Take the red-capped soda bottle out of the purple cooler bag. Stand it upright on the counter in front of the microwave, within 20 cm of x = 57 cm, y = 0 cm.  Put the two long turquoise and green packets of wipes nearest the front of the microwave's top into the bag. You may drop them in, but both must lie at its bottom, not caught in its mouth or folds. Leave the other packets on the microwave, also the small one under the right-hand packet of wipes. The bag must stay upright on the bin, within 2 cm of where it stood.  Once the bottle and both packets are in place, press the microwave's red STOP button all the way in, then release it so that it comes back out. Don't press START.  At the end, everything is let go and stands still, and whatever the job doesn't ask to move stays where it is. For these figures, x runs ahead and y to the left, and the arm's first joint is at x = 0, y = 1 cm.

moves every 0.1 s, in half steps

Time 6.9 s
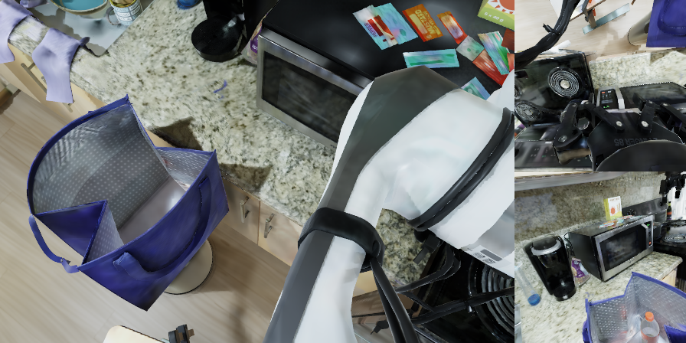C570 R570635288512599504426506566088e493576187

R477504504500506500462
R453508510501510498462
R409516519503520499465
R376522523503528497475
R343524526506536496485
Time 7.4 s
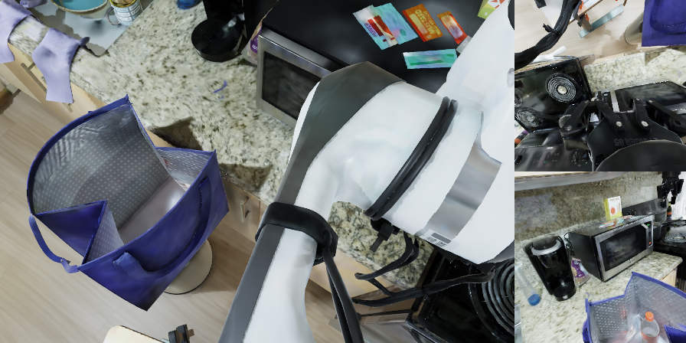C570 R558638292512599502432506573053e490576186

R327526526507540494495
R320528523509544493500
R320530523509544493500
R322532522508546495500
R324534525510546495500
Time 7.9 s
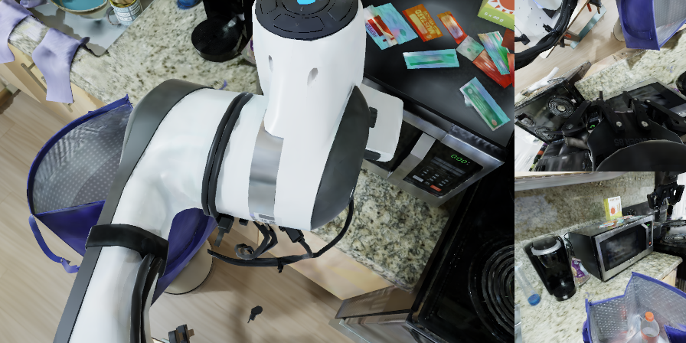C570 R524643299516599501453507588050e484576182

R323534527510546497500
R324534529510546497500
R323532531510546497500
R324534536509546499500
R325540538506546500500
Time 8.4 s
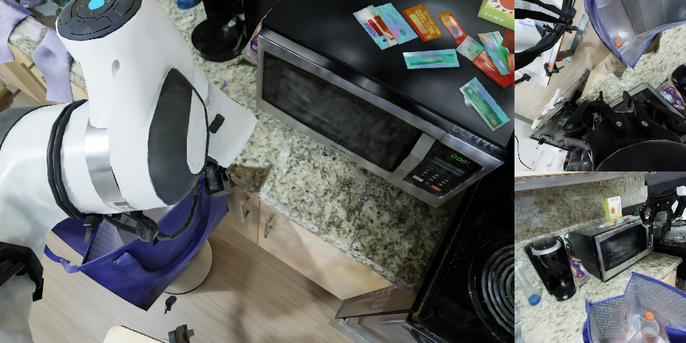C570 R491650304521598501479504598050e479577184

R325544545506546500500
R342568545506542502500
R359590545504538501500
R400620537502528501500
R430638531502522501500
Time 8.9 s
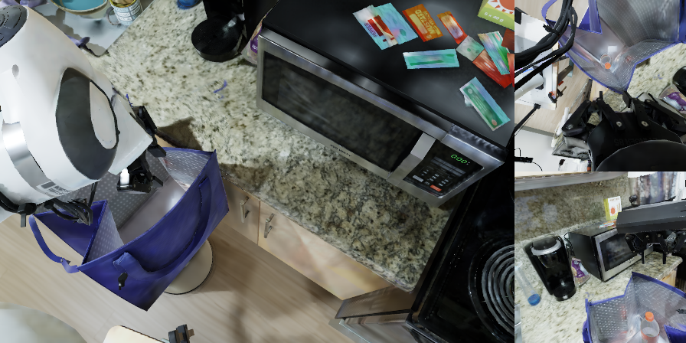C570 R463665309521598499501501600050e480577196

R464652523502514501500
R484662513500508500500
R493656506
R494648504
R492618503
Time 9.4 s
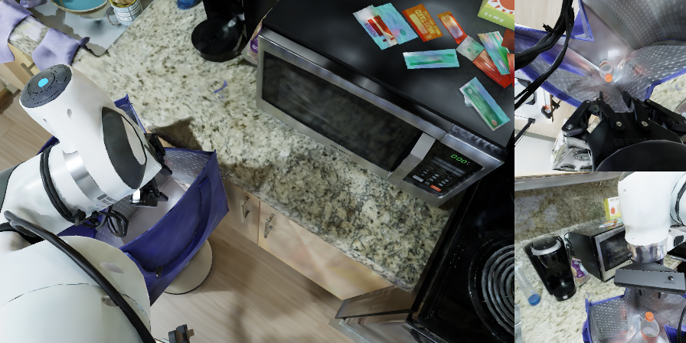C570 R461694311520598497505502600050e484579210

R490594503
R492554503
R492526503
R494506504
R496498505505502498500
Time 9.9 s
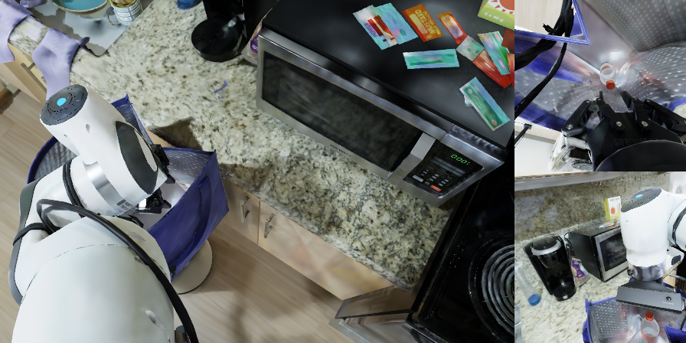C570 R460703311520598496506503600050e486581216

R497498503505502498500
R499498504
hold
hold
hold
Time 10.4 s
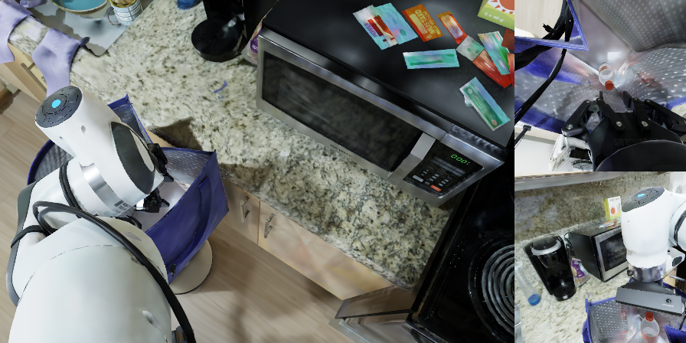C570 R460703312520598498506501600050e486581216

R504500500
R503500497
R503498499
hold
hold
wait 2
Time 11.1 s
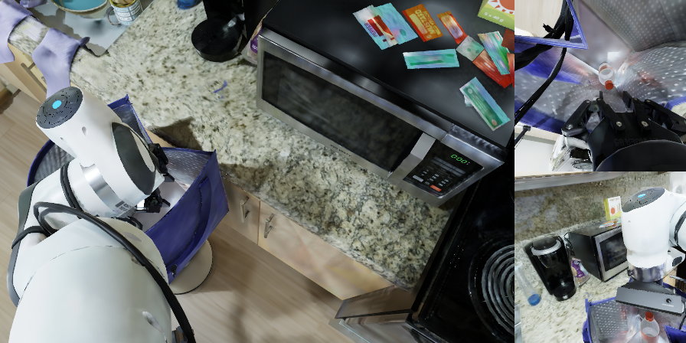C570 R460703312521598498507500600050e486581216

hold
hold
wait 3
R509520499500504504500
R515538499501508509500
R525564501501514515500
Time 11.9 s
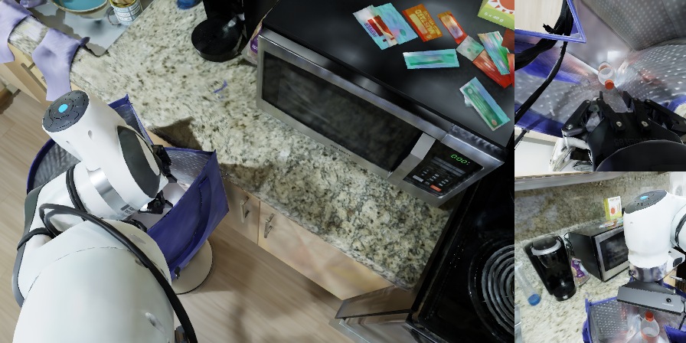C570 R462705312519598499508499600050e487581216

R530582501501518520500
R523588502499516519500
R514590503498514516500
R502576505498510512500
R497562507497506507500
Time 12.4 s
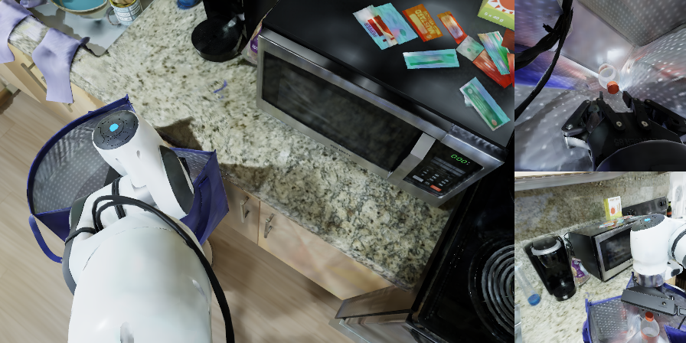C570 R467719311512599499516499599050e490583222

R494544511
R494530511
R494518511
R493512512
R493508512
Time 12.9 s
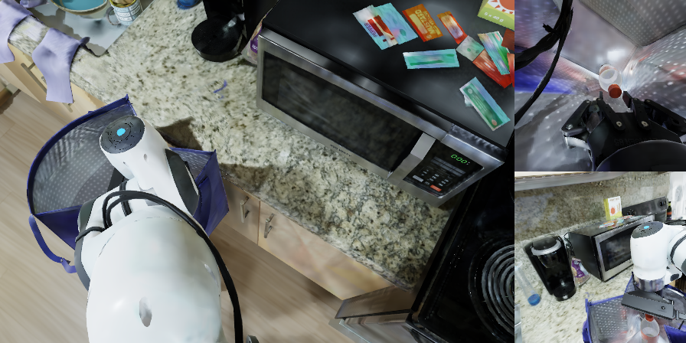C570 R467722311511599498516500599050e491584225

R493508512
R493508512
R494508511
R495508509
R497504507
R499502504
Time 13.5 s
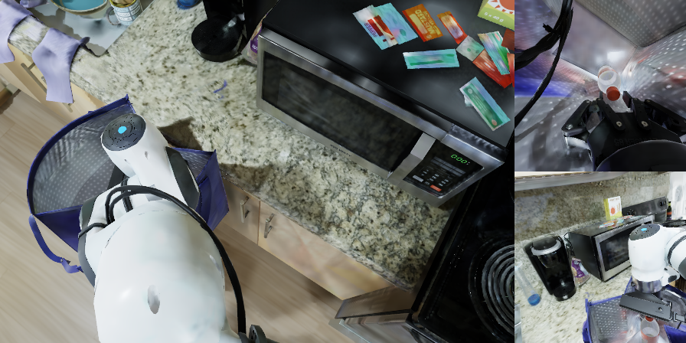C570 R466724312510599498517500599050e492585227

hold
hold
R503498499
R503498499
R503498497
R501498496
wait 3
R501498498500500500460
R501498496500500500460
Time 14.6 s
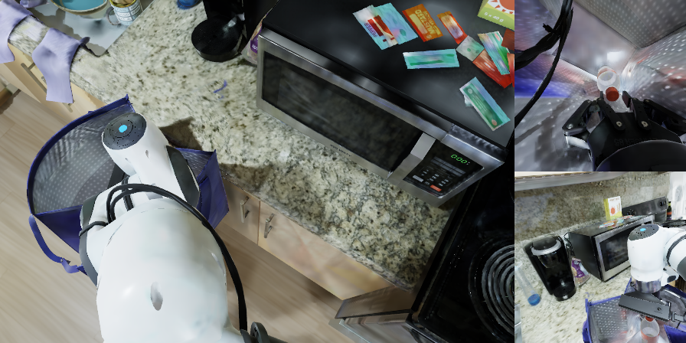C570 R466724313510599498517500599042e492585227

R501498496500500500460
R501498496500500500463
R501498496500500500470
R501498496500500500470
R501498496500500500470
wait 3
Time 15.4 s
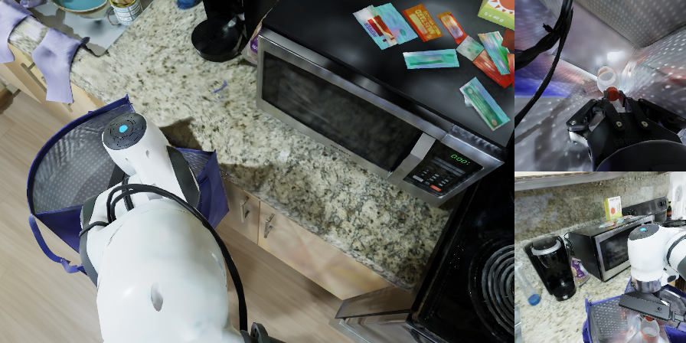C570 R466724312510599498517500599030e492585227

hold
hold
hold
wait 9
R497486501
R496472500
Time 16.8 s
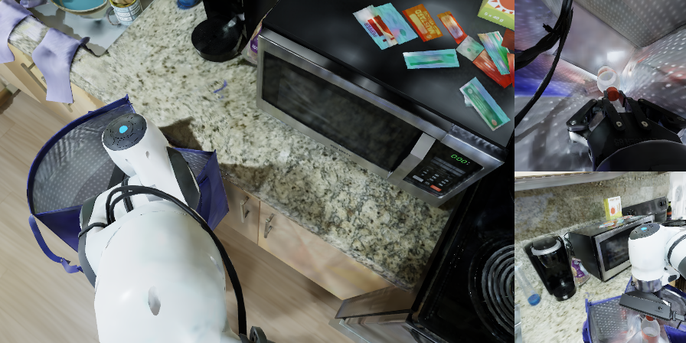C570 R466723312510600498518500598030e492584225

R485444494
R478420485
R471392474
R469374469498496495490
R480350475498496495490
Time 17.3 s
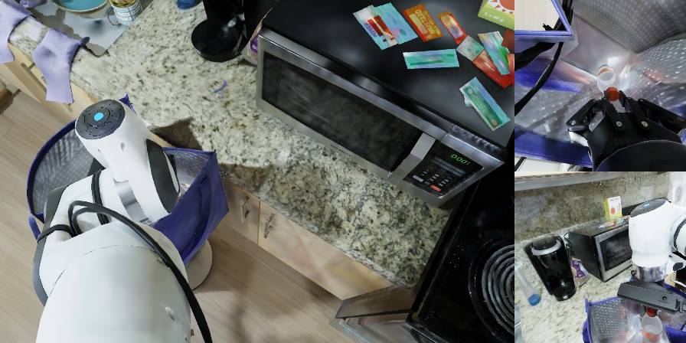C570 R460708310508600499518500598030e487580215

R488332481498496495490
R497316490
R500306494
R500302496
R503302497
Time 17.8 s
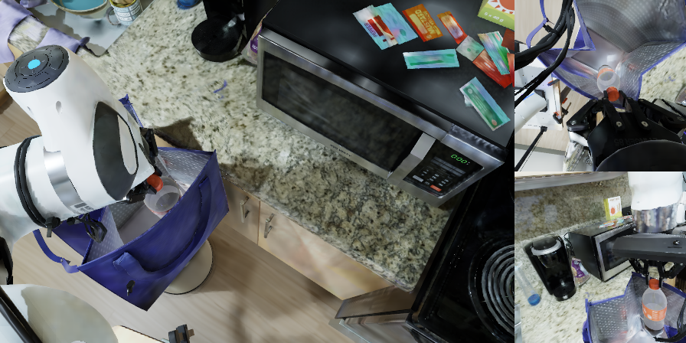C570 R459674308511599499518499598030e480577197

R504302500
R504304501
R503306503
R504306506494498504490
R542328520494490504490
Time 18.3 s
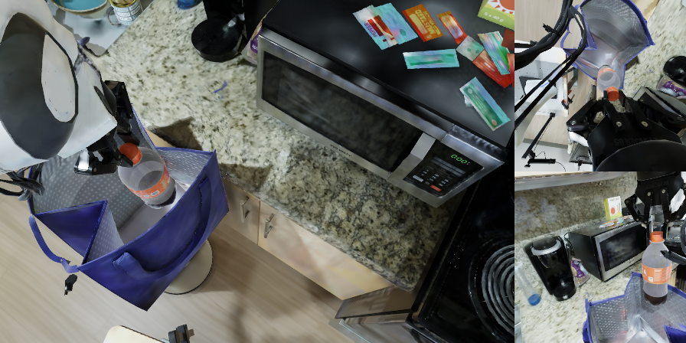C570 R459637307512599500517498599030e479577191

R581348535494482504490
R634406553495472502490
R673456568493466502490
R694496576492462499490
R700514576493460497490
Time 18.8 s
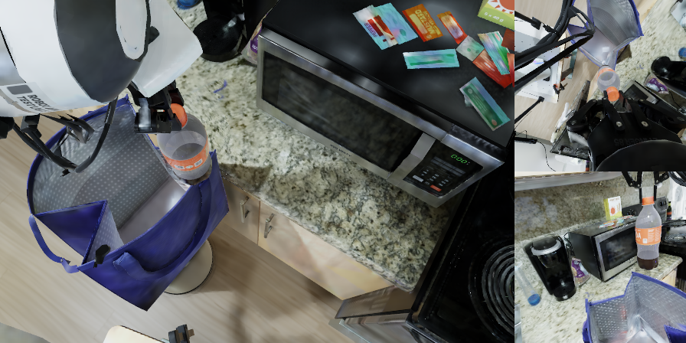C570 R482622313509600502498498600030e483576195

R697518577494458498490
R695518578497458497490
R686540575497460497490
R676562571498462495490
R646600562498470495490
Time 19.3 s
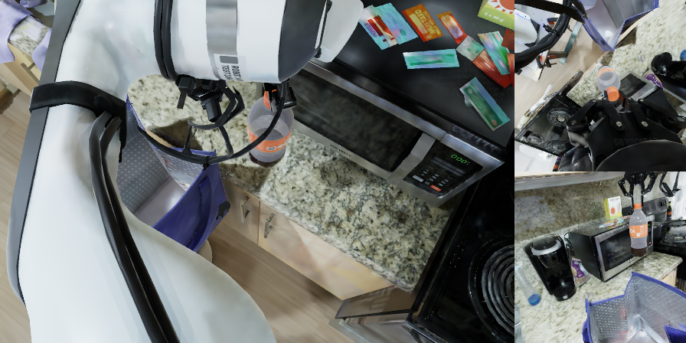C570 R514628324508600505473498596030e490577203

R617628551496476494490
R583652534496484494490
R559666520496490494490
R541656509496494494490
R533644502497496492490
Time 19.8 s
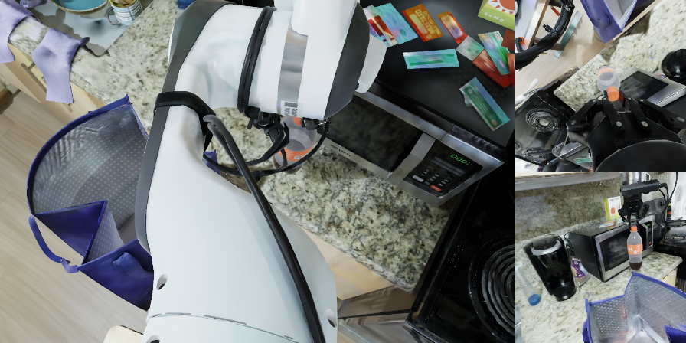C570 R525655330506600505466498594030e495579209

R530614499497498492490
R528592500497498492490
R526566499498498493490
R525552503498500493490
R525540503498500493490
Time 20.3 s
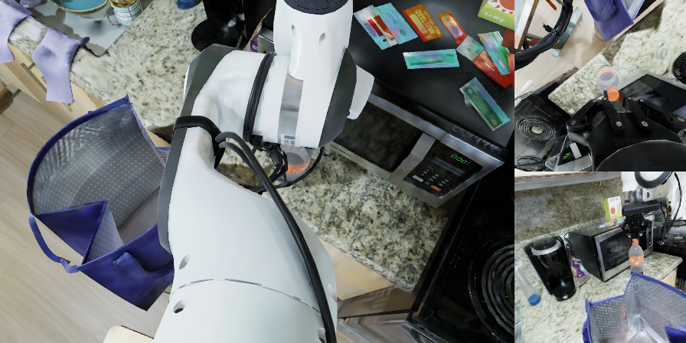C570 R526668329507600505465498594030e496579211

R523534502498500493490
R522526504498500493490
R522520504498500493490
R522516504496500494490
R522514504496500494490
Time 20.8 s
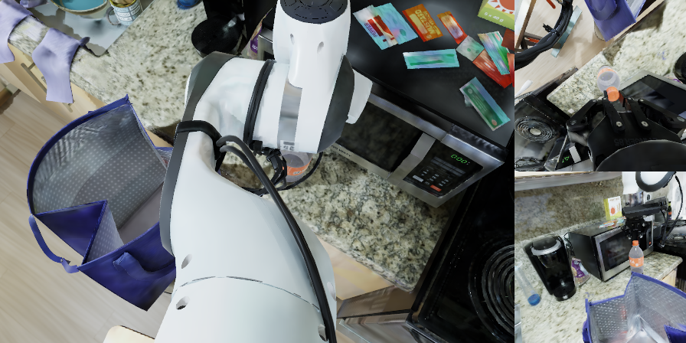C570 R526670329507600505465498594030e496579211

R522514504496500494490
R522514504496500494490
R519514505
R511510506
R503504510
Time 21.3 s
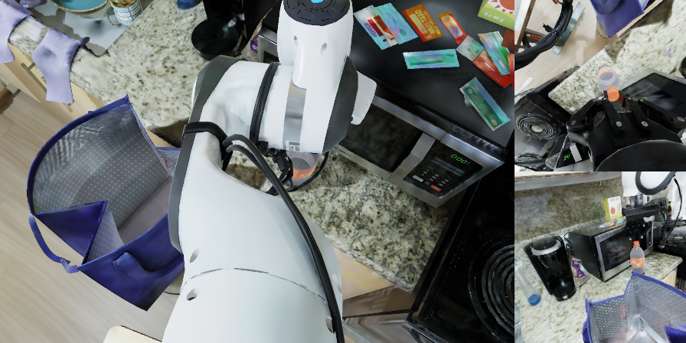C570 R529672329509600503464500593030e497579212

R499500508
R498500506
hold
hold
hold
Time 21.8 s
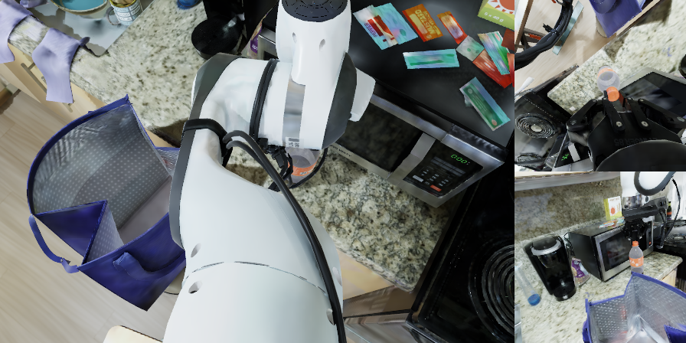C570 R529672330510599503465500594030e497580213

hold
hold
R499500497500500500528
R499500497500500500528
R499500497500500500528
R499500497500500500521
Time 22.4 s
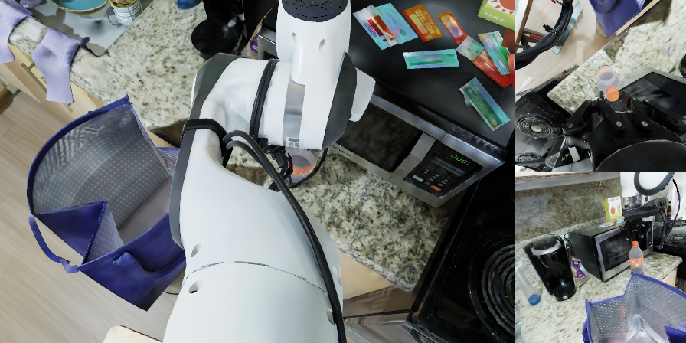C570 R529672330510599503465500594051e497580213

R499500497500500500511
hold
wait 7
R499478497
R499456497
R501416496502494494500
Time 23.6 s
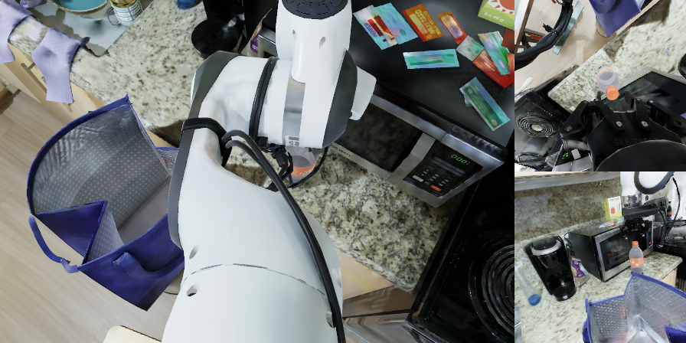C570 R529670330510599504465500594058e496579212

R503384497505488491500
R508366497512472479500
R515362493517458468500
R535366492520452458500
R553370495524450454500
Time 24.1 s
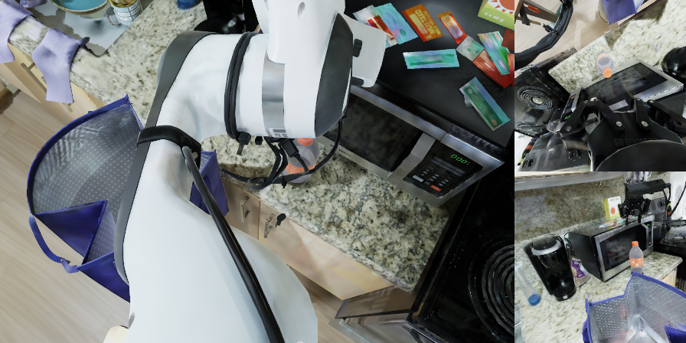C570 R532645332525596517450498586058e492577203

R590390500526460454500
R619410502525470456500
R630436507521482463500
R629454509518490468500
R605470510513494477500
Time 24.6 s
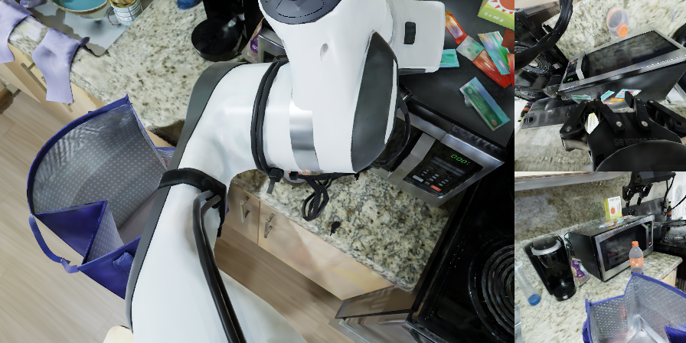C570 R553629333544583534440498580058e489576196

R581478512509494482500
R550488510505494487500
R526496510501492492500
R514500509500492494500
R510502508500494496500
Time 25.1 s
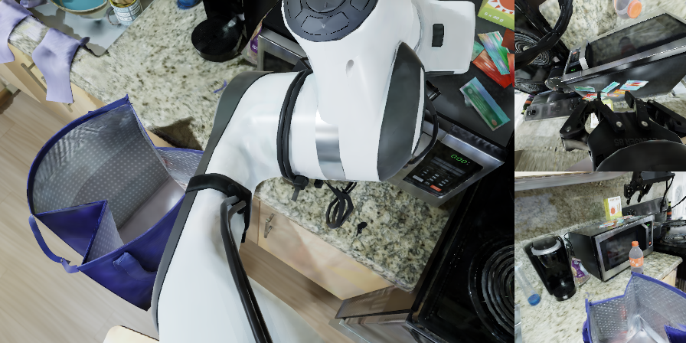C570 R560626333548580537440499580058e490576196

R510502508500494496500
R511504506500494496500
R509504505499494497500
R507504503
R503502503
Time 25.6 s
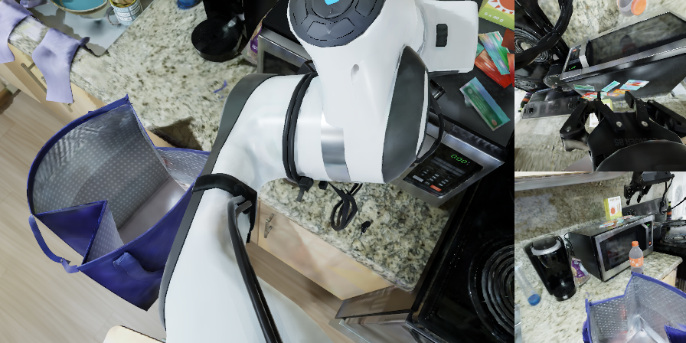C570 R561627334548579538438500578058e490576196

hold
R496498500
R496498500
hold
hold
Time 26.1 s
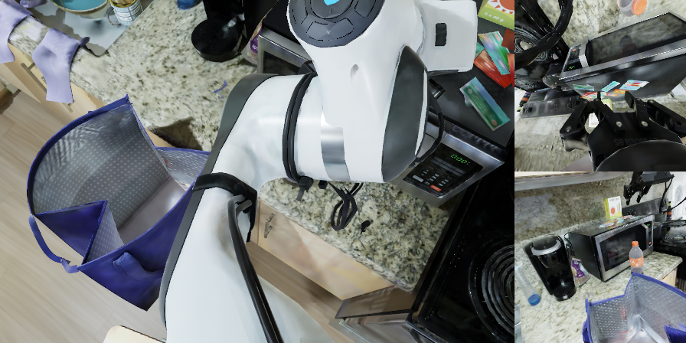C570 R561627334548579538438500578058e491576197

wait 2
R510504512499510502494
R522512526499518502494
R546524548499534504500
R566536568499546504500
R585546590499558504500
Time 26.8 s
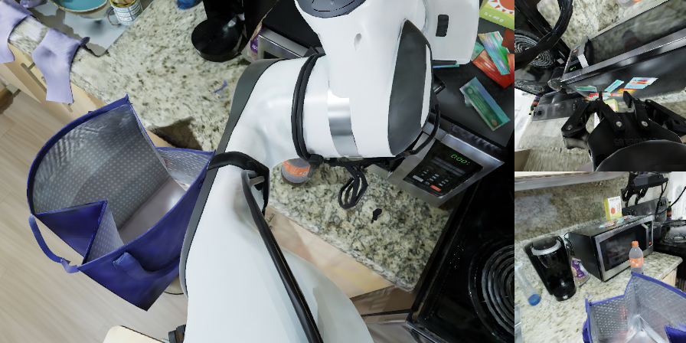C570 R566630338552580531449500586052e495578205

R599552606498566506500
R597550610498566506500
R592544608499562504500
R573534594499552502500
R556524579500542500500
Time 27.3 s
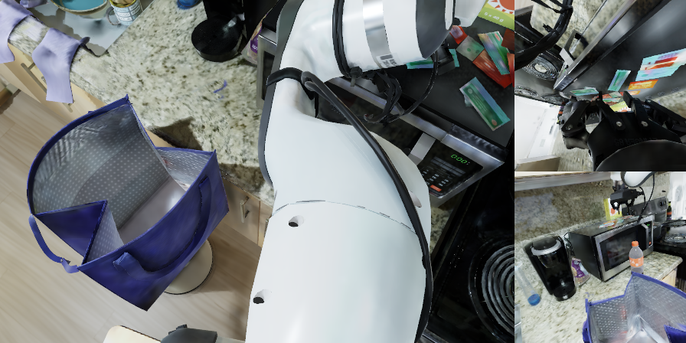C570 R581640353555583511480500598052e509589229

R535510554501530498500
R521498534501520496500
R510490519500514494500
R503488508500510494500
R500490504498510493500
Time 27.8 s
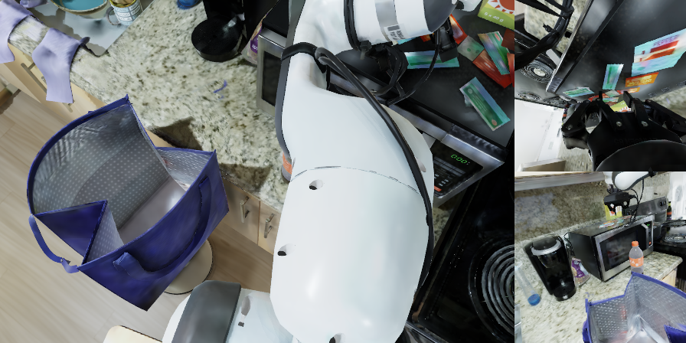C570 R585641358555583508487499599052e513597239

R499494502498510493500
R499498502498508495500
hold
hold
R504500500
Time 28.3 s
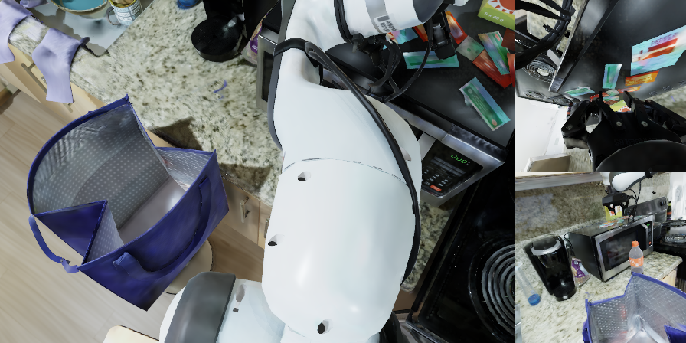C570 R585640358557582505491501600052e512598241

hold
hold
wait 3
R498520499
R498538499
R498550499
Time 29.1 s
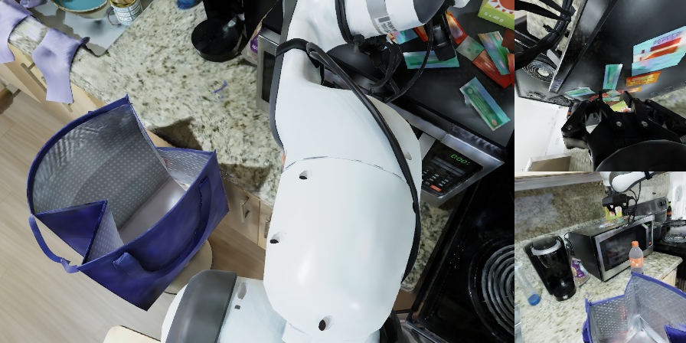C570 R585642358557582504492501600052e512598241

R498556499
R500548500
R503538499
R503526499
R503518499
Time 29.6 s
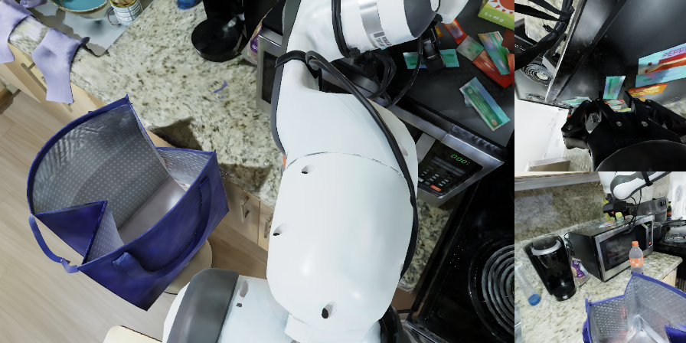C570 R585649358557582503492502600052e512599241

R501512498
R501508498
R501506498
R503504499
R503504499
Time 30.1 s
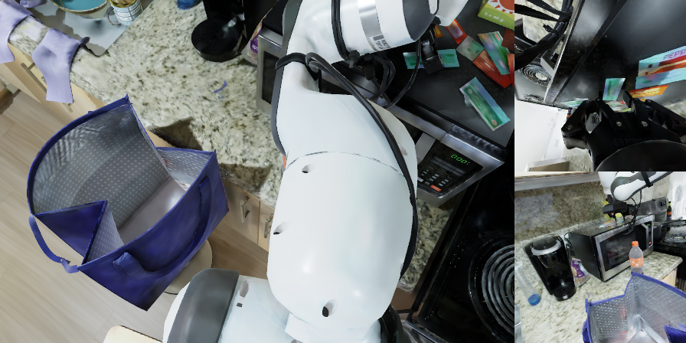C570 R585651359557582503492502600052e512599241

R501502496
R500500494
R498498493
R498498493
R498498495
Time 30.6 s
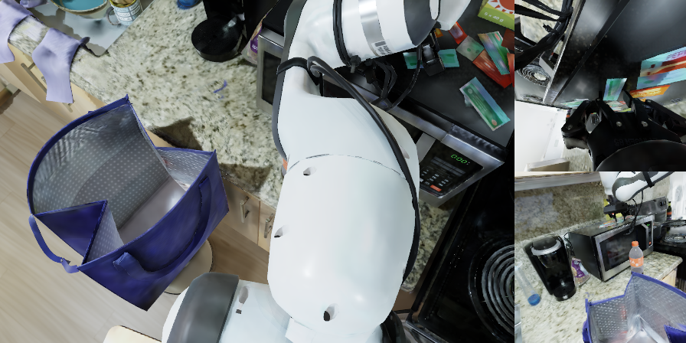C570 R585651358557582504491501600052e512598240

hold
hold
hold
hold
hold
R499500504500500500460
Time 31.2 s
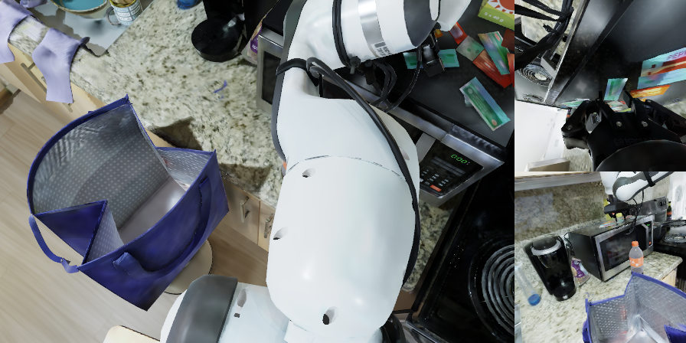C570 R585651358557582504491501600051e512597240

R499500504500500500460
R499500504500500500460
R499500504500500500461
R499502502500500500471
R499502502500500500471
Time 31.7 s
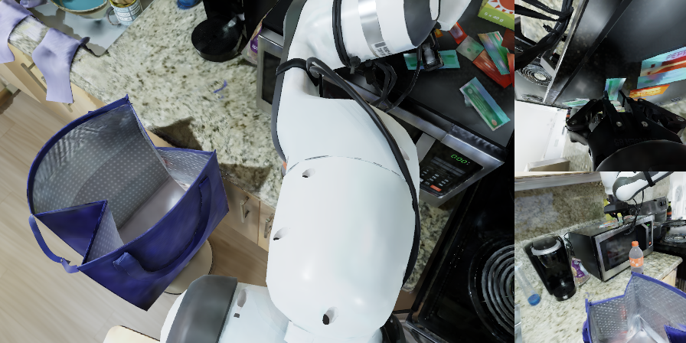C570 R585650358557582505491500600029e512597240

R499502502500500500471
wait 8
R499484502
R499468502
R475454493499498504490
R449446483498494506490
R397456461493486512490
R355468443489480517490
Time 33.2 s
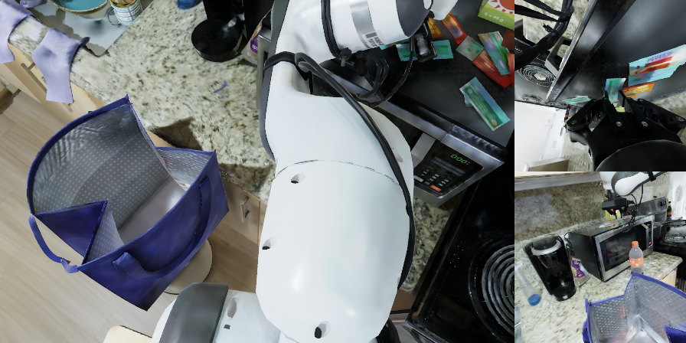C570 R577645359555583508488499599029e510594237

R322480424485476522490
R308488408485474522490
R305492400485472522490
R307494394485472522490
R311496394485472522490
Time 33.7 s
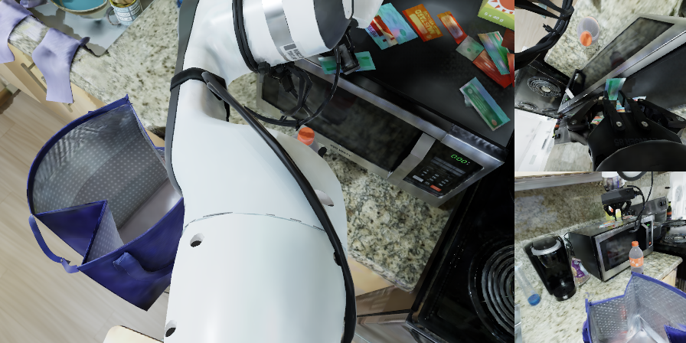C570 R541643349542590510473502596029e499584223

R315496395485472522490
R316496400485472522490
R317494402487472523490
R317494407487472523490
R318494409487472523490
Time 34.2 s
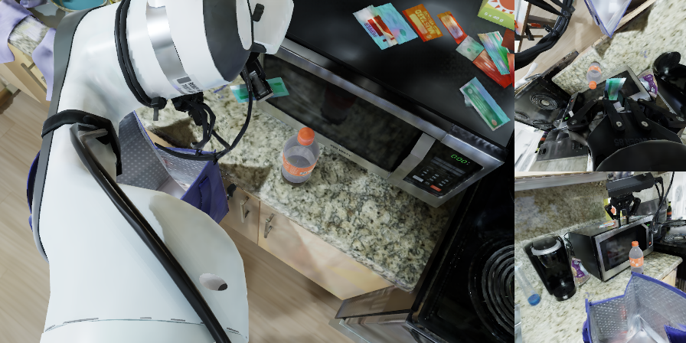C570 R505643336528595510458503591029e490578209

R319496412487472523490
R319498414489470524490
R324516416488470525490
R327532419488472525490
R344570426486474527490
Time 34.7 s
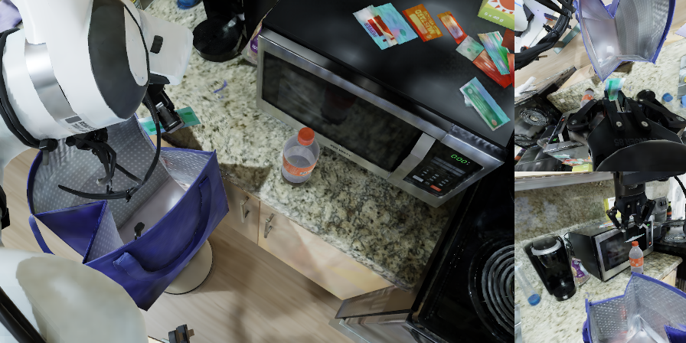C570 R469647323514599506444502583029e484577201

R360600434486476527490
R394636451486482527490
R421660466486486527490
R451680482486490525490
R469688492488492525490
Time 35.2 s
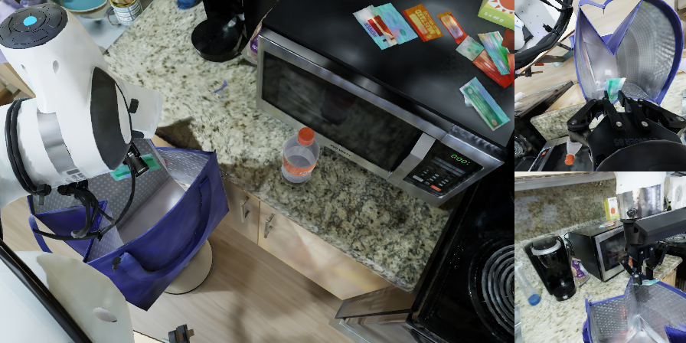C570 R452674314501600498437502578029e484578204

R479678498489494524490
R485662501490496522490
R490624505491496518490
R493594508494498515490
R494550511498498512490
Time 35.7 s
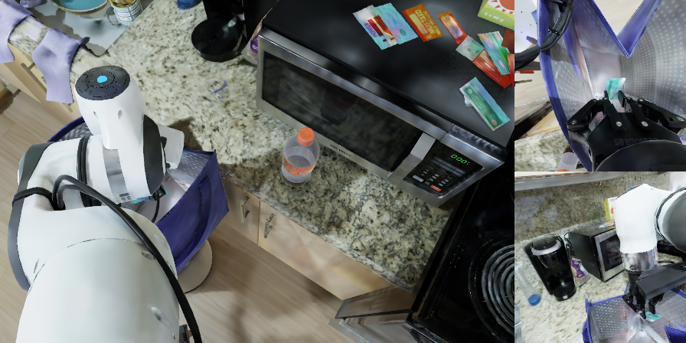C570 R450703313493599490436503577029e486581217

R494520511501498509490
R496498511502498507530
R498490510502498507530
R498490510502498507530
R498490510502498507522
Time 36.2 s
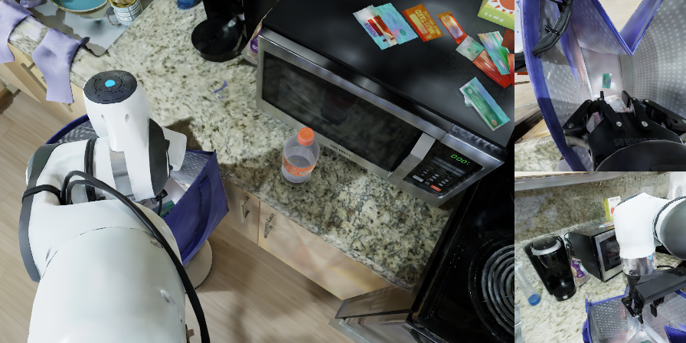C570 R450705313491599490436502577050e487582220

R499490508502498505512
R500490506
R499492502
R498494499
R499496497
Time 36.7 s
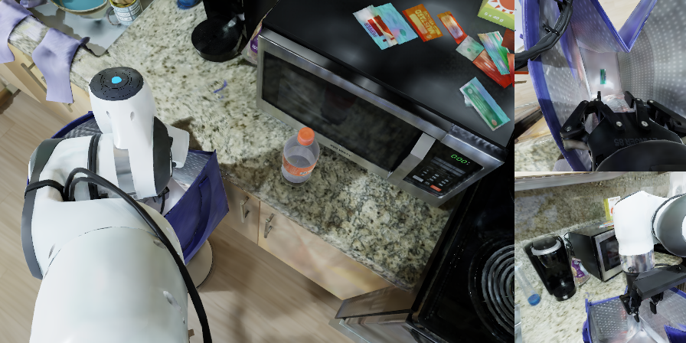C570 R450704315489599491435500576058e487582219

hold
hold
R500502496
R501502496
R501502496
R501502496
R501502496
R501502496
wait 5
R502472501500498500500
R504446500503498499500
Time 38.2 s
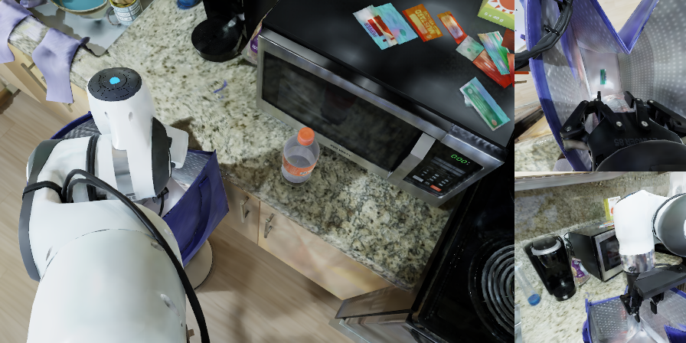C570 R450703314489599491435500576058e487581218

R508400501504494500500
R509360504504492500500
R516326504506488500500
R519306505507486498500
R538304508509482499500
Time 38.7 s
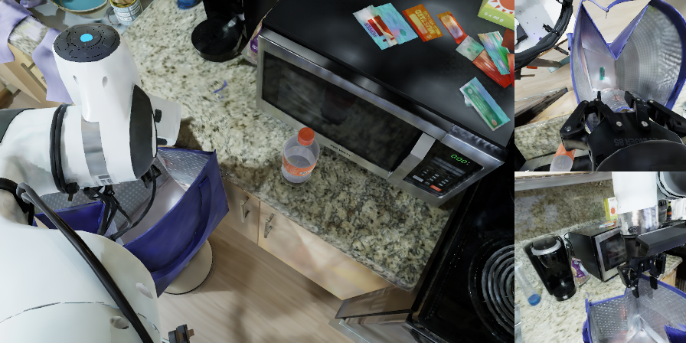C570 R452676314491599495431498573058e485578205

R554310510511478498500
R588330516513472499500
R614350520516468498500
R646386526520462497500
R668414530521458495500
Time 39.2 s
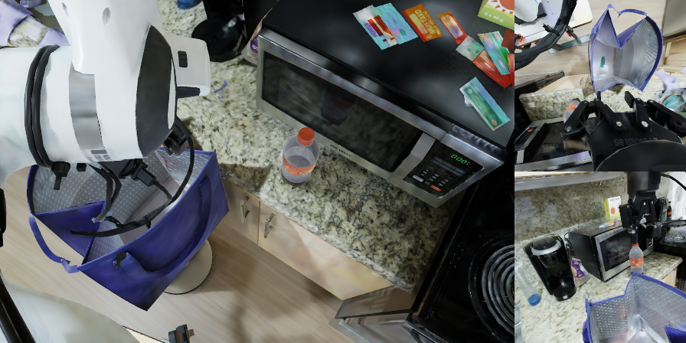C570 R470645316493600506419491558058e485576193

R683452531524456494500
R689476531524454494500
R692494537526454493500
R692506537526454493500
R692510537527454491500
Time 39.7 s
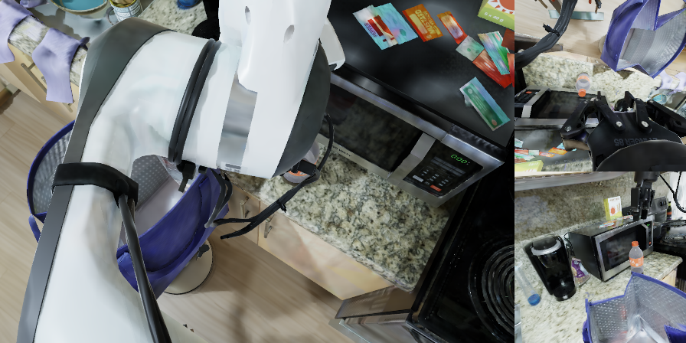C570 R506639321492598519406486532058e488576190

R692510537529454492500
R692510541529454492500
R693512544529454492500
R695512549527454491500
R700510555528454489500
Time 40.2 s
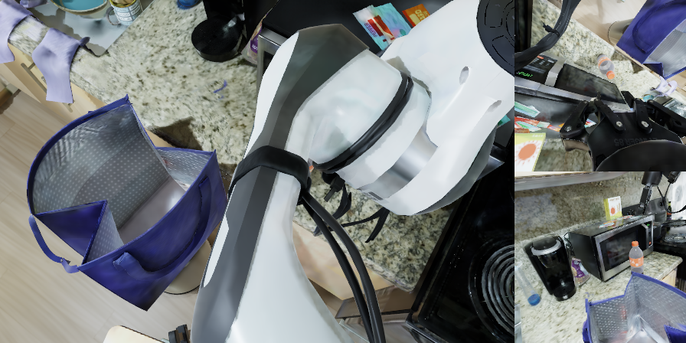C570 R541639323487593535401485502058e495576194

R705508559528454489500
R708508562526454488500
R710508561526454488500
R710510561524454488500
R698512558521456489500
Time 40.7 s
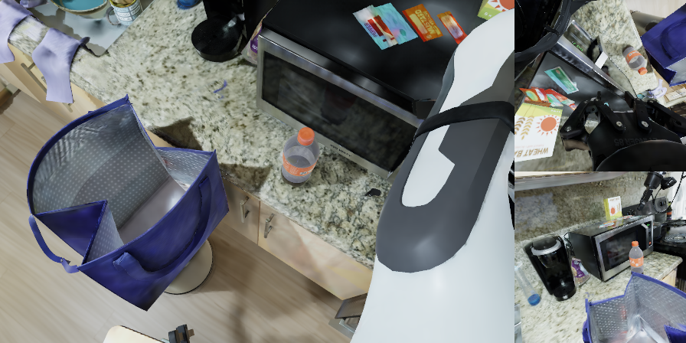C570 R577638328480585548404492473058e507580209

R686514556519458490500
R652516551514464490500
R626518546510470491500
R584518538505480493500
R553516531501488496500
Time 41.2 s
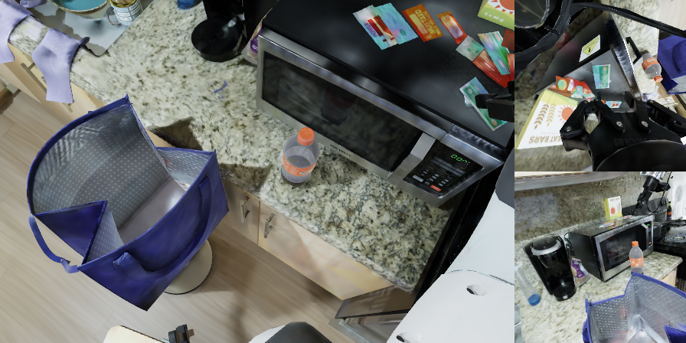C570 R598638333474582552410499457058e521590223

R532514523499492497500
R521512517
R520514510
R521516508
R519518505
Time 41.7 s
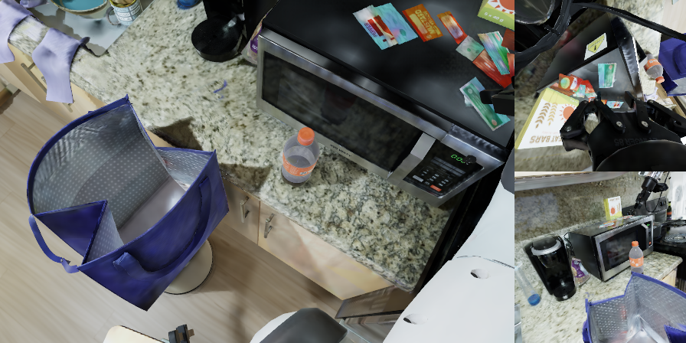C570 R600639335474582551411500455058e524593226

R513514505
R507506505
hold
R496494500
R496494499
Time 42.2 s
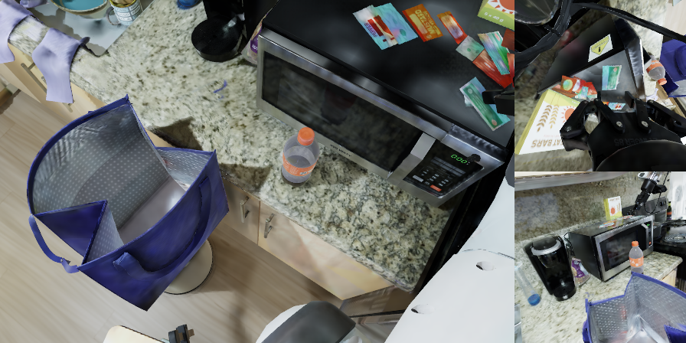C570 R602640336474582551411500454058e526595227

R497498497
R498500495
R498500495
R498500495
R498500495
R497500497
R497500497
R500518494500498500500
R503536493500494500500
R505548493500494500500
R506554496500494500500
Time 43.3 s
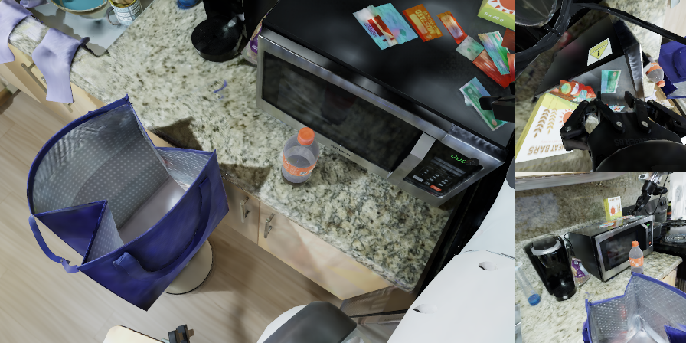C570 R602644335472582550412499452058e527595227

R506548500
R507540505
R507528509
R509520510506498496500
R511514511506500496500
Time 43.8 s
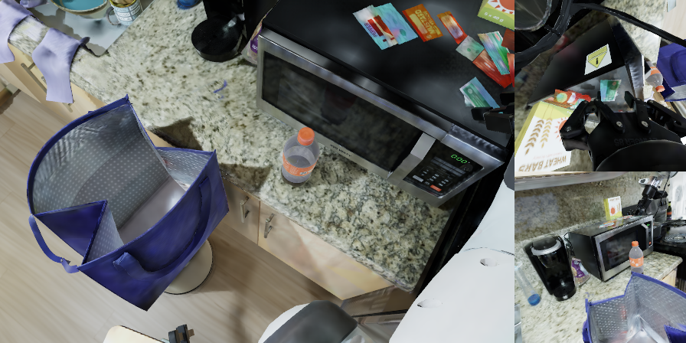C570 R602649334470582548413498451058e527595227

R511510511506500496500
R508508512
R508506512
R508506512
R509506510
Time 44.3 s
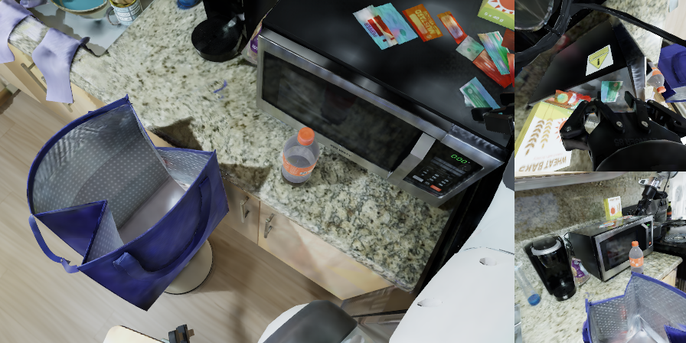C570 R602650334471582549413499451058e527595227

R505504508
R504502506
R502500505
hold
hold
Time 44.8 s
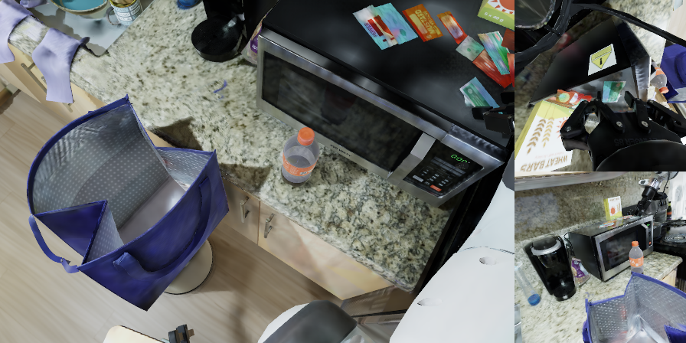C570 R603650335472582550413500451058e527595227

hold
hold
R500500500500500500460
R500500500500500500460
R500500500500500500460
R500500500500500500460
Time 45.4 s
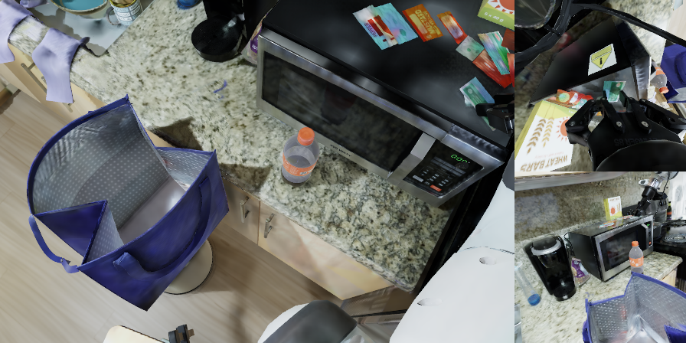C570 R603650335472582550413500451034e527595227

R500500500500500500465
R500500500498500499468
R500502500498500499468
R500500500498500499468
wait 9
R503484499
R503468499
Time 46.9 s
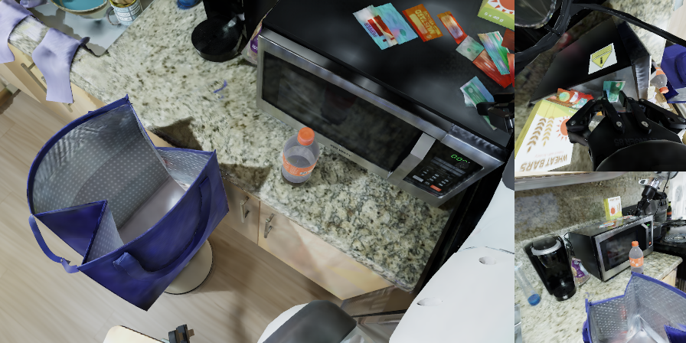C570 R603649335472582550413501451032e526595227

R475458497497506501490
R447452493492510503490
R394464485488518504490
R348476478483526504490
R310488471483534504490
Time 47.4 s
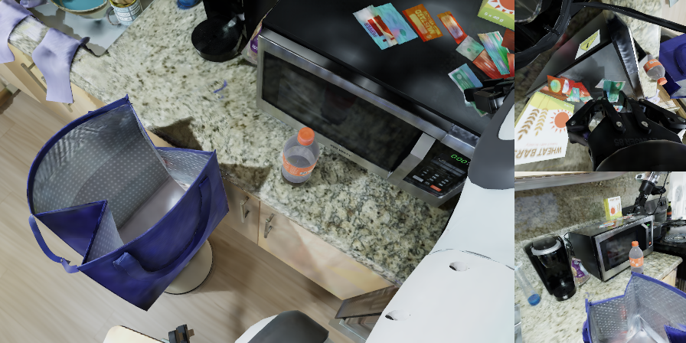C570 R592643338477585547409499458032e519590224

R288496460481536504490
R282502449481538504490
R283506441483538504490
R288510439484540502490
R294512439484540502490
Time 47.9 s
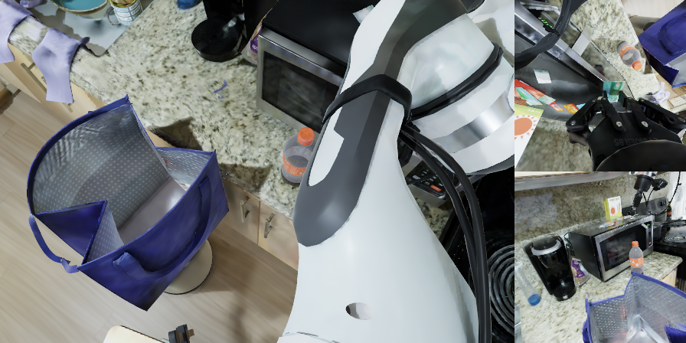C570 R554641336486590540402494479032e501579207

R298512440482540502490
R304512442482540502490
R309510446483542500490
R313510450483542500490
R316510454483542500490
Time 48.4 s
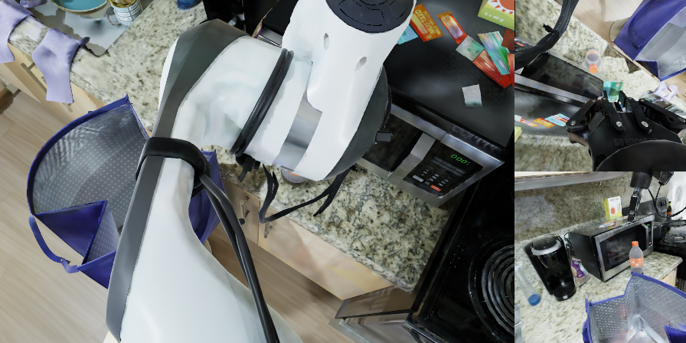C570 R515641332494595532400493503032e490576194

R320512455483542500490
R321512453480542501490
R323510454478542500490
R326512457477540500490
R326510462477540500490
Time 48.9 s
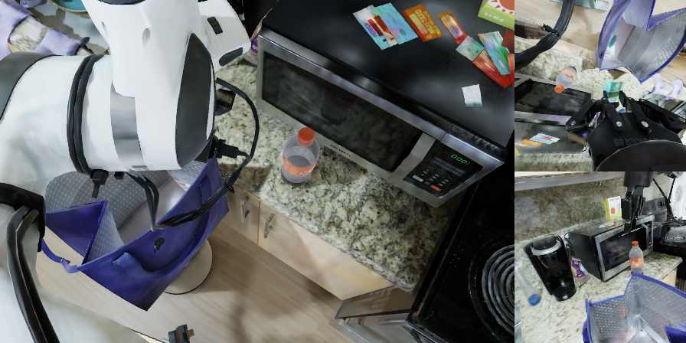C570 R478642326500598522404494526032e485576192

R332530470476540502490
R335550478473540503490
R354590485471536504490
R369622491470532506490
R402654493469524508490
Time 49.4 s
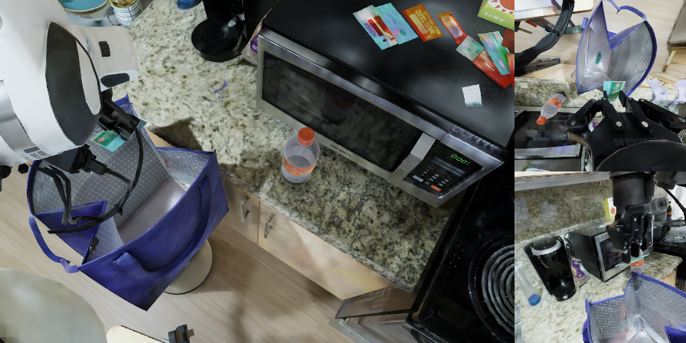C570 R447654321501600508411497546032e483577202

R429676496471518508490
R457688501476512508490
R477698500477510509490
R489688494482506508490
R495672492485506507490
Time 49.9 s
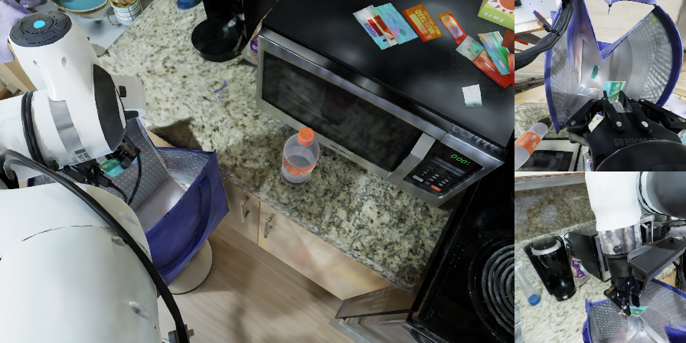C570 R439688322494600493414499550032e485582221

R499636491488504504490
R504604491490504503490
R505562491494504500490
R505532491
R505512491499504497526
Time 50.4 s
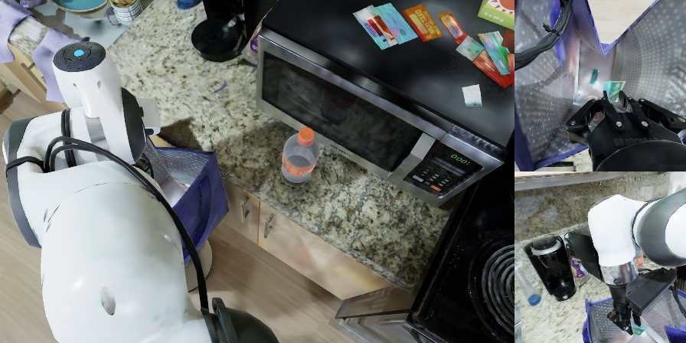C570 R438703322491599488414499551032e487587230

R505504491501504496526
R507504492501504496526
R508504490500504496518
R509504488500504496509
R508502490
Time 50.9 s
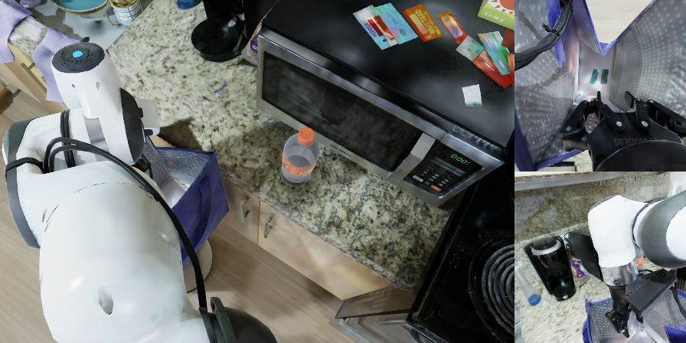C570 R438704322492599488415499552058e486587230

R508500490
R505498491
R504496495
R503496497
hold
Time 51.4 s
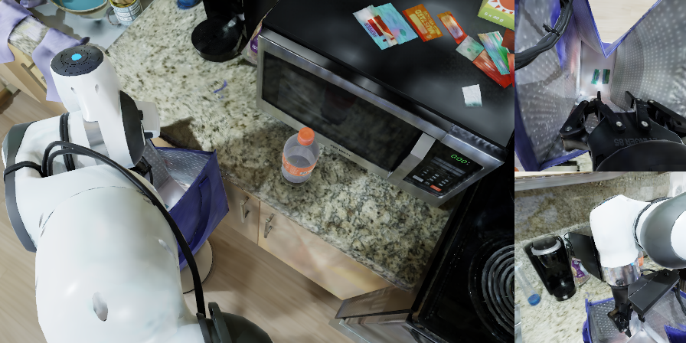C570 R439704321493599488415500553058e486586229

hold
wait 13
R503478499
R508456495
R517412489
R524372481
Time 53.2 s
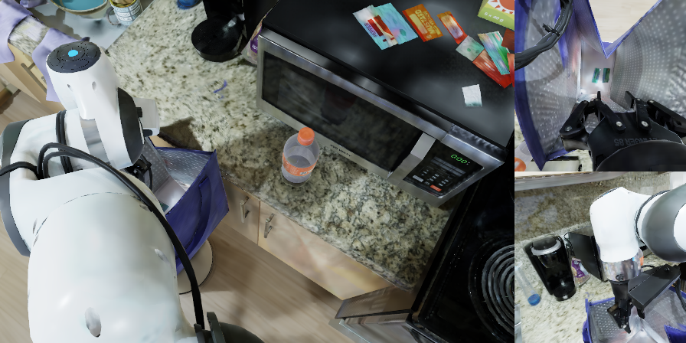C570 R440699321494599489415500553058e486585226

R539336472
R550318463499496502500
R590346455505496498500
R624382449513496494500
R655440441519496490500
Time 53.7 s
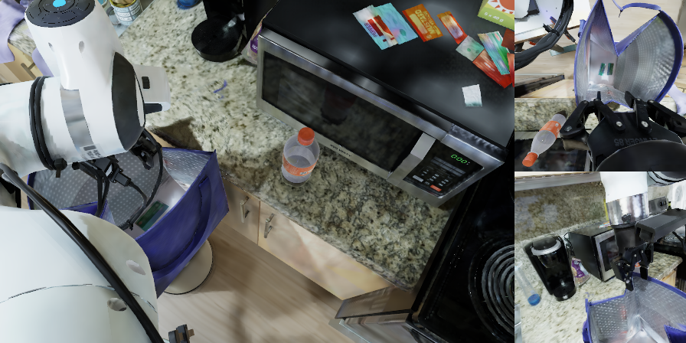C570 R454672318497600495416500554058e485578208

R672484435520496486500
R679512433525496486500
R681522434527496485500
R682524437528496483500
R684522437529494481500
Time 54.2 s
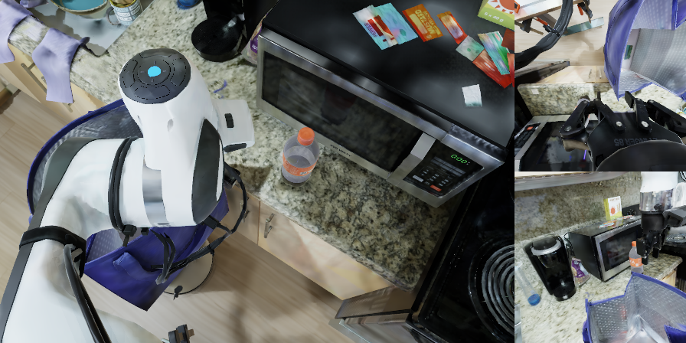C570 R488673311505599511416498554058e484576188

R683522441527494480500
R681524445525494480500
R680528453522494481500
R678532461520494482500
R677538469516494485500
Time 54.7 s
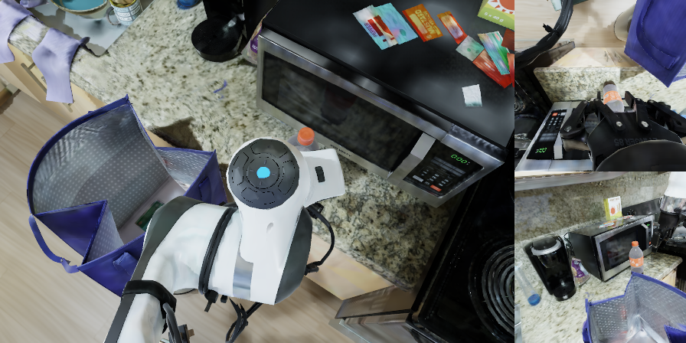C570 R523678304515595527416498554058e483577179

R678542478514494486500
R676550488509494488500
R677556497506494489500
R678564506504494491500
R682566511503494493500
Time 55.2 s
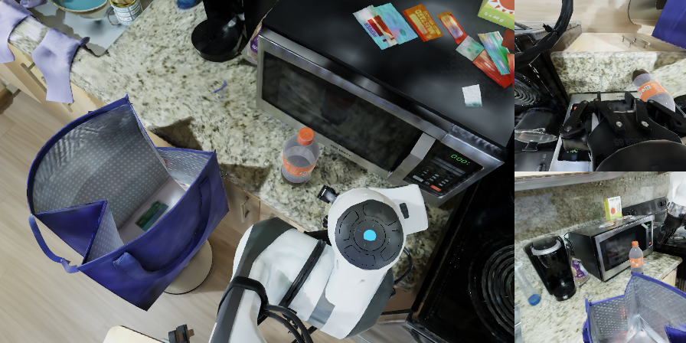C570 R555687299521592535416498554058e491576187

R678562521502496494500
R675558528501496496500
R656548540500494496500
R642540548500494496500
R616528550499494497500
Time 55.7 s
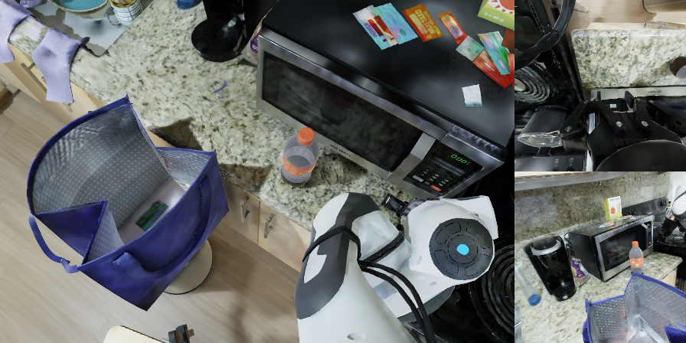C570 R584695300522591536416499555058e503578204

R595522549499494497500
R562514539498494499500
R537510527497494501500
R520506516497494501500
R509504510499494502500
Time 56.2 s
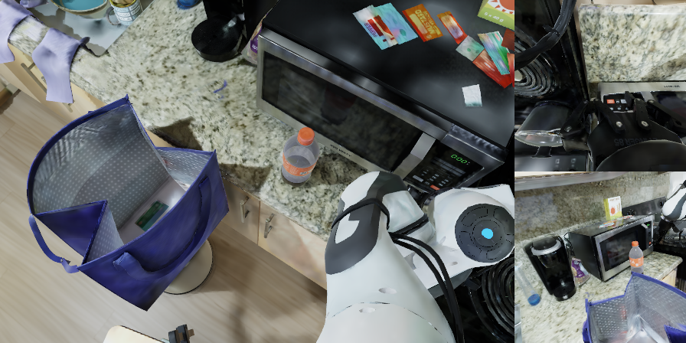C570 R593697305524590536416501554058e508581213

R506502507499494504500
R506502507
R506502507
R504502506
R500504504
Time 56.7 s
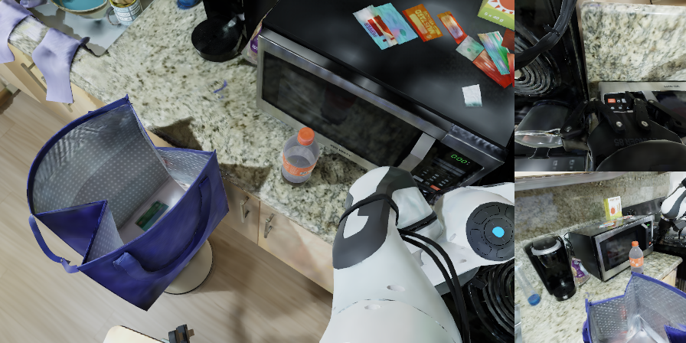C570 R595697305522591536415500552058e508582213

R497504503
R497502503
hold
hold
hold
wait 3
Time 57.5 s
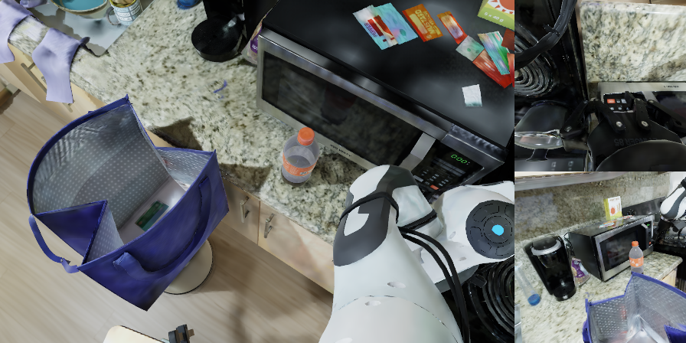C570 R594698306522591536415500552058e509582214

R500504504500502500460
R505510510500502500460
R507514515500502500460
R509518521501502498460
R513516522501500498464
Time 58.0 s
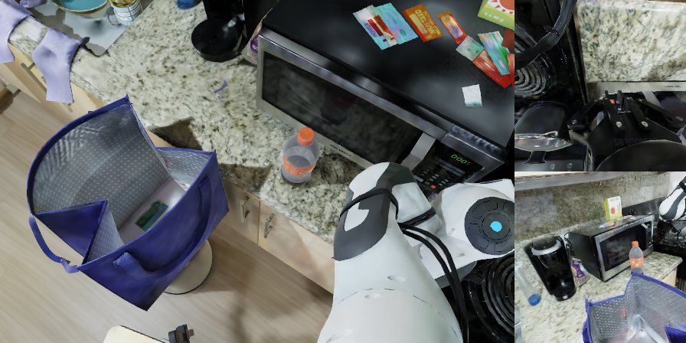C570 R594699307521591536415499552021e509583216

R516512521501500498474
R518508520501500498484
R518504520499500497494
R518502520
R516502519
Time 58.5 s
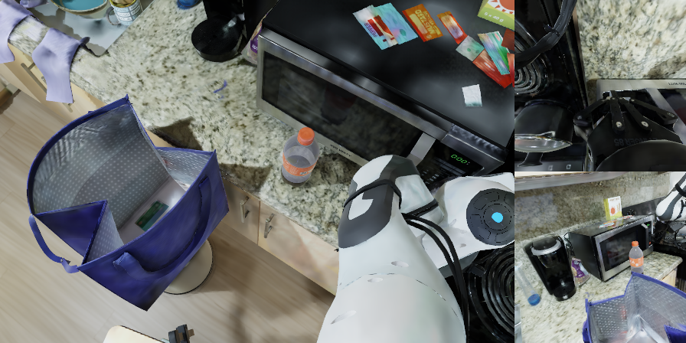C570 R596700311521591536415499552000e511584218

R513504516
R512504513
R509504510
R506504507
R507502505
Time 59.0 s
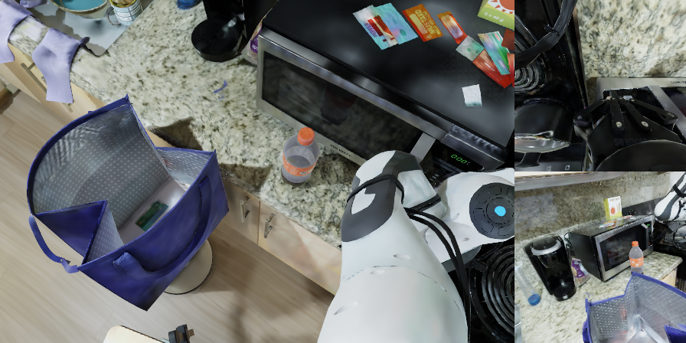C570 R597700312521591536414499552000e511585220

R507502505
R507500505
R507500505
R505500504
R505500504
R505500504
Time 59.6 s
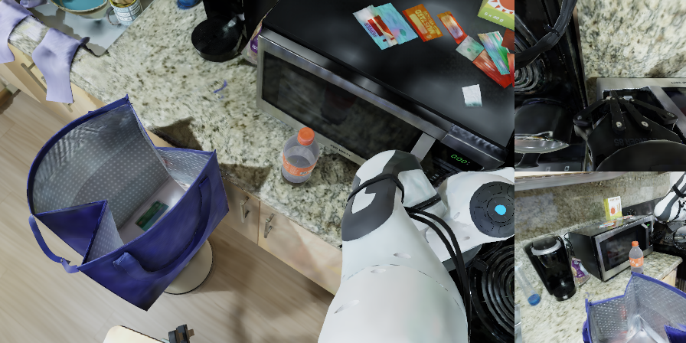C570 R598700312521591536414500551000e512585220

R505498504
R505498504
R505498504
R505498504
R499498491
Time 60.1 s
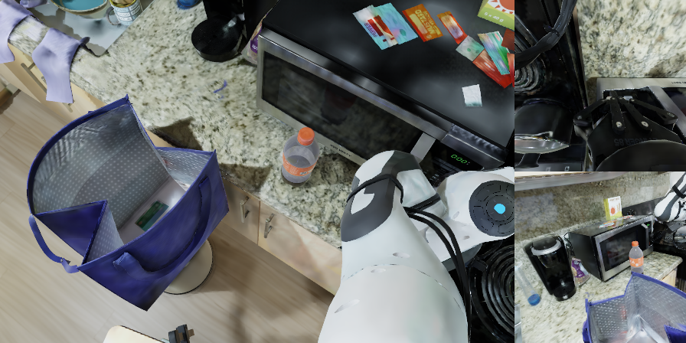C570 R598700312521591535414500552000e511585219

R491498479
R476496457
R460492431
R445470408497502501540
R430446392492500505540
R422424391490500509540
R416414395489500513540
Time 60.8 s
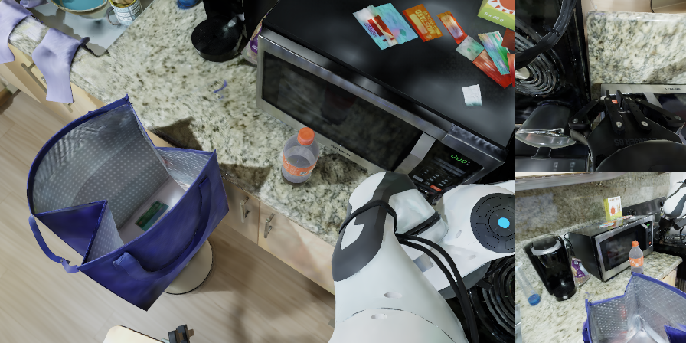C570 R594694302522593531415503552026e507581211

R418424411491500514540
R427442423491500512540
R441470441495500509540
R455492455497500507539
R462504464498500506530
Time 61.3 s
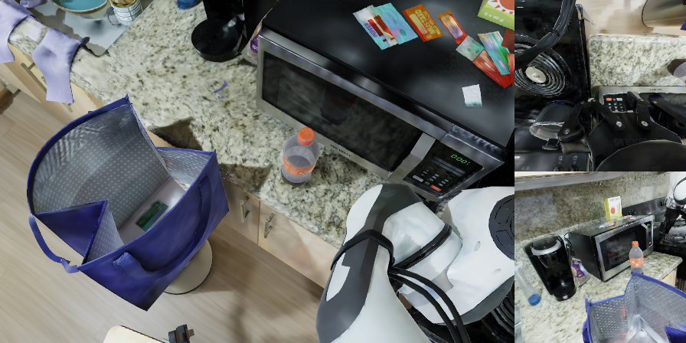C570 R588684294518595527415501553072e501577198

R466510470498500506521
R470508472499498504512
R469506473
R472504477
R479500481
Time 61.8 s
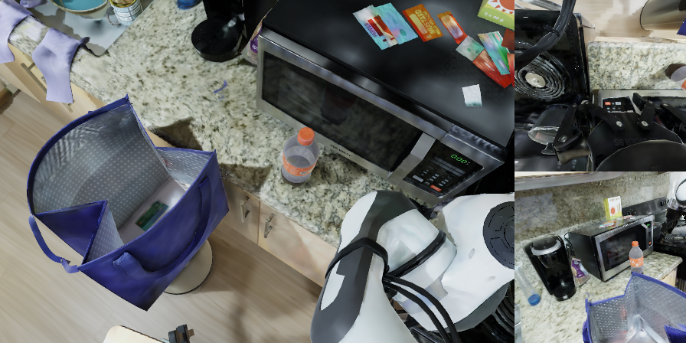C570 R585685292517595526415501553088e500577196

R487498489
R495498496
hold
R506502502
R505502504
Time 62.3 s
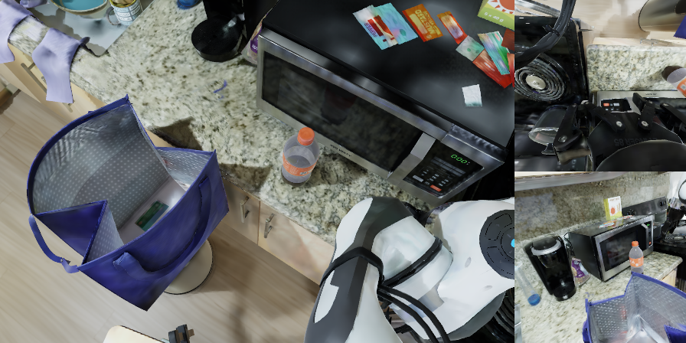C570 R584685290516595527415500552088e499576194

R505502504
R505502504
R505502504
R505502504
R505502504
R505502504
R505502504
R505500504
R505500504
R504500501
hold
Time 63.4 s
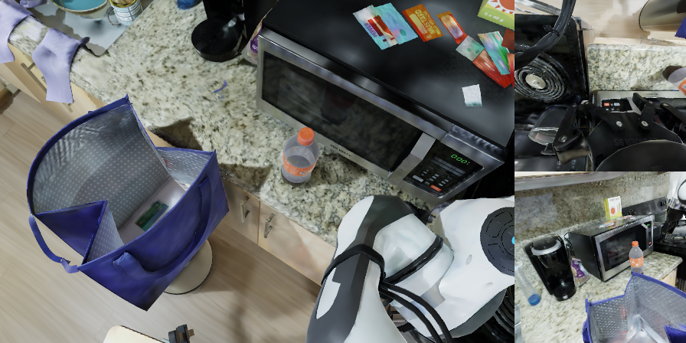C570 R584685291516595526415500552088e500577195

hold
hold
hold
hold
hold
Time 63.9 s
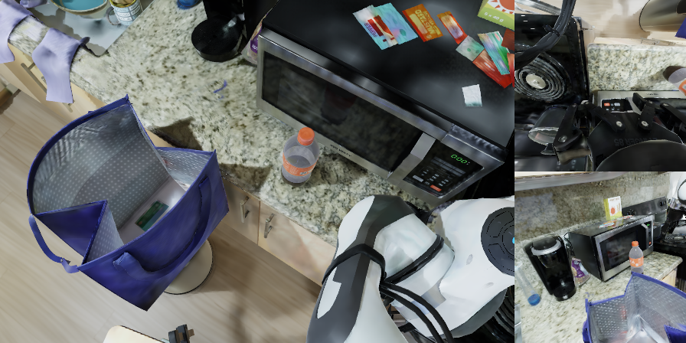C570 R584685291516595526415500552088e500577195

done
